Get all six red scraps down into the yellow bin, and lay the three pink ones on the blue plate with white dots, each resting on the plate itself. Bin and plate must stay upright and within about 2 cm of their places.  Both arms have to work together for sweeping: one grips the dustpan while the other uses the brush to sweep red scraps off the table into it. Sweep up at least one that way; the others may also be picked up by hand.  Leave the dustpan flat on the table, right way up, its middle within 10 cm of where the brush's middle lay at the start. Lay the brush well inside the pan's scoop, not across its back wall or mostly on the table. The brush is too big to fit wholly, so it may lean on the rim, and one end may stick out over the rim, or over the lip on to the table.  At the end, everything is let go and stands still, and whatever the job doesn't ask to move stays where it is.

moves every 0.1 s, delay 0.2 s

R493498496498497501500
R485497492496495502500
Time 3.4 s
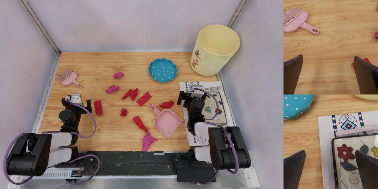C562 R569709360509530595600502490090 L415705352499516599599515499089

R469493483491490503500
R454488477488485504500
R440488469482481504500
R434489464477480503500
R430494459473479501500
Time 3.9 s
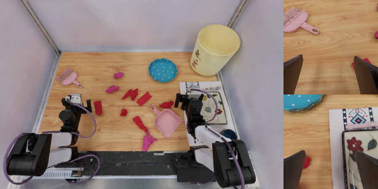C562 R559706354497538593600503503090 L415705352499516599599515499089

R431501453470480498500
R433507449469481494500
R435507449471482491500
R436508450473483488500
R438507452476483487500
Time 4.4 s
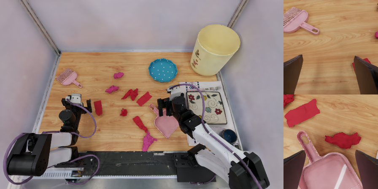C562 R528703338469564571593506536090 L415705352499516599599515499089

R443506457480485486500
R447504461484486486500
R460502471489489488500
R470500478493491489500
R485497489496496493500
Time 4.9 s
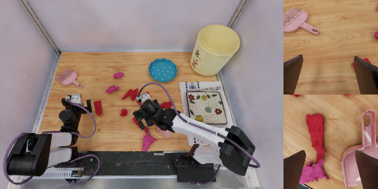C562 R504708320466584542581503559090 L415705352499516599599515499089

R493495495499499496500
R498493500
R498492501
R497492502
R497492502
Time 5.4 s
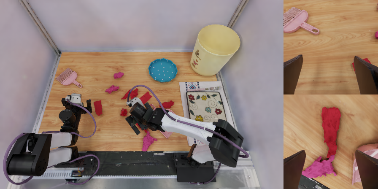C562 R501709317470588537578500563090 L415705352499516599599515499089

R496492503
R497494502
R499497502
hold
hold
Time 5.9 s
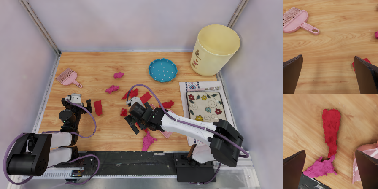C562 R500707317470587539579500562090 L415705352499516599599515499089

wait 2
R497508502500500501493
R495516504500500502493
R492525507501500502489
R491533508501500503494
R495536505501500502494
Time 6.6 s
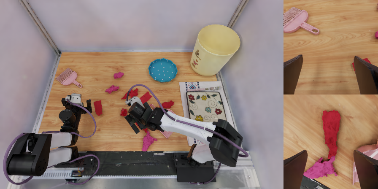C562 R499708318470587539579500562082 L415705352499516599599515499089

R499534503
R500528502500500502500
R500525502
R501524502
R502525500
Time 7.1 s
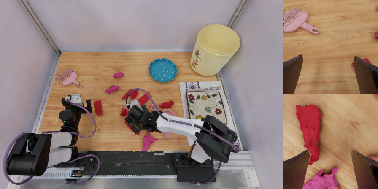C562 R497718319469587540579500562076 L415705352499516599599515499089

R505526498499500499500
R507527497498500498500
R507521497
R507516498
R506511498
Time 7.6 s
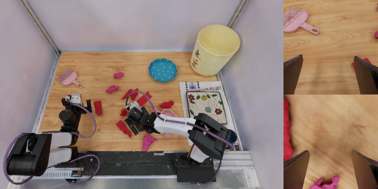C562 R498725319470587539579499562076 L415705352499516599599515499089

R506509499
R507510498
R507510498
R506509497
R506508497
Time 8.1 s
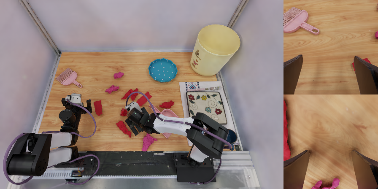C562 R497726319470587539579500562076 L415705352499516599599515499089

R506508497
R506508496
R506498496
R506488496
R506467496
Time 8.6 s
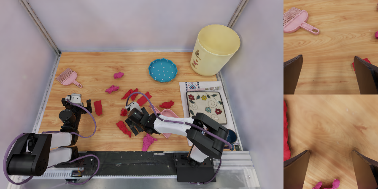C562 R497726319469586540579500562076 L415705352499516599599515499089

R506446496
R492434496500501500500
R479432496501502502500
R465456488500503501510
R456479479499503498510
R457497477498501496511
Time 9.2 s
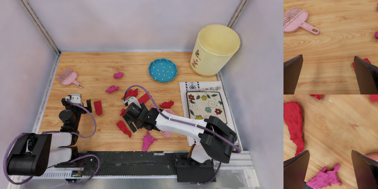C562 R493707319468586540580501561078 L415705352499516599599515499089

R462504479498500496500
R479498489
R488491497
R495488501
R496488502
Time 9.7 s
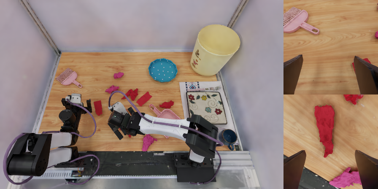C562 R480710311471588537578500562089 L415705352499516599599515499089

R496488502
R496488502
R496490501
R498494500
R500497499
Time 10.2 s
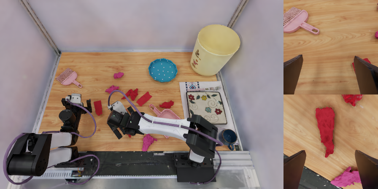C562 R479708312471588538579500561089 L415705352499516599599515499089

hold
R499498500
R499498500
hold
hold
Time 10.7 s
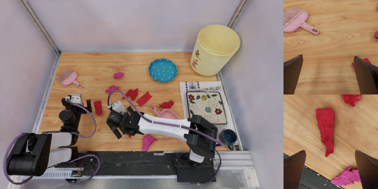C562 R479707311472588539579499561089 L415705352499516599599515499089

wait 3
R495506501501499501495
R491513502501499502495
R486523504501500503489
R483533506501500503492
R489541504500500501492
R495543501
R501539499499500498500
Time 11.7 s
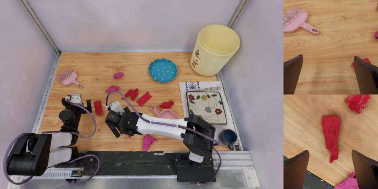C562 R474711313468586540579501561077 L415706352499516599599515499089

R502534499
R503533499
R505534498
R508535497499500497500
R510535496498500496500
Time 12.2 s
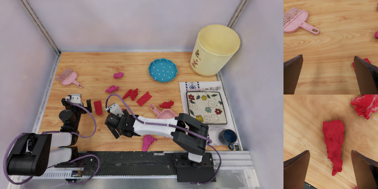C562 R473719313467586540579502561075 L415706352499516599599515499089

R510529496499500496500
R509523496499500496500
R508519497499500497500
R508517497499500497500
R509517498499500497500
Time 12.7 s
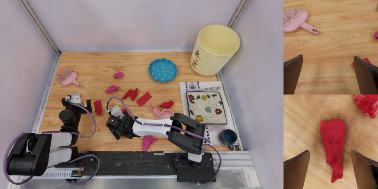C562 R474723313468586540579501562075 L415706352499516599599515499089

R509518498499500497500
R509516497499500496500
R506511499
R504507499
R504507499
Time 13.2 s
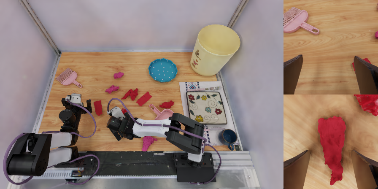C562 R475726312469587540579500561075 L415706352499516599599515499089

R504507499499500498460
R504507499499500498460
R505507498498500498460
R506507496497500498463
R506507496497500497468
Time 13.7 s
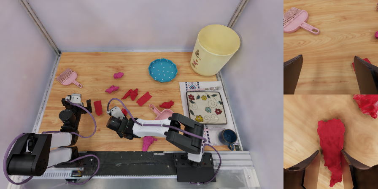C562 R474726313469586541579500561033 L415706352499516599599515499089

R506507495497500497473
R506507496497500497473
R506507496497500497473
R506507495497500497490
R506507496497500497490
R506507496497500497490
R506507495497500497490
R506507496497500497490
R506507496497500497490
R506507496497500497490
R506507495497500497490
R506497496497500497490
R506488496497500497490
R507465496497500498490
R508443497497500498490
R516420506498504502490
R520400517500507508490
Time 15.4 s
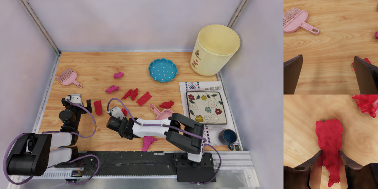C562 R477725312473588539579497561028 L415706352499516599599515499089

R535399533502513514490
R550409544503517516490
R561424548504519516490
R565435547505519515490
R567443544506517514490
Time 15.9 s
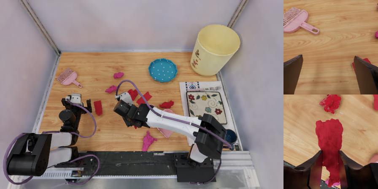C562 R490696325470584545588506546028 L415706352499516599599515499089

R566445544507516513490
R564443544509516513490
R563442544511515513490
R561437546514515512490
R560430549517515513490
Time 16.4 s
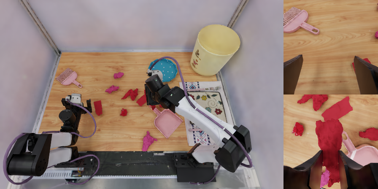C562 R517683345475578558597518518028 L415706352499516599599515499089

R558422552520515512490
R558419553522515512490
R559419554523516510490
R560422555523516508490
R561425557523517506490
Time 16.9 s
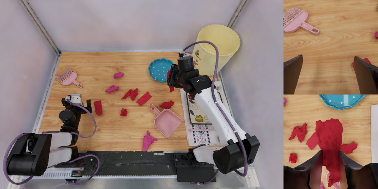C562 R543667364486568572596528492028 L415706352499516599599515499089

R563425557524517504490
R564426558525517503490
R566427559526517501490
R567435562525515500490
R568442563524514499490
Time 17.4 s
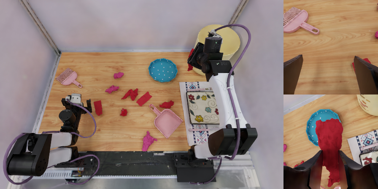C562 R568653386504556583590534472028 L415706352499516599599515499089

R568452565523512498490
R566459564522510497490
R561466561520507497490
R556469557518505496490
R544467545516504496490
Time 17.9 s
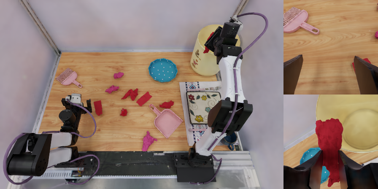C562 R594654411520546586584537461028 L415706352499516599599515499089

R534465534515503496490
R518459518514501496540
R509453508514500496540
R505449502513499496540
R505448501513499496512
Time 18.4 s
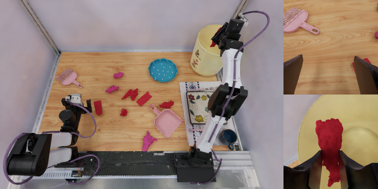C562 R606660425524544586582538457063 L415706352499516599599515499089

R504448500513499496508
R504452500512499497505
R504458499511499497500
R502466499509499497500
R499476498506500498500
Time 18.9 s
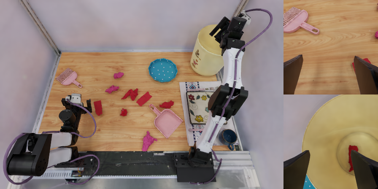C562 R607654426525538589582540460075 L415706352499516599599515499089

R497482496503500499500
R497485496
R497488496
R497494497
R498502498
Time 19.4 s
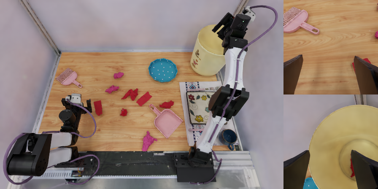C562 R608647426525532591583541463075 L415706352499516599599515499089

R500508500
R501510500
R501510500
R500509501
R500507501
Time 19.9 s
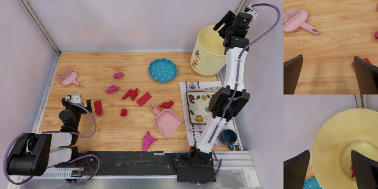C562 R607646425525532591583541463075 L415706352499516599599515499089

R500506502
R501506502
R501505502
R501506502
R500506502
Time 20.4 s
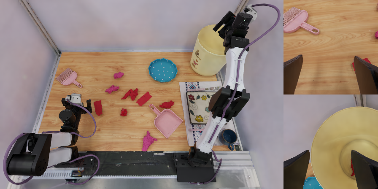C562 R607646424525533591583541462075 L415706352499516599599515499089

R500505502
R501505502
R501505502
R492494492500497497500
R483482483499495494500
R467487471493488490506
R451488460489483485506
R432494450483475481509
R422503444479470478505
R422511444477466476506
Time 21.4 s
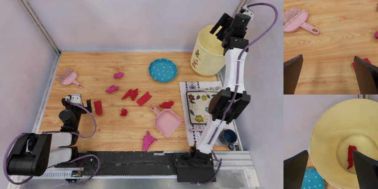C562 R598646417519539590590530468082 L415706352499517599599515499089

R427521443475465475500
R436529448476463475500
R443535451476462475500
R450539456478460476500
R454541460480459477500
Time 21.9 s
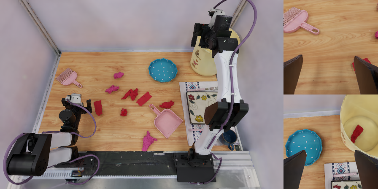C562 R572649402496557582600500505088 L415706352499517599599515499089

R455542463481457479500
R455543464482456480500
R455544466483455482500
R455549467483454483500
R455555468483454485500
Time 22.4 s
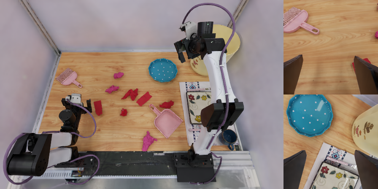C562 R555660392478573564584480551088 L415706352499517599599515499089

R455557466483453486500
R454555465484452488500
R454552465485451490500
R454550464486451493500
R455550462485451494500
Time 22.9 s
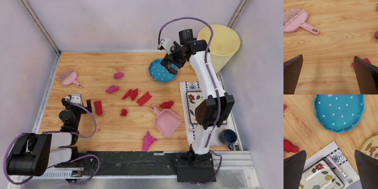C562 R539675384465586538542478588088 L415706352499517599599515499089

R454550460486450496500
R454550459486450498500
R453548459486450501500
R454546458486450503500
R456542459486453505500
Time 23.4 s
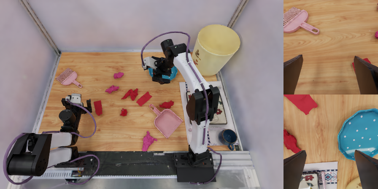C562 R523692376459591507487487598088 L415706352499517599599515499089

R457535461487456507500
R466524466488467506500
R476517468488476504500
R487508472489486502500
R494501476491492502500
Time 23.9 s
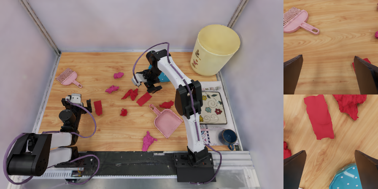C562 R509707369461590479445495583088 L415706352499517599599515499089

R497497479492495502500
R498496480492496502500
R498496480492497501500
R498497481492498501500
R498497483493498501500
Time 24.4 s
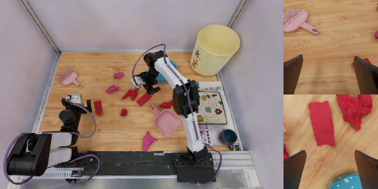C562 R508708367461589475440496580088 L415706352499517599599515499089

R498497487495499501500
R499498491496499500500
R500499496
hold
hold
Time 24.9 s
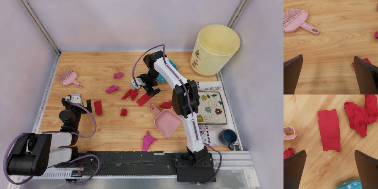C562 R507707363461587469439501579088 L415706352499517599599515499089

R501503501
R501503501
R501503501
R501503501
R501502501
R501502501
R501502501
R501501501
R501501501
R501501501
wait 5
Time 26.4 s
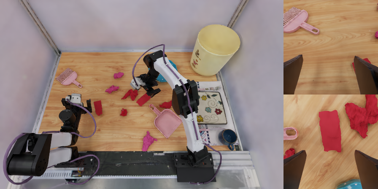C562 R507707363461587469439501579088 L415706352499517599599515499089

hold
R499509501501500500500
R497516502
R495526503502501500500
R492530505504501501500
R492530504503501501500
R493526503
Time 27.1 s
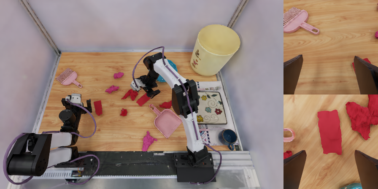C562 R507714363461587469439501579088 L415706352499517599599515499089

R494520504
R496519502501501500500
R497518501
R497517501
R499518497
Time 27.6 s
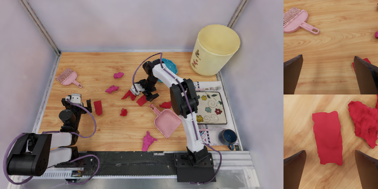C562 R506722363460587470438499579088 L415706352499517599599515499089

R500518495498501499500
R499513495
R499510496
R499510495
R500510495
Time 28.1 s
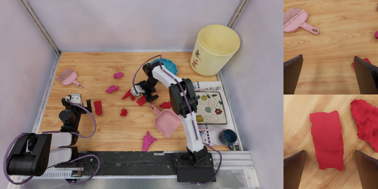C562 R506726363460587470438499579088 L415706352499517599599515499089

R500510495
R500510495
R500510495
R500510495
R500510495498500498460
R500510495498500498460
R499509497498500499460
R499509497499500499460
R499509497499500499460
R499509498499500499460
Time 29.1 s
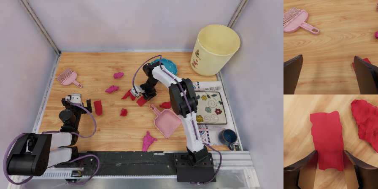C562 R506726363460587470439500579044 L415706352499517599599515499089

R499509497499500499460
R500509496499500499460
R500509497
R499509497
R500509497
R500509496
R500509497
R500509497
R499509496
R499509497
R500499496
R500489496
R501466497
R501443499500501498490
R511419505503508496490
R522405509506515494490
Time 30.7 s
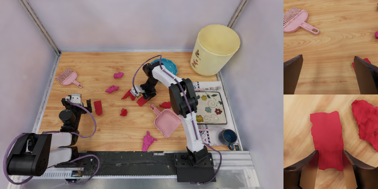C562 R506723363461587469439501579043 L415706352499517599599515499089

R540409513510527493490
R552410521516536493490
R564414528520543495490
R568420530521547496490
R565429530521548498490
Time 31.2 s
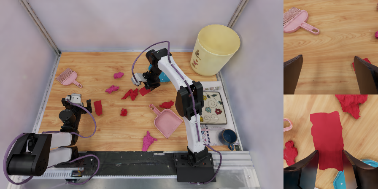C562 R516696370461592491460493592043 L415706352499517599599515499089

R562433532521548500490
R560434532522548503490
R561431532524548505490
R561427532526548507490
R560423532529548509490
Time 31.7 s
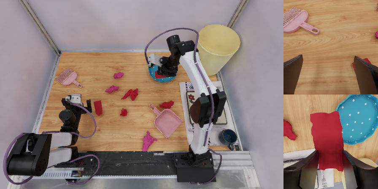C562 R538676381469591529511473596043 L415706352499517599599515499089

R559420533531547511490
R558415534533546513490
R560413536536545514490
R561410537538544515490
R569415543541543517490
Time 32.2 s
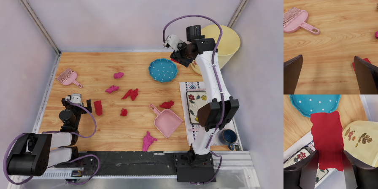C562 R559661391486578561558457569043 L415706352499517599599515499089

R575419549543541517490
R582434556542537516490
R584449561540532514490
R579469563535526511490
R573482560530522509490
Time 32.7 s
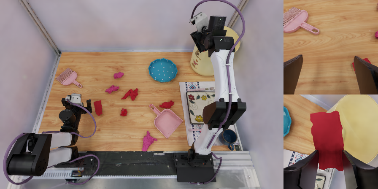C562 R585647407509553584587455519043 L415706352499517599599515499089

R558481547526517506490
R547472536523513503490
R529462520519509500533
R518455511517505499533
R511455505515504498532
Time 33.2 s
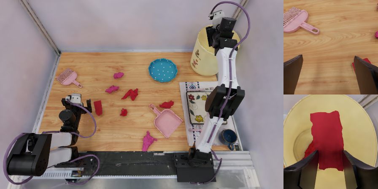C562 R604658424521545587592461498043 L415706352499517599599515499089

R509458503513503498500
R509459503513503498500
R509460502513503499500
R509459502513503499500
R509460502512503499500
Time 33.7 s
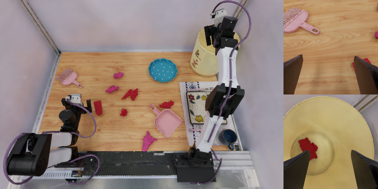C562 R605657424522543588592461496075 L415706352499517599599515499089

R508462502512503499500
R506467501510503499500
R503481499506502499500
R501489497
R500492496
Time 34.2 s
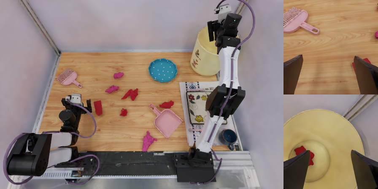C562 R607650426524534591592461490075 L415706352499517599599515499089

R499493496
R499494496
R499497497
R499502499
R499506500
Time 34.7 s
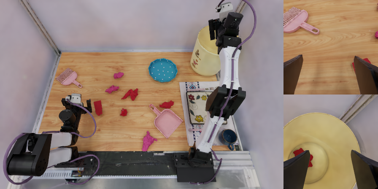C562 R607646425525532592591461489075 L415706352499517599599515499089

R500507501
R500507501
R500507501
R500507501
R500507501
R500507501
R500507501
R500507501
R500506501
R500506501
R500505501
R500505501
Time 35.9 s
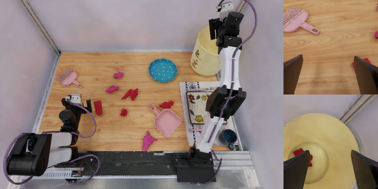C562 R607646425525532591591461489075 L415706352499517599599515499089

R500504501
R493493490500500502500
R486482478501500504500
R472487462499501510506
R461490447497503515506
R446494436494504521509
R436502433491505524505
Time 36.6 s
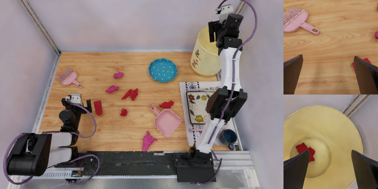C562 R604649417524539589593466489080 L415706352499517599599515499089

R433518431487506528507
R434535429483509530500
R438551431479512530500
R440558433476514529500
R444565438475517527500
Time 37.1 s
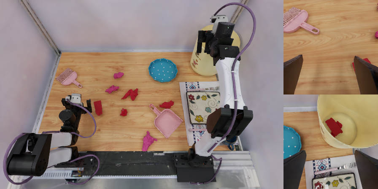C562 R581653393515557581599492488088 L415706352499517599599515499089

R447569441474520525500
R449572443474522521500
R451570444474524518500
R452568445475526513500
R453567446476527510500
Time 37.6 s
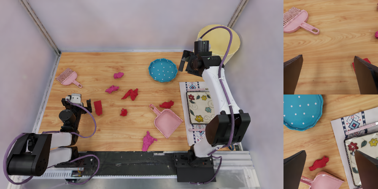C562 R560679373507583555595512470088 L415706352499517599599515499089

R456566449477527505500
R460568451477526501500
R470559457480519498500
R478548462483513496500
R491528473489508496500
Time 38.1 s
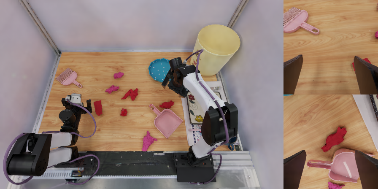C562 R541702356510595529584508446088 L415706352499517599599515499089

R499516482493506496500
R505510486494504496500
R507509486495503495500
R507509486494502495500
R507509486494502495500
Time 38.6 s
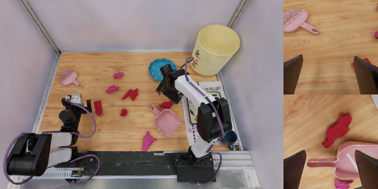C562 R538706353511596524580505441088 L415706352499517599599515499089

R505508487495501496500
R504506490496500497500
R502503494
hold
hold
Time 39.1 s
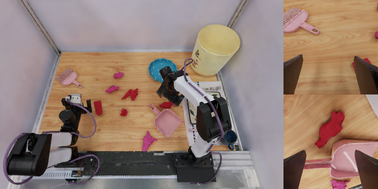C562 R539709349516597519580499439088 L415706352499517599599515499089

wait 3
R499506502498502503500
R499513504495505506500
R498523507492509511500
R496529510490512515500
R498526513494512514500
R497522516498509511500
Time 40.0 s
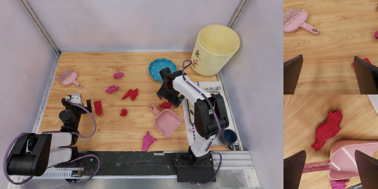C562 R540715349514599509577495436088 L415706352499517599599515499089

R495516515502505508500
R496514513503503506500
R498515510503502505500
R499515508502502504500
R500515505501502504500
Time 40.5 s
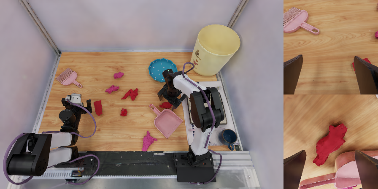C562 R540723351509599505573496432088 L415706352499517599599515499089

R500515503500502503500
R500510502501502503500
R500508503501502503500
R500508503501502503500
R500507503501502503500
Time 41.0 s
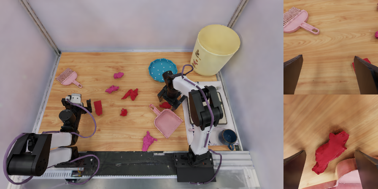C562 R540727351509600504572497431088 L415706352499517599599515499089

R500507503501502503500
R500507503
R500507503
R500507503
R500507503
R500507503501501502460
R500507503501501502460
R502507501500501501460
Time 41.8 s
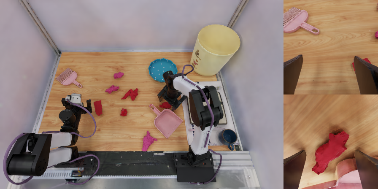C562 R540727351507600505572498431079 L415706352499517599599515499089

R503506499499501501460
R503506498499501500460
R503506498499501500460
R503506498499501500460
R503506498
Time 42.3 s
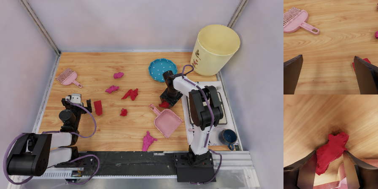C562 R539727352506600506572499431047 L415706352499517599599515499089

R503506498
R503506498
R503506498
R503506498
R503506498
R503506498
R503506498
R503506498
R503496498
R503486498
R504463499
R504440501500500501490
R509414509506499502490
R514395518513498504490
R526390522520496505490
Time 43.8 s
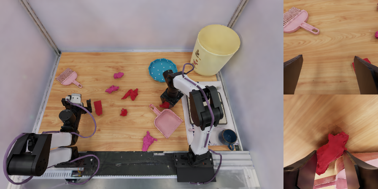C562 R540719352507600503572497431047 L415706352499517599599515499089

R534394524524495504490
R539401527527494503490
R540404531530493501490
R539402536533493499490
R539399538535493497490
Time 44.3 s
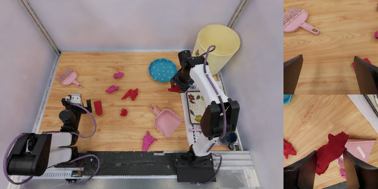C562 R552685363504596529571518432047 L415706352499517599599515499089

R540397539537493495490
R542396541538494492490
R547401549540494489490
R551404559543495487490
R556422572541496485490
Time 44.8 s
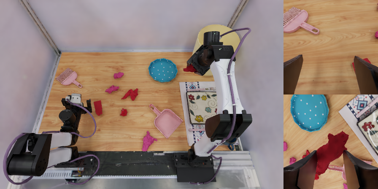C562 R569656377508579560573536443047 L415706352499517599599515499089

R560440582539496483490
R560461587534497483490
R560472587532497483490
R556475580530498484490
R553474575528498484490
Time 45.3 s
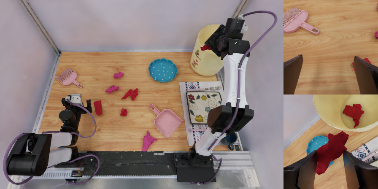C562 R591649402519556580578541452047 L415706352499517599599515499089

R543469560525498486490
R535465548522498487490
R520462528518497491530
R510458515515497493530
R505456507514497494528
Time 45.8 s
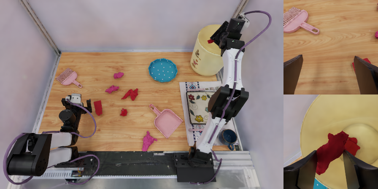C562 R606659423526545586580539455047 L415706352499517599599515499089

R504455506513497495500
R504456506513497495500
R504457505513497495500
R504459505512497495500
R504460505512497495500
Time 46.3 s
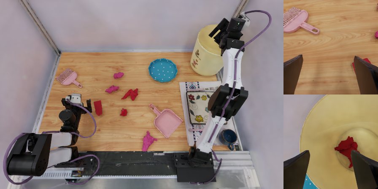C562 R606658424526543586580540456075 L415706352499517599599515499089

R503462504511497495500
R502468503509498496500
R500479501506498497500
R498488499503499499500
R498493498
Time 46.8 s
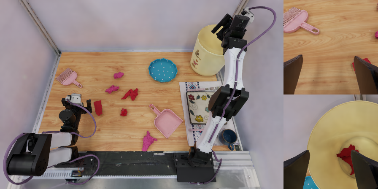C562 R607650426525534591583541462075 L415706352499517599599515499089

R499495497
R499496497
R499496497
R499497497
R499498497
R500501498
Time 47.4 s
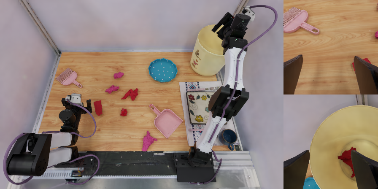C562 R607648426525532591583541463075 L415706352499517599599515499089

R500504499
R500507500
R500507500
R500507500
R500507500
R500507500
R500506500
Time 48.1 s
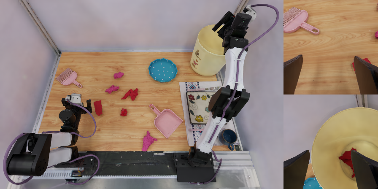C562 R607646425525532592584541463075 L415706352499517599599515499089

R500505501
R500505501
R500505501
R500504501
R500504501
R491491492501499500500 L493497497497497499500
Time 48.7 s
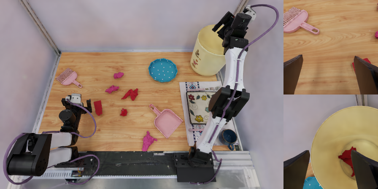C562 R607647425525533591583541463075 L415706352499517599599515499089

R482479484503499499500 L486495493495493498500
R463483473501498500506 L476490488491488496500
R449483466501497500506 L466489485487483494500
R429491463499495501509 L455494478479478491500
R420500463497494501505 L449502470471475488500
R419509463496493500506 L444508462465472484500
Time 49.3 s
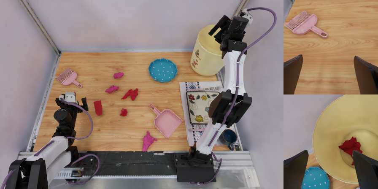C562 R595647414521538590584540464082 L407695350488515598599511510089

R420514462495493500500 L443509456463471481500
R421518462494492499500 L447510454465471479500
R421519463494492499500 L452509454468473479500
R422526464493491498500 L466510461474479481500
R423534465491491497500 L477508467479484483500
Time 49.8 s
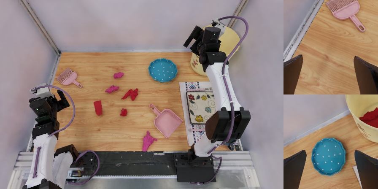C562 R561651399507544589589538474088 L383687339458546579589503546089

R425540466491491496500 L492509477486491488500
R425541466491491495500 L500505485491496493500
R426540466491491494500 L504503492495499496500
R426537466493491494500 L503501495497500497500
R426538467493491493500 L501498497
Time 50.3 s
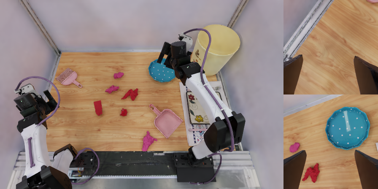C562 R528665384493554584594531488088 L376690331455564562582501557089

R426547468492491491500 L500497499
R425553470491491490500 L500497500
R426555470491491489500
R425549470493491488500
R423539471496490489500
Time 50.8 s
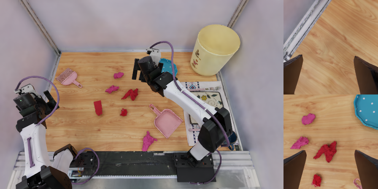C562 R497679369482562577597523504088 L377689331456565562582501557089

R421532472498490490500
R422533471499489490500
R424537471499489488500
R425540470499488487500
R429540471500488486500
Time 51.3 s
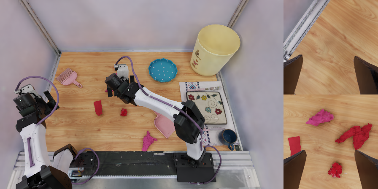C562 R465692356474568569596514523088 L377689330457566561582501557089

R434538471501488486500
R450532475501491487500
R463527480501493488500
R485519488501496490500
R499512495501499491500
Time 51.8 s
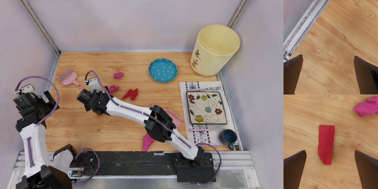C562 R436704345469571564592507538088 L377690330457566561582500557089

R508509498502500492500
R507507500502500493500
R505507501502500494500
R505507500502500494500
R503506500502500495500
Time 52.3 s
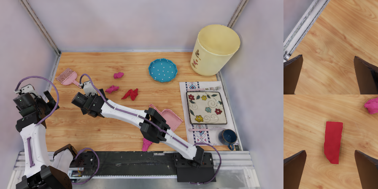C562 R435706343471572563592504539088 L377690330457566561582500557089

R502506500502500497500
R500504499
R499501498
R499501498
R499501499
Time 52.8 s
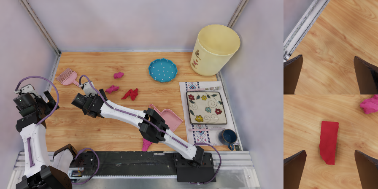C562 R436707344474572565592499539088 L377690330457566561582500557089

hold
hold
hold
R498510502502504502500
R496517504505509503500
R493526506508513505495
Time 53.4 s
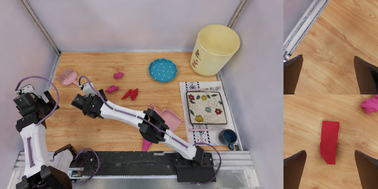C562 R436707344474572565592498539088 L377689330457566562582500557089

R490532507510516508495
R492537504507512506500
R495536503504508504500
R496528503502504503500
R496522504501503503500
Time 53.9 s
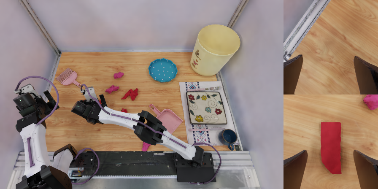C562 R435719344480566573596497529083 L377689330457566562582500557089

R499521502500502502500
R502525501
R503521501
R502514501
R505514499498502498500
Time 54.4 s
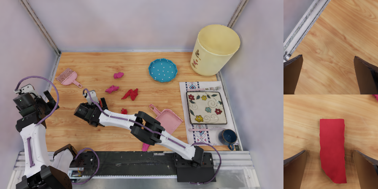C562 R433725345479564574596500528083 L377689330457566562582500557089

R505514499497501498500
R505514499497501498500
R505514499497501498500
R505514499497501498500
R505514499497501498500
R505513499497501498500
R504513498497501497500
R504513497497500497500
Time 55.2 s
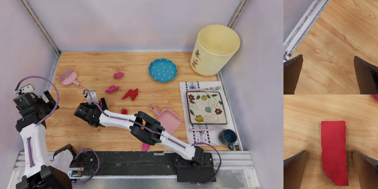C562 R433725345479563575596500527083 L377689330457566562582500557089

R504513497497500497460
R504513497497500498460
R504513496496499498460
R503513496496499498460
R503513495496499498460
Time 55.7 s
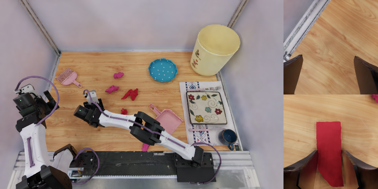C562 R433725345480562576597500526041 L377689330457566562582500557089

R503512495496499497461
R503512495496498497461
R503512495496499497462
R503512495496498498490
R502512495496498498490
R503512495496498498490
R502512494496498497490
R502512494496498497490
R502512494496498498490
R503512495496498497490
R503512495496498497490
R503503495496498498490
R502493495496498498490
R504470495496499498490
R504447495496499498490
R516426502497501501490
R527408511499504506490
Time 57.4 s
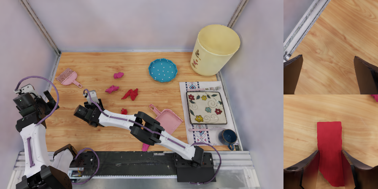C562 R435724344482566573596497526040 L377689330457566562582500557089

R547405524501509512490
R561396535504512518490
R571396541507514520490
R570402543509514521490
R567412541510512520490
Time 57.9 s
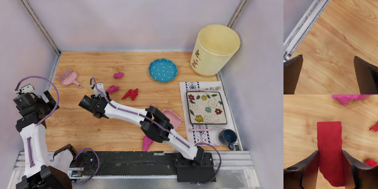C562 R455706349489571570599498517040 L377689330457566562582500557089

R568421537510511518490
R569424536511510517490
R571422537512510517490
R571420537514509516490
R572420536515509514490
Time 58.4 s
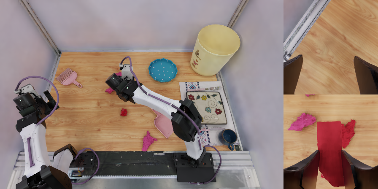C562 R484689363494569573599511498040 L377689330457566562582500557089

R573422535516508512490
R574425534516508511490
R575427533517507510490
R576427532517507508490
R575426531518507507490
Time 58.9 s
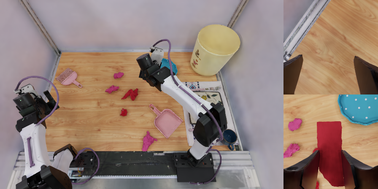C562 R515673378500563578595523481040 L377689330457566562582500557089

R575423531519507506490
R574417533522506505490
R574409534524506504490
R575412535525506502490
R575418538525505501490
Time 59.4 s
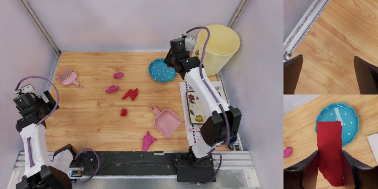C562 R546662391509558581589531468040 L377689330457566562582500557089

R576434543522504499490
R577446546521504497490
R577455548520502495490
R576458547520501494490
R571461546520500493490
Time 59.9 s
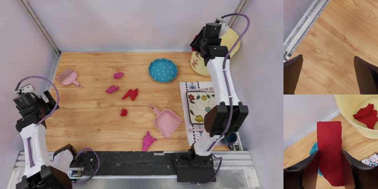C562 R578653407518549585583539460040 L377689330457566562582500557089

R567463544519500492490
R552463535517499492490
R540461528516499492490
R522454516515499492537
R511446508515499492537
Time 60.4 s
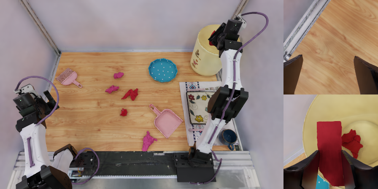C562 R604661423523547585580541456040 L377689330457566562582500557089

R505443503515499492534
R504442502515499491500
R504445502514499492500
R503446502514499492500
R503446502514499492500
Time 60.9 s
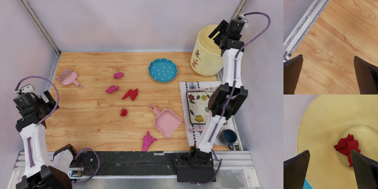C562 R606661424523546586580541456075 L377689330457566562582500557089

R503446502514499492500
R503448501514499492500
R503455500512499494500
R501465497508500496500
R501476496505500498500
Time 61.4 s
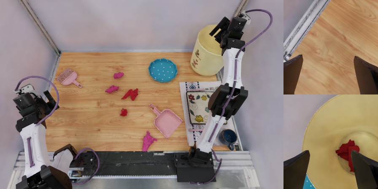C562 R607654426524538589582541461075 L377689330457566562582500557089

R500486497
R500498498
R500506499
R500509500
R500509500
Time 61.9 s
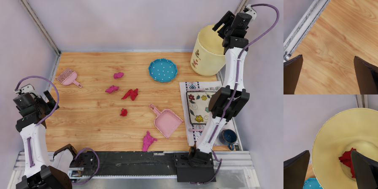C562 R607646425525531592584541463075 L377689330457566562582500557089

R500509500
R500509500
R500509500
R500509500
R500509500
R500508500
R500508500
R500507501
R500506501
R500505501
R500505502
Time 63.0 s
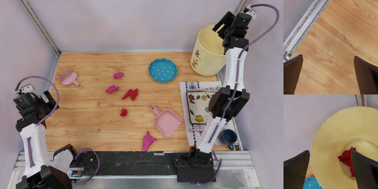C562 R607647425525533591583541463075 L377689330457566562582500557089

R500505502
R491493493501500501500
R482481484502500501500
R464486473499500505506
R450483464498501507506
R428486458495500509509
R417494457492499510505
R415508455488500511506
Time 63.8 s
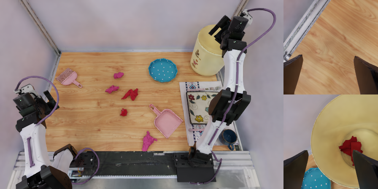C562 R596648417522540589581543461082 L377689330457566562582500557089

R418519454485501511500
R422530454482502509500
R424535455481502508500
R427541458480503506500
R429545460480503504500
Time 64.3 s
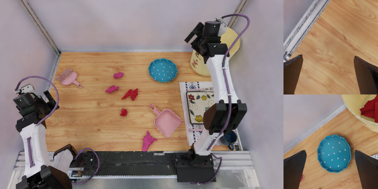C562 R562655402510557582579546458087 L377689330457566562582500557089

R432548462480504501500
R433552463480504499500
R433559465480504496500
R434566467479504493500
R435565467480504490500
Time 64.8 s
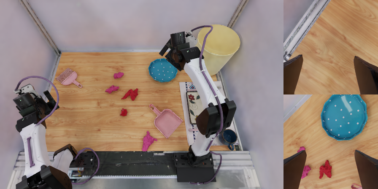C562 R532670388504574567579539452087 L377689330457566562582500557089

R436559468483504488500
R435549470487503487500
R435543471490503486500
R440541471492502484500
R446541471493502483500
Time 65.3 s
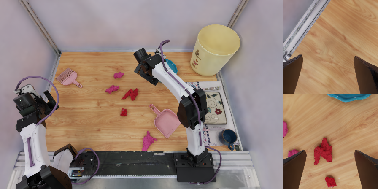C562 R502694376511587549584519449087 L377689330457566562582500557089

R462535472494500483500
R475527475495499484500
R495513482496500487500
R507501489499501490500
R513496493500502491500
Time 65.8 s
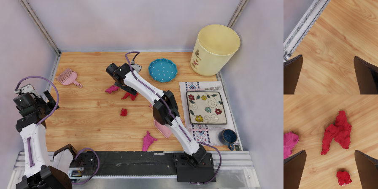C562 R480709368518589542588505452087 L377689330457566562582500557089

R513495495501502492500
R511494496501502493500
R509496497502501494500
R507497498501501495500
R504501497501500496500
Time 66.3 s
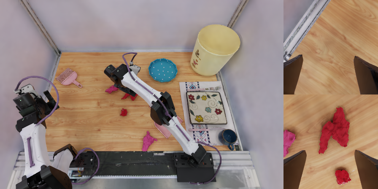C562 R482707367522588542587502451087 L377689330457566562582500557089

R502501497
R499502498
R499502498
R500502499
R501502500
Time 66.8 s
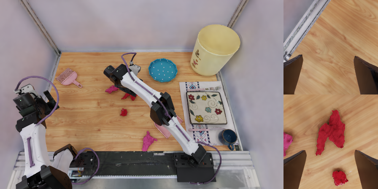C562 R483707367525587543587499450087 L377689330457566562582500557089

R501502500
hold
hold
hold
R499498501
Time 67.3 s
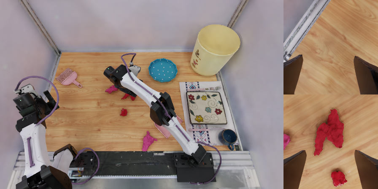C562 R484708366526587542587498451087 L377689330457566562582500557089

R499498501
R499498501
R499498501
R499498501
R499498501
R499498501
R499498501
R499506505503500500500
R498514510506500500500
R498525515509500499500
R498527520512500499500
R496518519512500501500
R495511515511500502500
R496507510508500502500
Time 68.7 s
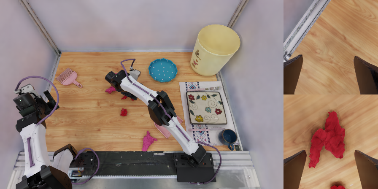C562 R485722368530585544587495450087 L377689330457566562582500557089

R497507507506499502500
R498506504504499501500
R501511501
R502510500
R503510498
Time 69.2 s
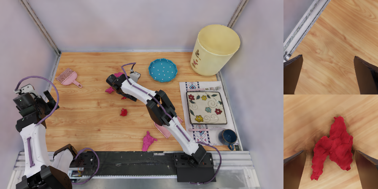C562 R484726370528583548586500450087 L377689330457566562582500557089

R503510498
R503510498
R503510498
R503510498
R503510498
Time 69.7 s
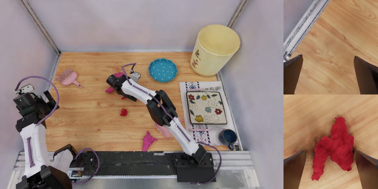C562 R484725370528583549587501450087 L377689330457566562582500557089

R503510498
R503510498499500497460
R503510499499500497460
R503510499499500498460
R503509499499500498460
R503509499499500498460
R503509499499500498460
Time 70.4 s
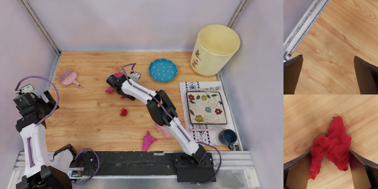C562 R484725370528583549587501450065 L377689330457566562582500557089

R503509499
R503509498
R503509498
R503509498
R502509498
R502509498
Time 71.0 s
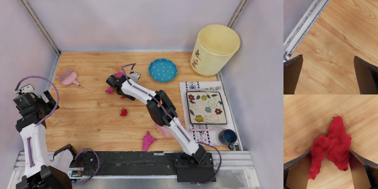C562 R484725370528582550587500450065 L377689330457566562582500557089

R502509498
R502509498
R502500498
R502490498499500499490
R503468499500500500490
R504447499501500501490
R513423504502499505490
R521404508504499508490
R537396515507499513490
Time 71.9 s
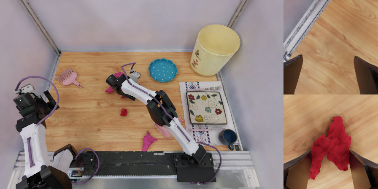C562 R484721370529582549587499450065 L377689330457566562582500557089

R549391524509500518490
R562399526511500518490
R564412528512499517490
R562424525512497515490
R559427524513495514490
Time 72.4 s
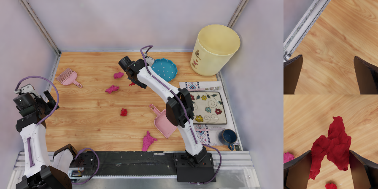C562 R506692378522581554584513447065 L377689330457566562582500557089

R558425525516495512490
R559421525519495511490
R559418525521494509490
R560418524522494507490
R561418525524494504490
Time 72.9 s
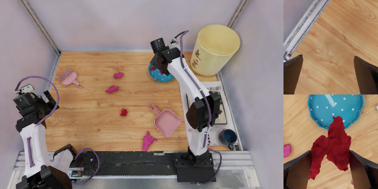C562 R533673389517576563580527446065 L377689330457566562582500557089

R561415526525494502490
R561412530528493500490
R563408534531493498490
R567416538532493496490
R569426540531493493490
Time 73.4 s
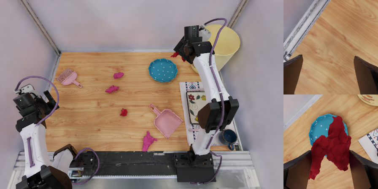C562 R562658399518565574578536449065 L377689330457566562582500557089

R569442545528494491490
R568456550526494490490
R563470550522494490490
R558476547520494490490
R545472537518494492490
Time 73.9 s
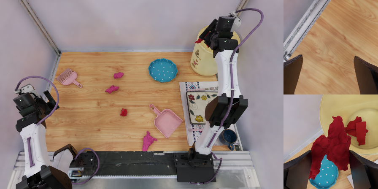C562 R593652415525548584580539454065 L377689330457566562582500557089

R533466529518494493490
R515459517516494495514
R504455510514495496511
R497453506513495497511
R496453505513495497500
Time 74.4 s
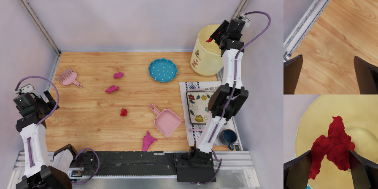C562 R608660424527544586581538455075 L377689330457566562582500557089

R495458505512495497500
R495459504511495497500
R495459504511495497500
R496460504511495497500
R496462504510496497500
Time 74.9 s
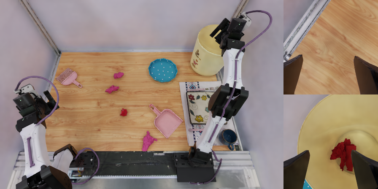C562 R608657424527542587581539456076 L377689330457566562582500557089

R497471502508497498500
R499480499505499499500
R500489498
R501493496
R501494496
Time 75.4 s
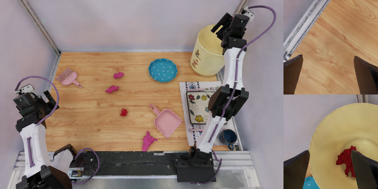C562 R606650426524534591583541463076 L377689330457566562582500557089

R501494496
R500494497
R500495497
R500497498
hold
R500503500
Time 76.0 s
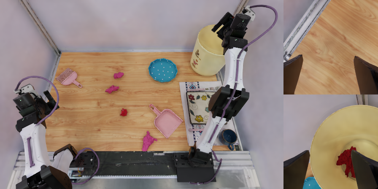C562 R607647425524533591583541463076 L377689330457566562582500557089

R500504500
R500504500
R499504500
R500504500
R499503500
R499504500
R500503500
R490491493501499499500
R480478486503499498500
R462482481501498498500
R448487480499497498500
R427500482496495498508
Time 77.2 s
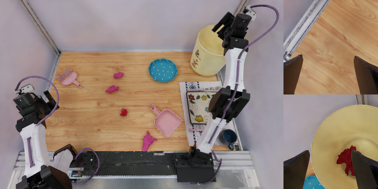C562 R605644422525532591583541463076 L377689330457566562582500557089

R418513483493494498508
R415522482491494497509
R416522480491493496500
R417524480492492495505
R418527481493491494500
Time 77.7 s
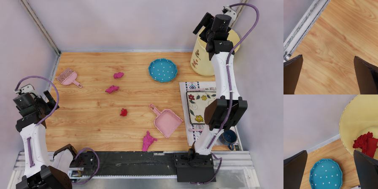C562 R573642413515535593589536472086 L377689330457566562582500557089

R420538485493490493500
R421546491493489492500
R423553496494487491500
R424555500495486490500
R424562503495485489500
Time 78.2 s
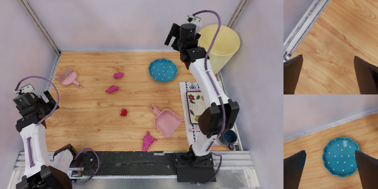C562 R539652405501541591595529486089 L377689330457566562582500557089

R423570505494485488500
R422578504492484486500
R422579502492484486500
R423577500493483486500
R423570500495483487500
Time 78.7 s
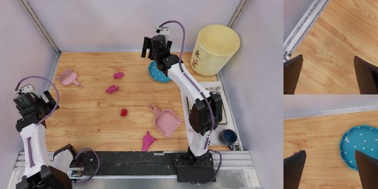C562 R509671403486547587598519506089 L377689330457566562582500557089

R421562501497483488500
R419557502499482488500
R422554501499483489500
R427555499499483489500
R443549498498487490500
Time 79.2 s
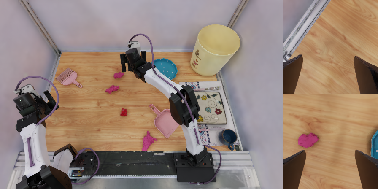C562 R480693401473555579596507527089 L377689330457566562582500557089

R458544496497491491500
R477534495497494493500
R489525496497497494500
R496521495497498495500
R497520496497498495500
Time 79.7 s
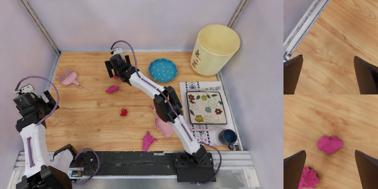C562 R464702401468556576593503537089 L377689330457566562582500557089

R497521496497498495500
R497521496497498495500
R497520496498498496500
R497516496498499497500
R497508497
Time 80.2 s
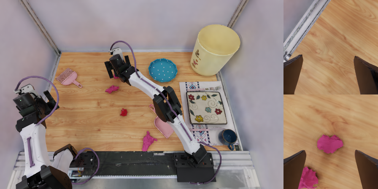C562 R464705401469558575593501538089 L377689330457566562582500557089

R499502498
hold
R501497502
R501497502
R501497502
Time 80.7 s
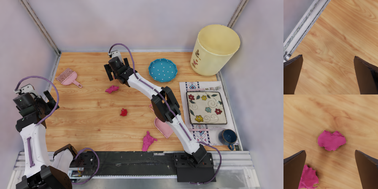C562 R463708400469560574592499539089 L377689330457566562582500557089

R501497502
R501497502
R501497502
R501497502
R501497502
R501497501
R501497501
R500497501
R500497501
R500497501
R500497501
R498506506
R496513510
R493525515501499501500
R491540517
R495547514499499500500
R498545512
R500535509
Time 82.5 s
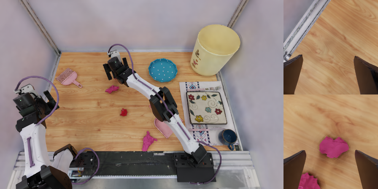C562 R460714404468558575592500539089 L377689330457566562582500557089

R498526508
R498526505
R499530501499498500500
R501528500
R502528497497498498500
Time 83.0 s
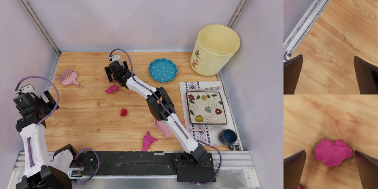C562 R460721406468557576593501538089 L377689330457566562582500557089

R504527496496498497500
R504525496496498497500
R504524496497498497500
R504524496497498497500
R504523496497498497500
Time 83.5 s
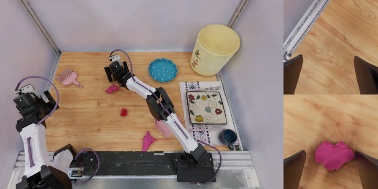C562 R459722407468556576592501538089 L377689330457566562582500557089

R503518497497499498500
R503513497497499498500
R503513496497500498500
R504512496497500498500
R504512496497500498500
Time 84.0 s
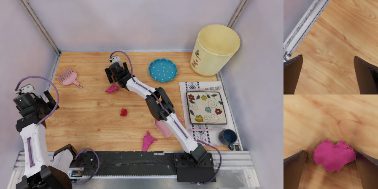C562 R459725407467556576592500539089 L377689330457566562582500557089

R504512496497500498500
R504512496497500498460
R505512496497501498460
R504512496497501498460
R504512495496500498460
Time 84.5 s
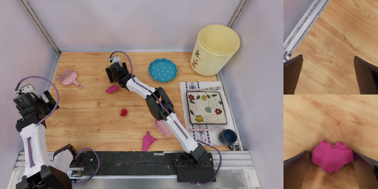C562 R459725407467556576592500539066 L377689330457566562582500557089

R504512494496500498460
R504512495496500498460
R504512495496500498490
R504512495496500498490
R504512494496500498490
R504512494496500498490
R504512495496500498490
R504512495496500498490
R504512494496500498490
R504512494496500498490
R504502495497500498490
R504493494497500498490
R504470494498500499490
R505447495499500500490
R514431496498495498490
R522415499499490497490
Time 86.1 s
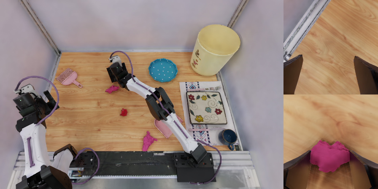C562 R460725407467557576592500540066 L377689330457566562582500557089

R540411508500481496490
R553408517502474497490
R566410523505470500490
R573420523506467501490
R574432519507466503490
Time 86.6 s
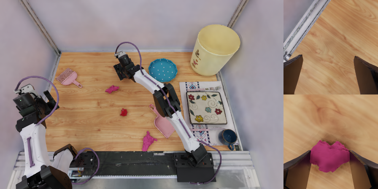C562 R479717410463570561584497555066 L377689330457566562582500557089

R570440515508464505490
R564444513510465508490
R560440515514467510490
R544451516514474510490
R530475511510481508490
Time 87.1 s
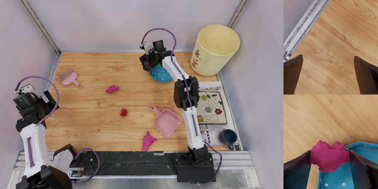C562 R515709419445570546565501576066 L377689330457566562582500557089

R510501504504488504490
R494513502502493502490
R485504504504495502490
R485493507508496502490
R484489509510496503490
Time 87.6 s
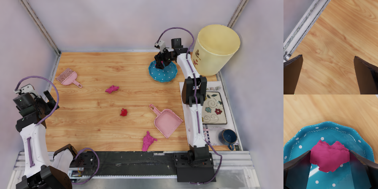C562 R529718422438568539557505582066 L377689330457566562582500557089

R484490509510496503490
R484487510511496503490
R486492507508497502490
R489493501505497500490
R490493497501498499490
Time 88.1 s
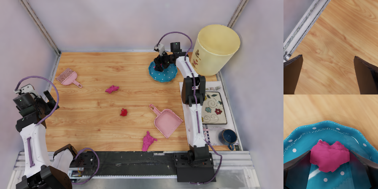C562 R527722424435564541556503583066 L377689330457566562582500557089

R491493495500499499515
R491493494499499499515
R491493494499499499514
R492493495
R493493495
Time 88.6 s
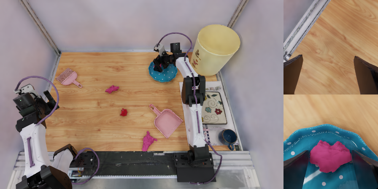C562 R527722425434563542555502584079 L377689330457566562582500557089

R493493495
R493493495
R493493495
R493493495
R493493495
R493493495
R493493495
R493493495
R493493495
R493493495
R493484495500500499500
R493474495502500499500
R492452495504499500500
R491431494506499501500
R482418491509496502500
R473406490513493503500
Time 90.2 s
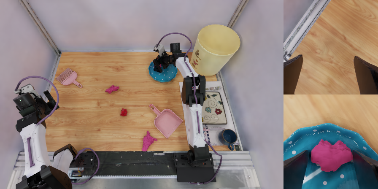C562 R527722423435564540555503584079 L377689330457566562582500557089

R452410484516486505500
R435424475516480507500
R420447462512475508500
R411463455510472508500
R409467453509471509506
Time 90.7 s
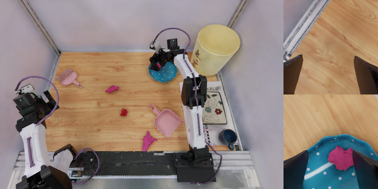C562 R514710414429563533544502590079 L377689330457566562582500557089

R409463453510471510506
R410457456511471512506
R412460455510471513500
R416464457508473512500
R419469459507474512500
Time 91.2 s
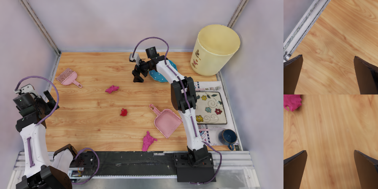C562 R483713393420560507513506599086 L377689330457566562582500557089

R434474469505480510500
R448478475503485508500
R469475486503490507500
R481470496504494507500
R488466500505496507500
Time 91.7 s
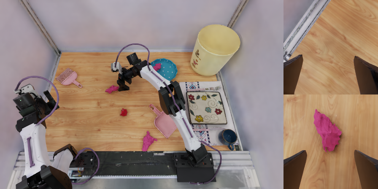C562 R462715380418556489491507599086 L377689330457566562582500557089

R489465501506496508500
R488465502506496508500
R488465502506496508500
R489467502506497507500
R492474501505497506500
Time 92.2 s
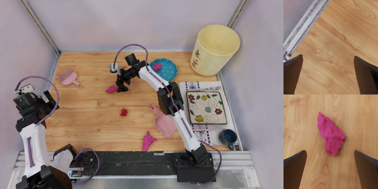C562 R461713379417555488489507599086 L377689330457566562582500557089

R495483499503498503500
R496485500503499502500
R497486501503500502500
R498489500
R499492500
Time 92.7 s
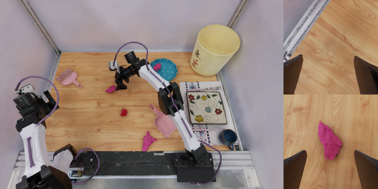C562 R459709380415552487487504599086 L377689330457566562582500557089

R500496501
R501502500
R502508499
R502510499
R502508499
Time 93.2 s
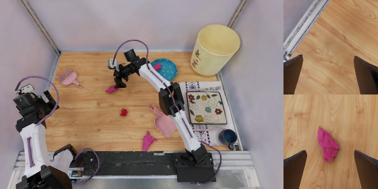C562 R458705380414550488486500599086 L377689330457566562582500557089

R501504500
R501504500
R501504500
R501502500
hold
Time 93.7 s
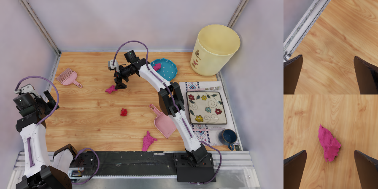C562 R459707380415551488486501599086 L377689330457566562582500557089

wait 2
R497510502
R494518502501501500500
R489529504
R486541504502501500500
R487542503
R491549502500500499500
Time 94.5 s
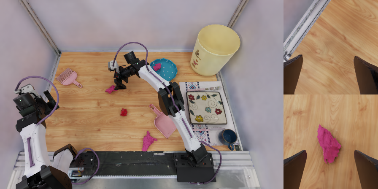C562 R457709380414549489487500599086 L377689330457566562582500557089

R496552501498501497500
R498550502498501497500
R500546500498501497500
R500544498497501496500
R500538498497500496500
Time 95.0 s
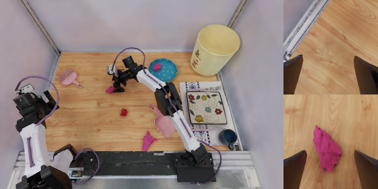C562 R454718380413549489486499599086 L377689330457566562582500557089

R500534498497500496500
R501528499498501497500
R500522500
R500519500
R501519499499501497500
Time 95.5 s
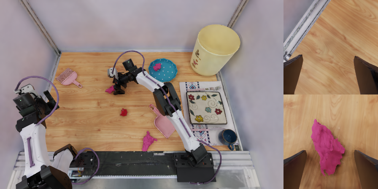C562 R454723379414549488486500599086 L377689330457566562582500557089

R501518499498500497500
R502517498498500497500
R502513499
R502513499
R502513499
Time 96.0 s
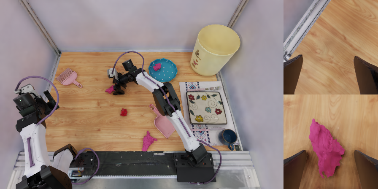C562 R454724379414549488487500599086 L377689330457566562582500557089

R503512498
R504513498499501497460
R504513498499501497460
R504513498499501497460
R505513498499501497460
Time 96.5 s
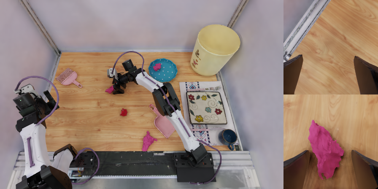C562 R453724380413549488486500599048 L377689330457566562582500557089

R506513498499501497460
R506512498499501497462
R506512498498501496462
R506512497498501496462
R506512497498501496490
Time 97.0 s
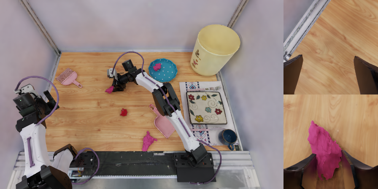C562 R453724380413547488486500599040 L377689330457566562582500557089

R506512497498501496490
R506512498498501495490
R506512498498501495490
R506512498498501496490
R506512498498501496490
R506512498498501496490
R506512498498501496490
R506502497498501496490
R506492497499501496490
R507469498499501497490
R507445498500502498490
R519429503501506497490
R530414509502511498490
R551411523505519499490
R568413533507525500490
R586427541506531499490
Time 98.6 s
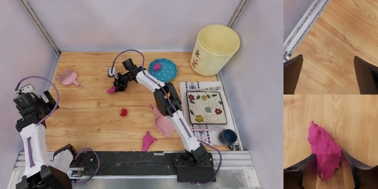C562 R459719378418556491493505600040 L377689330457566562582500557089

R593439546506534499490
R593449542504534499490
R590452538504534498490
R589450537505533499490
R589447537506534499490
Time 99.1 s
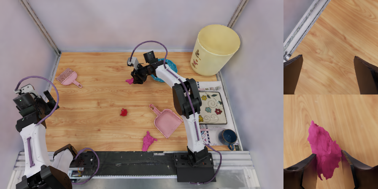C562 R496712390428567520533507594039 L377689330457566562582500557089

R588446537507533499490
R586448536507533499490
R569458532508526500490
R553467527509520502490
R528479521511511503490
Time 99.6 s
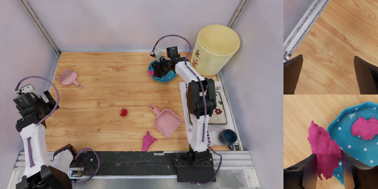C562 R530710402448573544567504574039 L377689330457566562582500557089

R511490518513505505490
R499492514512501505490
R497491515511500505490
R497488517511500505490
R497491517510500505490
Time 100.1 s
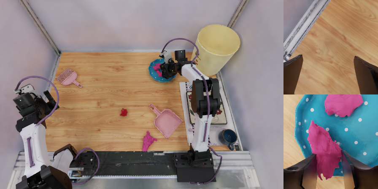C562 R538717402453574549574502567039 L377689330457566562582500557089

R497495514509500505490
R497496514508500505490
R497494511506500504490
R498495506503500504490
R499495503501501504521
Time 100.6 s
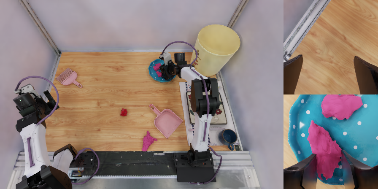C562 R537720405452570553574499568039 L377689330457566562582500557089

R499495501501501504521
R499494501500501503520
R499489504502501503500
R499486505502501503500
R499486505502501503500
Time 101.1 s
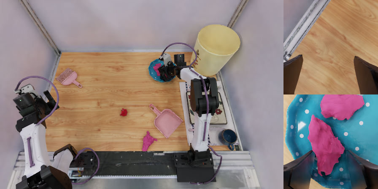C562 R537722404452571552574500568058 L377689330457566562582500557089

R499486505502500503500
R499486505502500503500
R499487504502500503500
R497487504502499503500
R496487504503499502500
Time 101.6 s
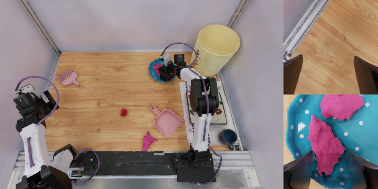C562 R537722404452571552574501567059 L377689330457566562582500557089

R497488504503499502500
R499488505503499501500
R499488505503499501500
R500489505503500500500
R501492504503500500500
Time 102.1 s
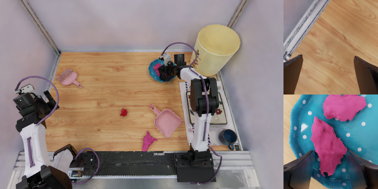C562 R536721404450570551574503568059 L377689330457566562582500557089

R502494502
R502494502
R502495502
R502497502
hold
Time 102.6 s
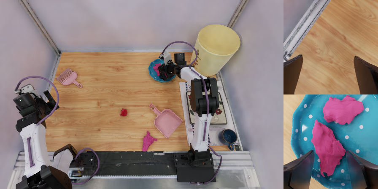C562 R536719405450569552574502568059 L377689330457566562582500557089

R501502501
R500502500
R500502500
R500502500
R500503499
R500503499
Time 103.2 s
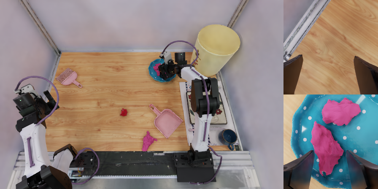C562 R536719405450568553574501568059 L377689330457566562582500557089

R500504498
R500504498
R500504498
R500504498
R501504498
R500494498
R501484498
R500462497
R500440498500499499500
R496429492501494498500
R493428484503489496500
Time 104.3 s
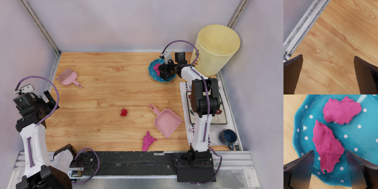C562 R536715404450569552574503568059 L377689330457566562582500557089

R487455458500478493505
R482482438497470491505
R475502418495461490508
R468516402494454489500
R465520394494451490507
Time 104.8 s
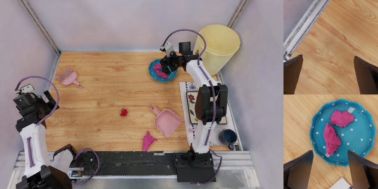C562 R535695395446570547559492580064 L377689330457566562582500557089

R466517394495450491500
R468514395496451493507
R470513395495451495505
R471514394494452497508
R472514393493453498505
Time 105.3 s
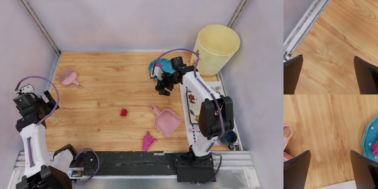C562 R524700359439578512507490599075 L377689330457566562582500557089

R474515392492454499508
R475513391491455500505
R477511396490458501507
R480510401489461501500
R487509418488470500500
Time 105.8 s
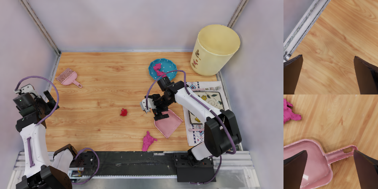C562 R514705323445580478452492588085 L377689330457566562582500557089

R493508433488478498500
R500505457490488498500
R503503472491494498500
R505501481492497498500
R504501483492498498500
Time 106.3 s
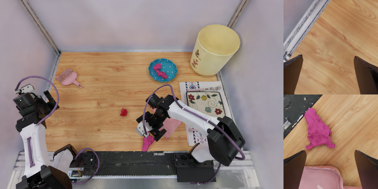C562 R509707304453579461431494572087 L377689330457566562582500557089

R504501483491498498500
R504501483491498498500
R504501484492498498500
R504502488494498497500
R503503492496499497500
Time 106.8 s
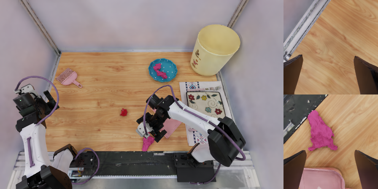C562 R510707302453578458430496571087 L377689330457566562582500557089

R502503496497499498500
R501503499
hold
R500500502
R499499503
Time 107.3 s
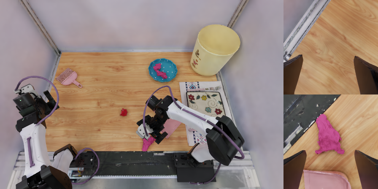C562 R510707299456577453429502570087 L377689330457566562582500557089

R499499503
R499499502
R499499502
R499499502
R499499502
R499499502
R499499502
R499499502
R500499502
R499499502
R499499502
R497508501501501501500
R495516500
R493525499502502502500
R493533496502502501500
R494533494
R494530495501501500500
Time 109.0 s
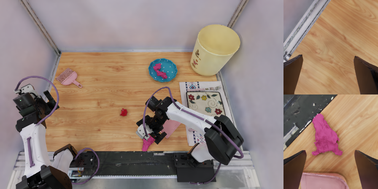C562 R510712299455577455429499570087 L377689330457566562582500557089

R496526498
R498524498
R499522498
R500521497
R501521495499500499500
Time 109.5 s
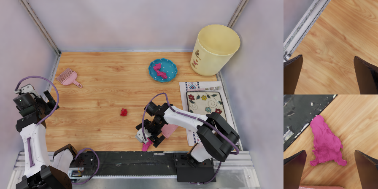C562 R509721298454577455429499571087 L377689330457566562582500557089

R504522493498500498500
R504517493
R503511494
R503508495
R503508495
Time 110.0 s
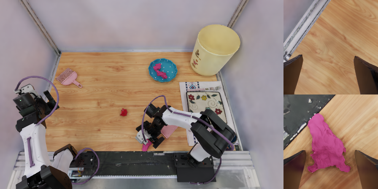C562 R509725297455577454429500571087 L377689330457566562582500557089

R503508495
R503508495
R503508495
R503508495
R503508495500499498460
R503508495500499498460
R504508495500499498460
R505508496500500498460
R505508496500500498460
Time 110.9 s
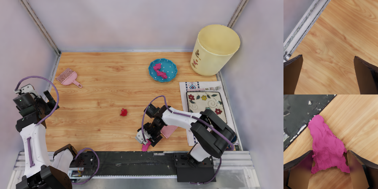C562 R508725297454576454429500571062 L377689330457566562582500557089

R505508496500499498460
R505508496
R505508496
R505508496
R505508496
R505508496
R505508496
R505508496
R505508496
R505499496
R505489496
R505467497
R504445498501500498490
R505429510503504496490
R507425520504509494490
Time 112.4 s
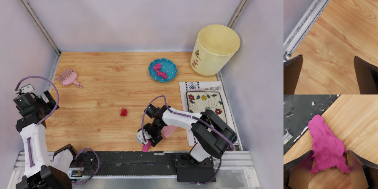C562 R509721296455576453429502571061 L377689330457566562582500557089

R519447532502518488490
R529469542500526483490
R536486561501538481490
R535492577502545481490
R533493589504551483490
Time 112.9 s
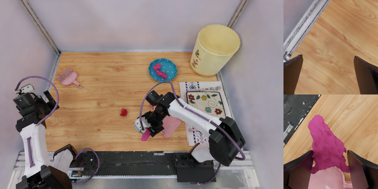C562 R511702309452581466444502583061 L377689330457566562582500557089

R532492596505554485490
R531490599507557488490
R530489602508558491490
R530488603510560494490
R531487604511561496490
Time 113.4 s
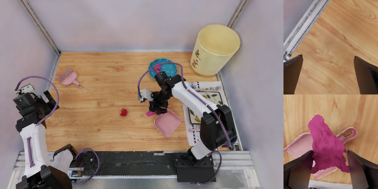C562 R522703341457590496504506600061 L377689330457566562582500557089

R531486604512563498490
R532484605513564500490
R533483605514564503490
R535482604515564504490
R536481602517564506490
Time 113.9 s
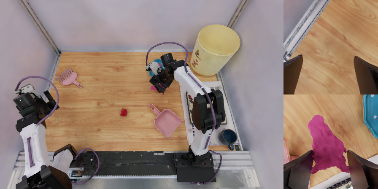C562 R531703376470591529567498574061 L377689330457566562582500557089

R536480599518563507490
R533481587518556507490
R532481577518549506490
R526489561517537505490
R522496552517528504490
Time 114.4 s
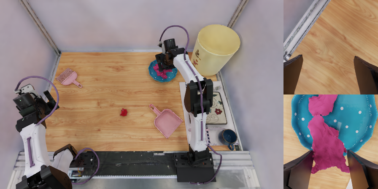C562 R538704408492585553598498518061 L377689330457566562582500557089

R516507537514517502490
R512513530513510501490
R511513522511507500490
R512515515508506499490
R512511514507505498490
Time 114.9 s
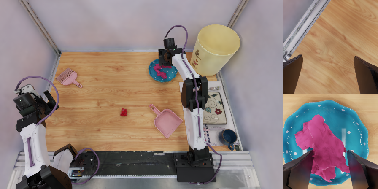C562 R540712417498581559600501501061 L377689330457566562582500557089

R512509515508505498490
R512510514507505498490
R512512513507505498490
R513508510505505498490
R513505507503505498490
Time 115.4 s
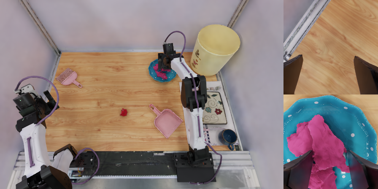C562 R540720418498580560600502501061 L377689330457566562582500557089

R513503504502505498514
R513502504501505497508
R513502504501505497507
R513500505502505498500
R512496505503505498500
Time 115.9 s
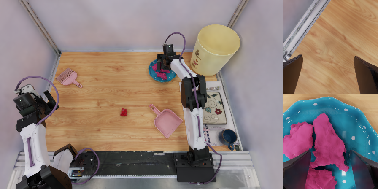C562 R540722418498579561600502501069 L377689330457566562582500557089

R511493506503505498500
R509493505503504498500
R505493505503502499500
R501493504
R499494504
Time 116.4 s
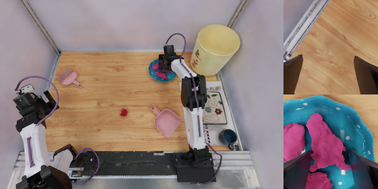C562 R543723418503579561600499496069 L377689330457566562582500557089

R499494503
R499495502
R499496501
R499496500
R499496500
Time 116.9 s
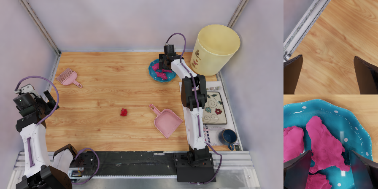C562 R544722419503578562600499496069 L377689330457566562582500557089

R499497500
R499497500
R499497500
R499497500
R499497500
R499497500
R499497500
R499497500
R500497500
R499497500
R500497500
R500497500
R500498500
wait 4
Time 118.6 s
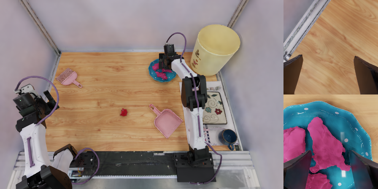C562 R543721420502578563600500496068 L377689330457566562582500557089

R500491499
R500481499
R500459499
R499437500
R495429492499496499500
R491433478496491498500
R483462450488483496505 L502502508500497498500
R476488429482477493505 L504504517500494497500
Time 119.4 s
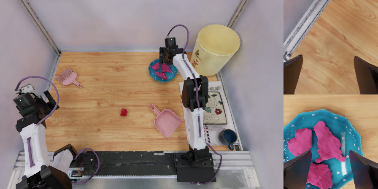C562 R543702419501577564600500498068 L377689330457566562582500557089

R469509412477472492508 L509508538499488493500
R461520401475468491500 L511507555500482492500
R459522400475466491507 L514508573500478492500
R462521400476467491500 L516510580500476494500
R465518402476468491507 L519510584501476497500
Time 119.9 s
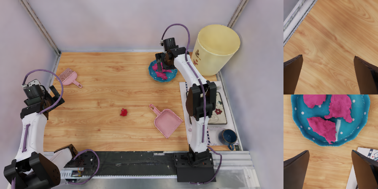C562 R535698390493589546596495526078 L382696344460575553578498563089

R467517401476468490500 L520510586501476499500
R469517404476470490506 L520512578500478501500
R473517405477472490500 L519514569499480503500
R481515421480478491500 L515513550497486504500
R488513436483484492500 L513510535496491504500
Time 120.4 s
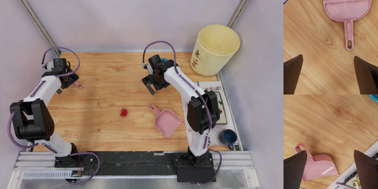C562 R522701357489597521579496561087 L392704379454578543564496577089

R496510460488490493500 L505505514495494504500
R501509475491495495500 L500500501496495504500
R504508484493497496500 L497497494497496503500
R504507487493497496500 L497497493497497503500
R503506487494497496500 L498496495498497503500
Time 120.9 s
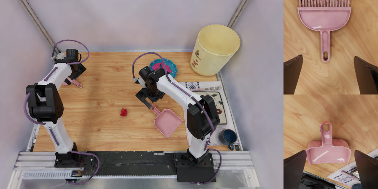C562 R519703344492599510571498570087 L396707389451578538560498580089

R503506488494497496500 L498496496498497503500
R502506490495498497500 L498496497499498503500
R501506492496498498500 L499498498
R500506495497499498500 L500501498
R500506497
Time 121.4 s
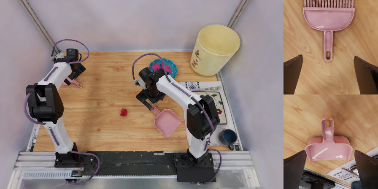C562 R519703341494600507570499571087 L395706388448578536558500581089

R500505499
R500505500
R500504501
R500502501
hold
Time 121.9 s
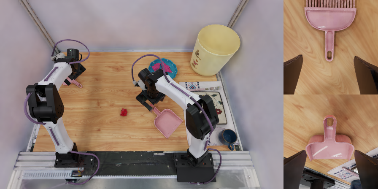C562 R519704340495600505570500572087 L395706388448577536558501582089

hold
hold
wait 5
R498509502501501501487 L499510503501501500491
R497518503502501501487 L497519505501502500491
R495529505502502502480 L495530508502503500484
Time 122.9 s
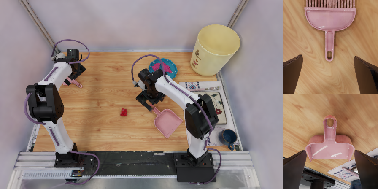C562 R519705340495600505570500572084 L395706388448577536558501582087

R494535507503502503489 L493538509502503500490
R492534508503502503490 L494537507502503499490
R493530507503501503500 L495532506502502499500
R493525507503501503500 L495525504
R494523506503501502500 L494522504
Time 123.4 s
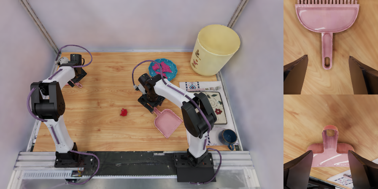C562 R520716340496600504570500572063 L395719389448577537559502580069

R496517503 L494524500500500499500
R498511500500501500500 L494526497
R498505500 L494520496
R498502501 L494513496
R498502501 L495512494497500498500
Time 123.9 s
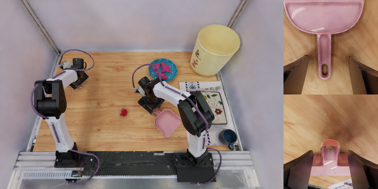C562 R520721340496600504570500572062 L395725391448576539560500580069

R497501501 L495512493497500498500
R497501501 L495512492496500498500
R497501501 L495512492496500498500
R498501502 L495512493496500498500
R498501502 L496512492496500498500
R499500502 L496512492496500498500
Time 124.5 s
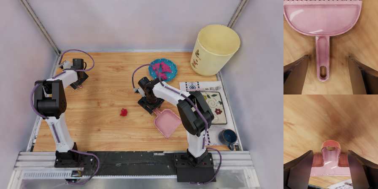C562 R519721340496600504570500572062 L394725391447575540560500580069

R499499502 L496512492496499498500
R499499502 L497512492496499498500
L497512492496499498500
L496512492496499498500
R500499501501500501460 L496512492496500498460
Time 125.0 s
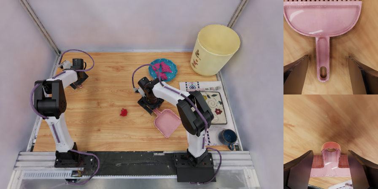C562 R519722340496600504570500571062 L394725391448575540560500580069

R500499501501500501460 L497512492496500498460
R500499501501500501460 L498512492496500498460
R501499500500500500474 L499511491496500498469
R501499499500500500475 L500511491496500498474
R501499499500500500475 L500511491496500498480
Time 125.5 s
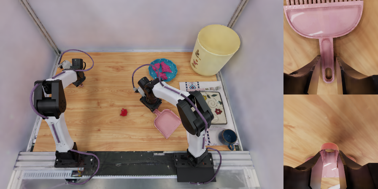C562 R519722340495600505570500571026 L393725392447575540560500580022

L500511490496500497480
L500511490496500497480
L500511490496500498490
L500511491496500498490
L500511491496500498490
L500511491496500497490
L500511490496500497490
L500511491496500497490
L500511491496500498490
L500511491496500498490
R500490500 L500511491496500497490
R500481500 L500511490496500497490
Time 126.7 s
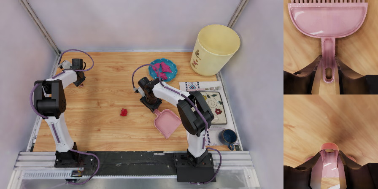C562 R519722340495600505570500571026 L393725392447575540560500580021

R501474500500503500490 L500511491496500498490
R500467501500506501490 L500511490496500498490
R500470502501515501490 L500511491496500497490
R502477502501523501490 L500511491496500497490
R506486498499535500490 L500511490496500497490
R510491498498545500490 L500511491496500497490
R514494497498554500490 L500511491496500498490
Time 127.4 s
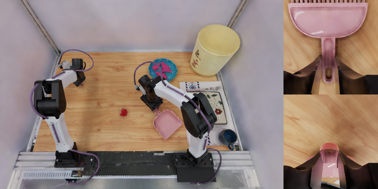C562 R519715338495600505580501560026 L393725392447575540560500580021

R516496495498559499490 L500511491496500498490
R517498494498561498490 L500511491496500498490
R515498498498562498490 L500511490496500497490
R513499504498562498490 L500511491496500497490
R511499508498563498490 L500511491496500498490
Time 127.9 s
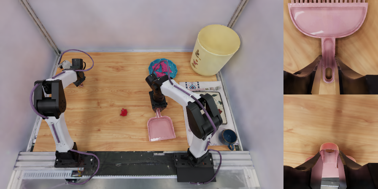C562 R524715337498600504600502500026 L393725392447575540560500580021

R508500513499563497490 L500511490496500498490
R506500516499563497490 L500511490496500498490
R503501522499563496490 L500511490496500497490
R502501527499563496490 L500511491496500497490
R500502533499562496490 L500511490496500498490
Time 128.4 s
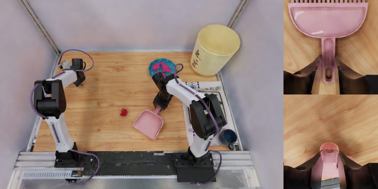C562 R526715341501600504575502434026 L393725392447575540560500580021

R498502537500560496490 L500511490496500498490
R499502533500552496490 L500511490496500497490
R501502528499545496490 L500511491496500497490
R502505522499533496490 L500511490496500498490
R502509519499524497490 L500511490496500498490
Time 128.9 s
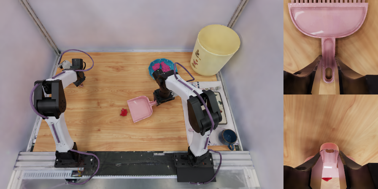C562 R523715351504600502521501402026 L393725392447575540560500580021

R502518514500513498490 L500511491496500497490
R502525512501506498490 L500511490496500497490
R503521509500503498490 L500511490496500498490
R506518501497502497490 L500511490496500498490
R507513499496501496529 L500511490496500498490
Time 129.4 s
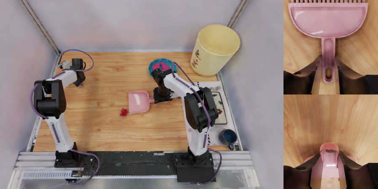C562 R522719355505600503505502400026 L393725392447575540560500580021

R507510499497501497529 L500511490496500497490
R507510499497501497527 L500511491496500497490
R507510499497501497500 L500511490496500497490
R507509499497501497500 L500511490496500498490
R507510499497501497500 L500511490496500498490
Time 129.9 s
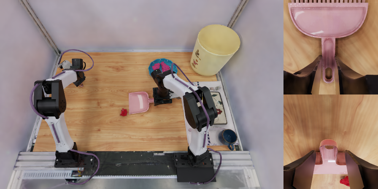C562 R522720355505600502505502400054 L393725392447575540560499580021

R506509499497501497500 L500511491496500497490
R505507499498501497500 L500511490496500498490
R503503499 L500511491496500498490
R502499500 L500511491496500497490
R501498500 L500511490496500497490
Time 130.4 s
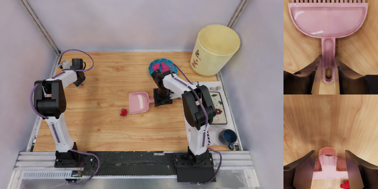C562 R524723354507600499504499400054 L393725392447575540560499580021

R500498500 L500511491496500497490
R500498499 L500511491496500498490
R499498500 L500511491496500497490
R499498500 L500511490496500498490
R499498501 L500511490496500498490
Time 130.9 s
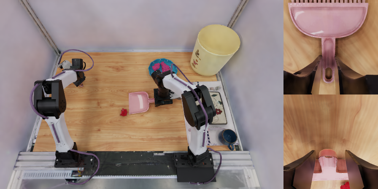C562 R524723354508600499503499400054 L393725392447575540560499580021

R499498501 L500511491496500497490
R499498501 L500511490496500498490
R498498501 L500511491496500498490
R499498501 L500511490496500497490
R499498501 L500511490496500497490
R499498502 L500511490496500498490
R499498501 L500511490496500498490
R499498501 L500511490496500497490
R499498501 L500511491496500497490
R499498501 L500511490496500498490
R499498501 L500511490496500497490
R499498501 L500511490496500497490
R499498502 L500511490496500497490
R499498502 L500511491496500498490
R499498501 L500511491496500498490
L500511490496500497490
L500511490496500497490
L500511491496500497490
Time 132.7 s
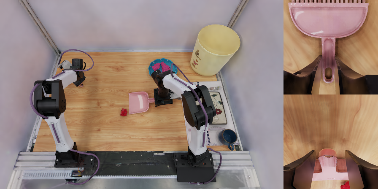C562 R524723354508600499503499400054 L393725392447575540560499580021

R500490500 L500501490496500498490
R500480500 L500492490496500497490
R500462500500499501507 L501470490496500497490
R500448499500498501507 L501448491496500497490
R499450496498492503507 L512432487495502492490
R500460491495486505500 L522420486497503487490
R500480486492474509500 L542424477497505477490
R500494485491466512500 L558435465494506469490
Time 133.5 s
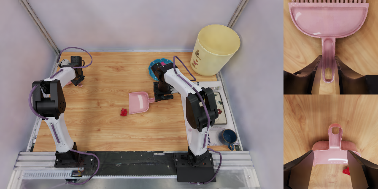C562 R522706357505600503507503400062 L395717388452581534561503579021

R499499488494454518500 L574448450487506462490
R496500491497445523500 L584455442482506457490
R494502495502436527500 L591455439479504456490
R493504497506431531500 L593452436477503456490
R492507499512430533500 L591448434475499457490
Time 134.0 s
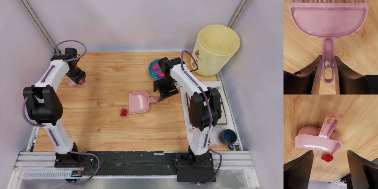C562 R524702354488599496550502413062 L416703376488597522564490577021

R492506501517430535500 L589446434473497458490
R492505503524432535500 L587445434470494460490
R491504506530434537500 L586445435468492462490
R491504507535437537500 L581446439467491465490
R491505507539440537500 L576449442467490468490
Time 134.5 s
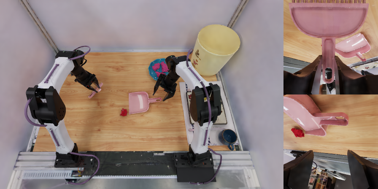C562 R525702353460591489589536472062 L444694357531595492557488582021

R492507506543443537500 L560457450471491475490
R492507504545445536500 L547464456475492481490
R492503505551449536500 L528470469484495488490
R490497507556452537500 L514474479492497493490
R490493506560456537500 L507475484496498495490
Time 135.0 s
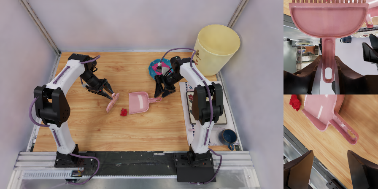C562 R524704355434575489564562545062 L464688344554578470549500587021

R489489508564459537500 L506476486497499496490
R490489508561466533500 L506476486497499496490
R490489507558471531500 L506476487497499496490
R491492506549478526500 L506476486497499496490
R492494504541483523500 L506476486497499496490
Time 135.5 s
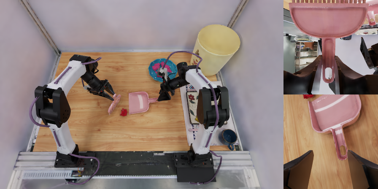C562 R524704355416553494514533593062 L465688343555578469549501587021

R493507505531489518500 L506478487497499496490
R494518505523492514500 L505483490498499496490
R494529504515496510500 L503491495498499498490
R495535503509497508500
R495538498502498507500 L500503501
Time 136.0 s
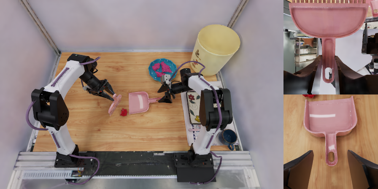C562 R524707356410543498498502600062 L466681339558575468548500588021

R496536493498499507500 L500504502
R496524493498499507500 L500504502
R496513493499499507500 L500504502
R495507496500499507500 L500504502
R495506495500499507500 L500504502
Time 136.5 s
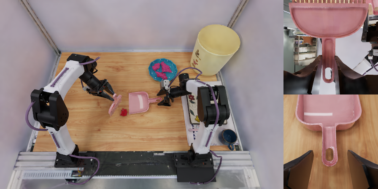C562 R524717356410543497498502600062 L466681339558575468547501588021

R496506494499499507500 L500503502
R496506493499499507500 L500503502
R496505493498499507500 L500503502
R497502496499499505500 L500503502
R497498499501499504500 L500503502
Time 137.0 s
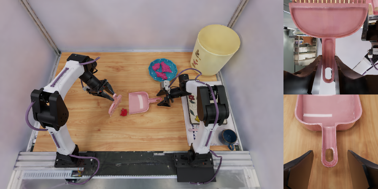C562 R524719355408540497498502600062 L466681339558575468547501588021

R498497501 L500503501
R499498501 L499503501
hold
hold
hold
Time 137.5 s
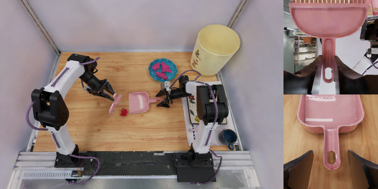C562 R523719355407536496496501600062 L466681340558575468547500588021

hold
R501501500499500499460
R501501499499500499460
R501501500499500499460
R501501500500500499475
R501500500500500499475
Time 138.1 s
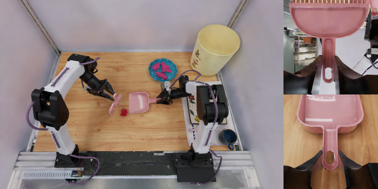C562 R523719355407536496496501600026 L466681340558575468547500588021

R501500501500500499476
R501491501
R501482500
R501475495498502497490
R501469491498503494490
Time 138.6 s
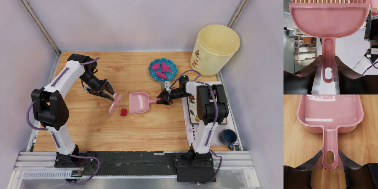C562 R523718354407536496496502600026 L466681340558575468547500588021

R501468480500509489490
R499473467500514486490
R497480448498522487490
R493481446499527489490
R493486456501525494490
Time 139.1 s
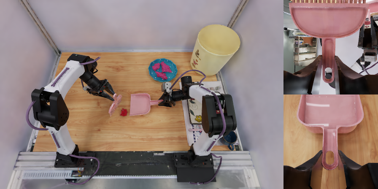C562 R524711342411546503506505600026 L466682340558575468547501588021

R494488468503522498490
R495501490505514501490 L500508501
R495513500506508501490 L499516502501501499490
R496519508506504501490 L498527504503501499490
R495519511506502501490 L498534508505501498490
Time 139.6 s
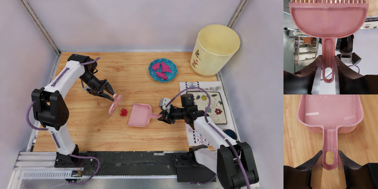C562 R523710325416551519524503597026 L466683339558575467547502588021

R497513507504502501490 L501532508505500499490
R499511501500502499490 L504528509504499499490
R500506498 L515516505503498500490
R500505499 L526510503503497501490
R500505499 L533509502504497503490
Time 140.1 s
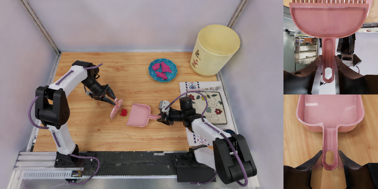C562 R523715326415549521524500597026 L467692338560572466547502588021

R500505499 L536508500505498504490
R500505499 L535507502507498504490
R500505499 L535504503508497503490
R500505499 L536502503509498501490
R501504499 L537499503509497500490
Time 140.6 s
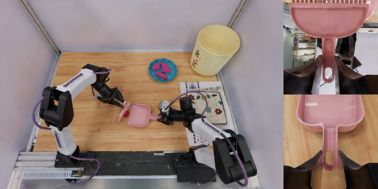C562 R522715326415549521524500597026 L480694334558573463548507588021

R501503499 L538495502508497498490
R502502500 L539492500506497497490
R502501500 L537491499505498497490
L535490498504498497490
L524490500504499497490
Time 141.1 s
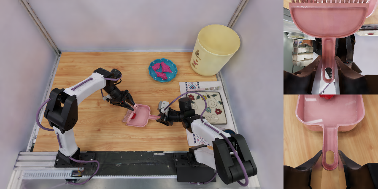C562 R522715326416550521525500597026 L493696331556575465548505588021

L515490502504500497490
L507483506504500497490
L503475507505500496490
L494463509505501496490
L485454510505502496490
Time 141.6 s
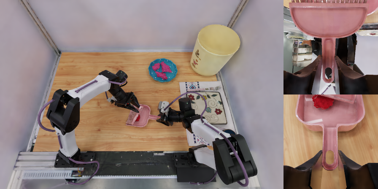C562 R522715326416550522525500597026 L497695330556575465548505588021

L471449512506503496490
L458449514506502496490
L458454511503501497490
L462458507501499498490
L477466501
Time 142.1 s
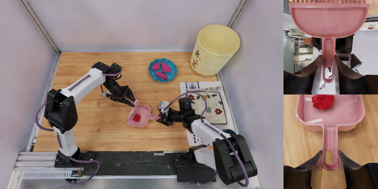C562 R522715326416550522525500597026 L488685335557575466548503588021

L488475496502501498490
L495480495503501498490
L498480498505501497490
L498481499505501497490
L499481500506501497490
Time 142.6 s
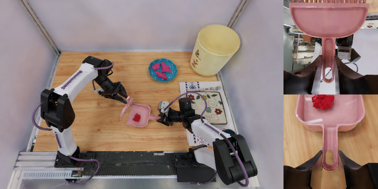C562 R522716326416550522525501597026 L482681335556575464547507588021

L499482500505500497490
L499487501504500498490
L499494501
hold
L500504502
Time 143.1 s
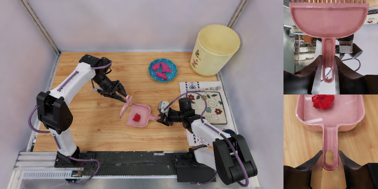C562 R522716325416550522526501597026 L482676335558575468549500587021

L500504502
L501504502
L501504502
L501504502
L501504501
L501504501
L501503501
L501503501
L501502501
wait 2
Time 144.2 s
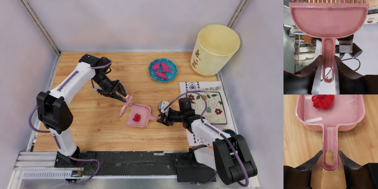C562 R522716325417551522526501597026 L482676335557575467548501587021

hold
R499489500500499505490 L493498499506502497490
R498478499501499509490 L486496498512505495490
R496455496502498517490 L469502497523511492490
R492433495503496525490 L456505495532517489490
R495414502507500529490 L442509492541522489490
R501405509509504530490 L434512492546526490490
R519412525510517521490 L430515490547528494490
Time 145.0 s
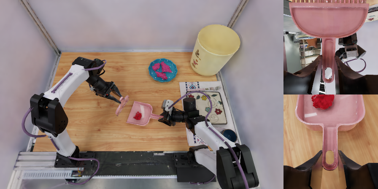C562 R524706325412541526531506595026 L471679335561575477555481582021

R535420537510528512490 L428515490548529497490
R548425545509536505490 L428516488548531501490
R557429549507542502490 L428516486547531504490
R563432549506545501490 L428516486546532508490
R566433549506547500490 L428517486545533511490
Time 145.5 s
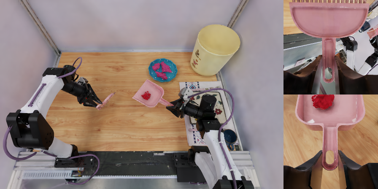C562 R538681337424526560563506577026 L444683331562578501569445547021

R569431548506548499490 L427517487544534514490
R571428547507549498490 L427518486542534517490
R574428548508550498490 L427517485540535521490
R576428547509551498490 L428517484537535524490
R574432554509546498490 L428516485535536527490
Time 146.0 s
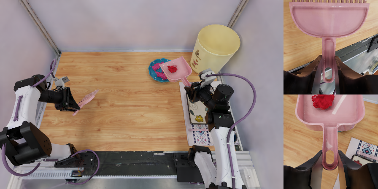C562 R562663353470530591595504530026 L415688328554581525584445497021

R571435559509542498490 L428516487533536530490
R565443570510532498490 L431516488528534530490
R560450576511524498490 L434515491525532531490
R553459575511516498490 L448512493519525526490
R549463572511512497490 L460510495514520520490
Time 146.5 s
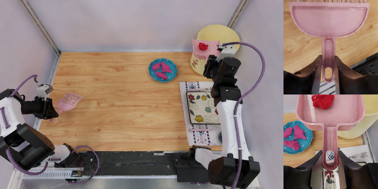C562 R585651376515535593599500484026 L387693322538583541588482456021

R537462557509508493490 L480508496507512511490
R529459544507505488490 L494506496502506504490
R519457525501502480490 L501506497
R515457513494499473490 L503506497
R513460506485496464490 L503506497
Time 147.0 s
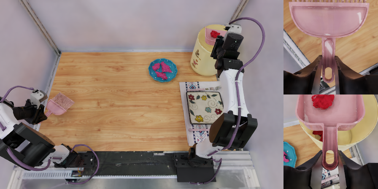C562 R599651397528539588596494473026 L378694321531584545583500444021

R511463504476493457490 L503505497
R507469505470489452490 L503505497
R507475504466486450490 L503505497
R509479502465483449490 L503505497
R510480502465480450490 L502504498
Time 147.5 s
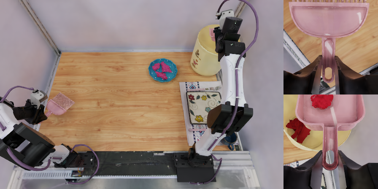C562 R602642399540548578584447489026 L378694321531584545583499444021

R510478503468476450490 L501502499
R509476506470472452490
R506474509476472457490
R504472515482472463490
R501476515490478473490
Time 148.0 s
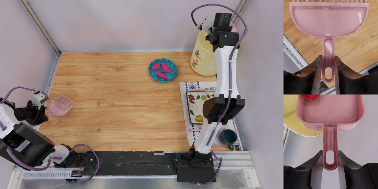C562 R606642398548558566542419540026 L379696320532584544582499443021

R500481513495484481490
R499484511501490489490
R498481510505493493490
R498476510509495495490
R498474510511496497490
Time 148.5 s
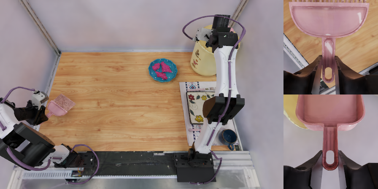C562 R607643399548560564516422561026 L379696320532584544582499443021

R498474509511497497490
R498473509512497498490
R498473509512498498490
R498475507511498499490
R498479506510499499490
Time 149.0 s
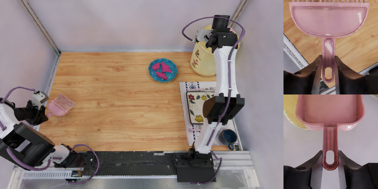C562 R607642400548558565513421560026 L379696320532584544582499443021

R498484505507499500490
R499492504504500500490
R499499503
R499501502
R499502502
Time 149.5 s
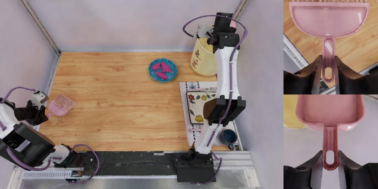C562 R606636401548552570512417554026 L379696320531584544582499443021

R499501502
R499501502
R499501502
R500503502
R501507502
R501508502
R501508501
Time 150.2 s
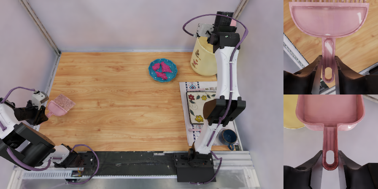C562 R606634401548551572512416552026 L379695320531584544582499443021

R501506500
R501503498
R500501498
R500501498
R500501497502503504490
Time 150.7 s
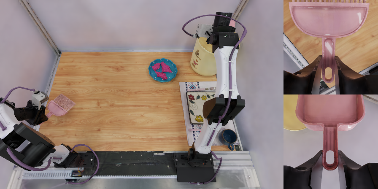C562 R606636402548552571512416553026 L379695320531584544582499443021

R499501497505506507490
R497502496513513516490
R495502496519519524490
R491504497526524535490
R488504499531526543490
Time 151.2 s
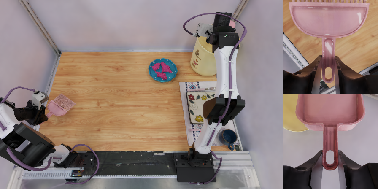C562 R605638401548553570525415547026 L379695320531584544582499443021

R486504501536525549490
R484502504540522552490
R486498506543518554490
R486488505547515554490
R491476503550511551490
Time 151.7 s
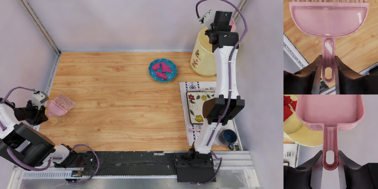C562 R600644401541553574574433507026 L379695320531584544582499443021

R493469504551508548490
R486471503544502539490
R480474504538498532490
R460481500527491524490
R445485495518486518490
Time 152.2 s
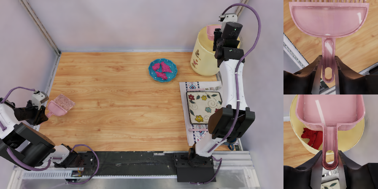C562 R598645399529537588596484475026 L379695320531584544582499443021

R426485491510481510490
R409485488505476505490
R400486487503474502490
R402492484500475501490
R406500482498477501490
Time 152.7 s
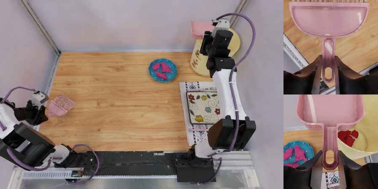C562 R571643397505531595600499495026 L379695320531584544582499443021

R408505482496477500490
R409507483497478500490
R410507485499479500490
R411510489501481501490
R411516493502482502490
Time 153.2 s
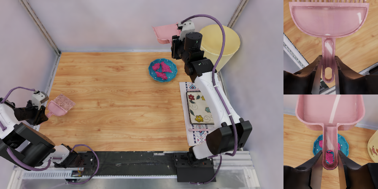C562 R533644389476535590596499526026 L379695320531584544582499443021

R412521496504484503490
R414523498506485504490
R417530499507487505490
R418537499507487505490
R419544498507488505490
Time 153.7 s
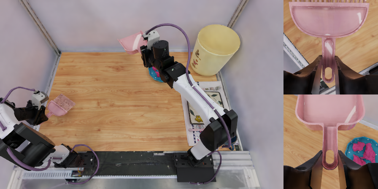C562 R497654384453535581587500550026 L379695320531584544582499443021

R419545497507488505490
R419543495507487506490
R419541494507487506490
R419540493507487507490
R417535493507486507490
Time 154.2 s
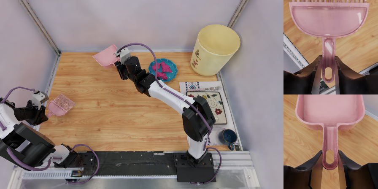C562 R466676379439535571576500565026 L379695320531584544582499443021

R415527494508485509490
R414521495509485510490
R418522496508485509490
R421527495507486508490
R434531500506489506490
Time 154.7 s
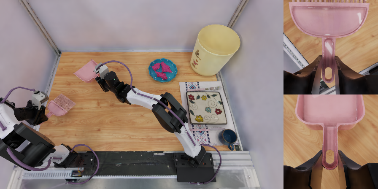C562 R435699375428533561565500576026 L379695320531584544582499443021

R446534505505492505490
R461533512505495504490
R471532517504497504490
R482527513504498502490
R490523508503498501490
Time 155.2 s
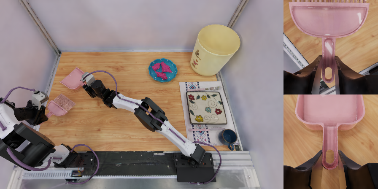C562 R414717376422529555558502581026 L379695320531584544582499443021

R497512503503498501490
R499506502
R500505501
R500505501
R500505501
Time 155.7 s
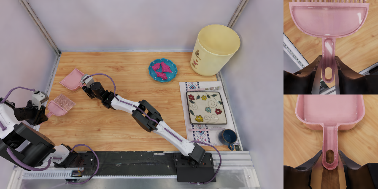C562 R412721378421527556558501581026 L379695320531584544582499443021

R500505501
R500505501
R501504501
R501504500
R502504500
R501504499
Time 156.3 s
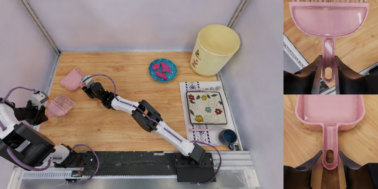C562 R411722377420525555557500582026 L379695320531584544582499443021

R502504500
R502504500
R501504500
R501504499
R501504499
R501503500
R501503500
R501503500
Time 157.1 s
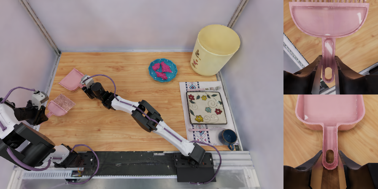C562 R411722377420524555556500583026 L379695320531584544582499443021

R501503499
R501503499
R501503500
R502503500
R501503500
R501503499
R501503499 L498500510500499500490
R501503500 L497501521500498501490
R501503500 L493501545499496501490
R501503500 L488501566500494502490
R501503500 L483499585500494503490
R501503500 L482499595501493504490
R501503500 L484499598501494503490
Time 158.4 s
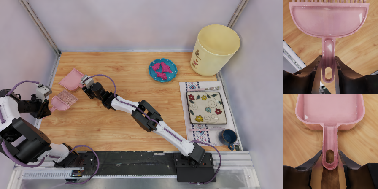C562 R411722377420524555556500583026 L379697335534584542582496442021

R501503499 L487500598502494503490
R501503499 L488503588502495502490
R501503499 L490505579503496502490
R501503499 L489515559505497502490
R501502499 L489524543506498503490
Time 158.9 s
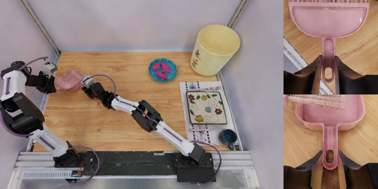C562 R411722377420524555556500583026 L377700369533585541582496443021

R501502499 L491529525505498504490
R501503500 L492530517505499504490
R501502499 L495530511503499503490
R501502499 L496528509502499502490
R501502499 L495525510502499502490
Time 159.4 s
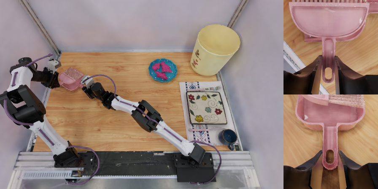C562 R411722377420524555556500583026 L375709376532584544582498443021

R501502500 L496524509502499502490
R501502500 L498520510
R501502500 L501517510501498501490
R501502499 L503512511
R501502499 L507512510499500500490
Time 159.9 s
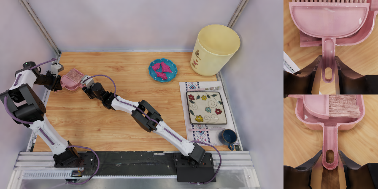C562 R411722377420524555556500583026 L374716377531584544583499444021

R500502499 L507512509
R501502499 L506511509
R501502499 L506511508
R501502500 L506511508
R501502500 L506511508
R501502499 L506511508
R500502498 L506511507
R499502498 L505510505
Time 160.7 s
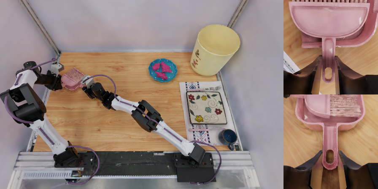C562 R412722378420524555557500582026 L375716378531584545582500443021

R500502499 L505510505
R500502499 L505510505
R500502499499499499538 L505510505499499499535
R500502498499499499538 L505510505499499499535
R500501499499499499534 L504510505499499499532
R497494500 L499504503
R497494501 L493495502
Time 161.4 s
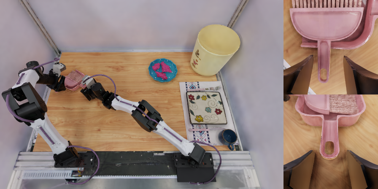C562 R413724378421527555557500582062 L378720379533585542582497443055

R497494500 L493493501502499502500
R498494501 L494493500
R500471499503499504500 L494486499
R503448497505499507500 L493478498
R512444490505500506506 L492462496502500502505
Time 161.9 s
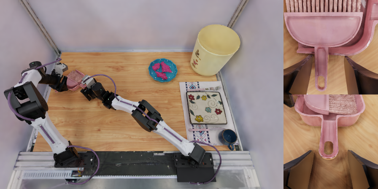C562 R413724378421527555557500582062 L378720380533584542582497443055

R519440486505500507506 L491446495502501502505
R528436481506501509509 L494436490503501502507
R533433478508501511505 L497432484502501502500
R539423474510501513507 L508443465501501501506
R541414473511501516500 L517454450
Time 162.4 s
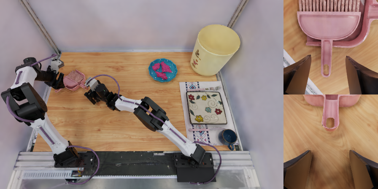C562 R426724368423539551556500583072 L376707380531584545583499444062

R537410475512501517506 L523465439499502500506
R532408479513502518500 L527473434498502500500
R521417486513502518500 L522480446
R515430490511502516500 L518487457
R504444498510502514500 L509494473
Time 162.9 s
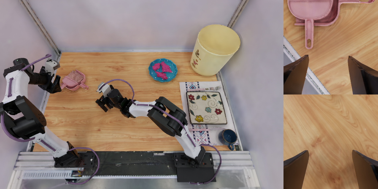C562 R446712354424540551555500583079 L383693361530584546583500445068

R497452503509502513500 L505500483497501499500
R492455507509502513500 L502503490497501498500
R491455507509502513500 L502503492498501499500
R491456507509502513500 L502502492
R491456507509502513500 L502502493
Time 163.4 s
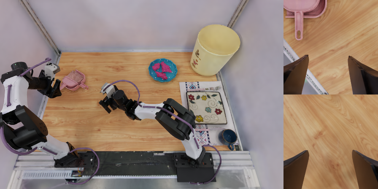C562 R449709352423539551555500583079 L385690356530584546583501445068

R491457507509501513500 L502501494
R492462506508501512500 L501500496
R493473505507501509500 L501499497
R495486503504501506500 L501499498
R497495502502501503500 L501498500
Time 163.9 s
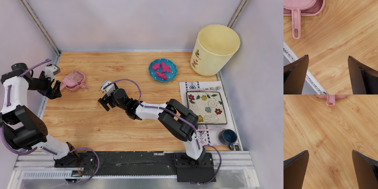C562 R448700353421529553556500583079 L385691355531584544583499444069

R498500500
R499503500
R500505500
R500506500
R500506500
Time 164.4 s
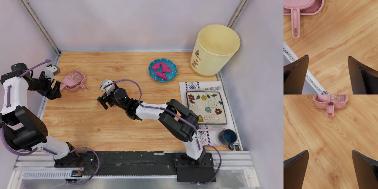C562 R447697354420525555556500583079 L386691354530584544583500444069

R500506500
R500506500
R500506500
R500506500
R501506500
R501505500
R501505500
R500505500
R501505500
R500504500
R500501500
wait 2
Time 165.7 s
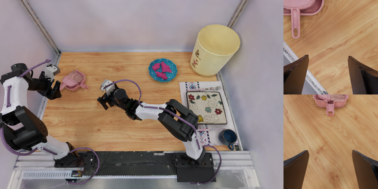C562 R447698354420526554556500583079 L386691354531584544583500444069

hold
hold
R500498500
R500498500
hold
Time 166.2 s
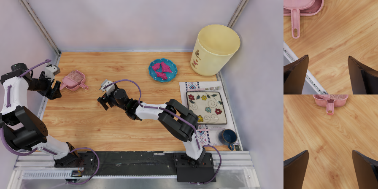C562 R447699354420527554556500583079 L386691354531584544583500444069

hold
hold
hold
R500498500
hold
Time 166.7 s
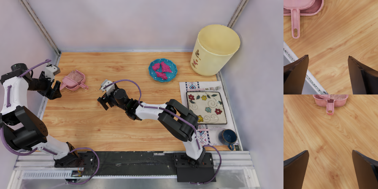C562 R447699354420527554556500583079 L386691354531584544583500444069

hold
hold
hold
hold
hold
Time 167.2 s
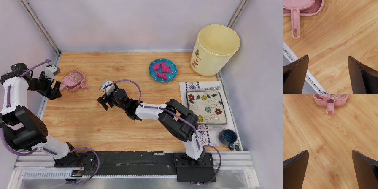C562 R447699354420527554556500583079 L386691354531584544583500444069

done
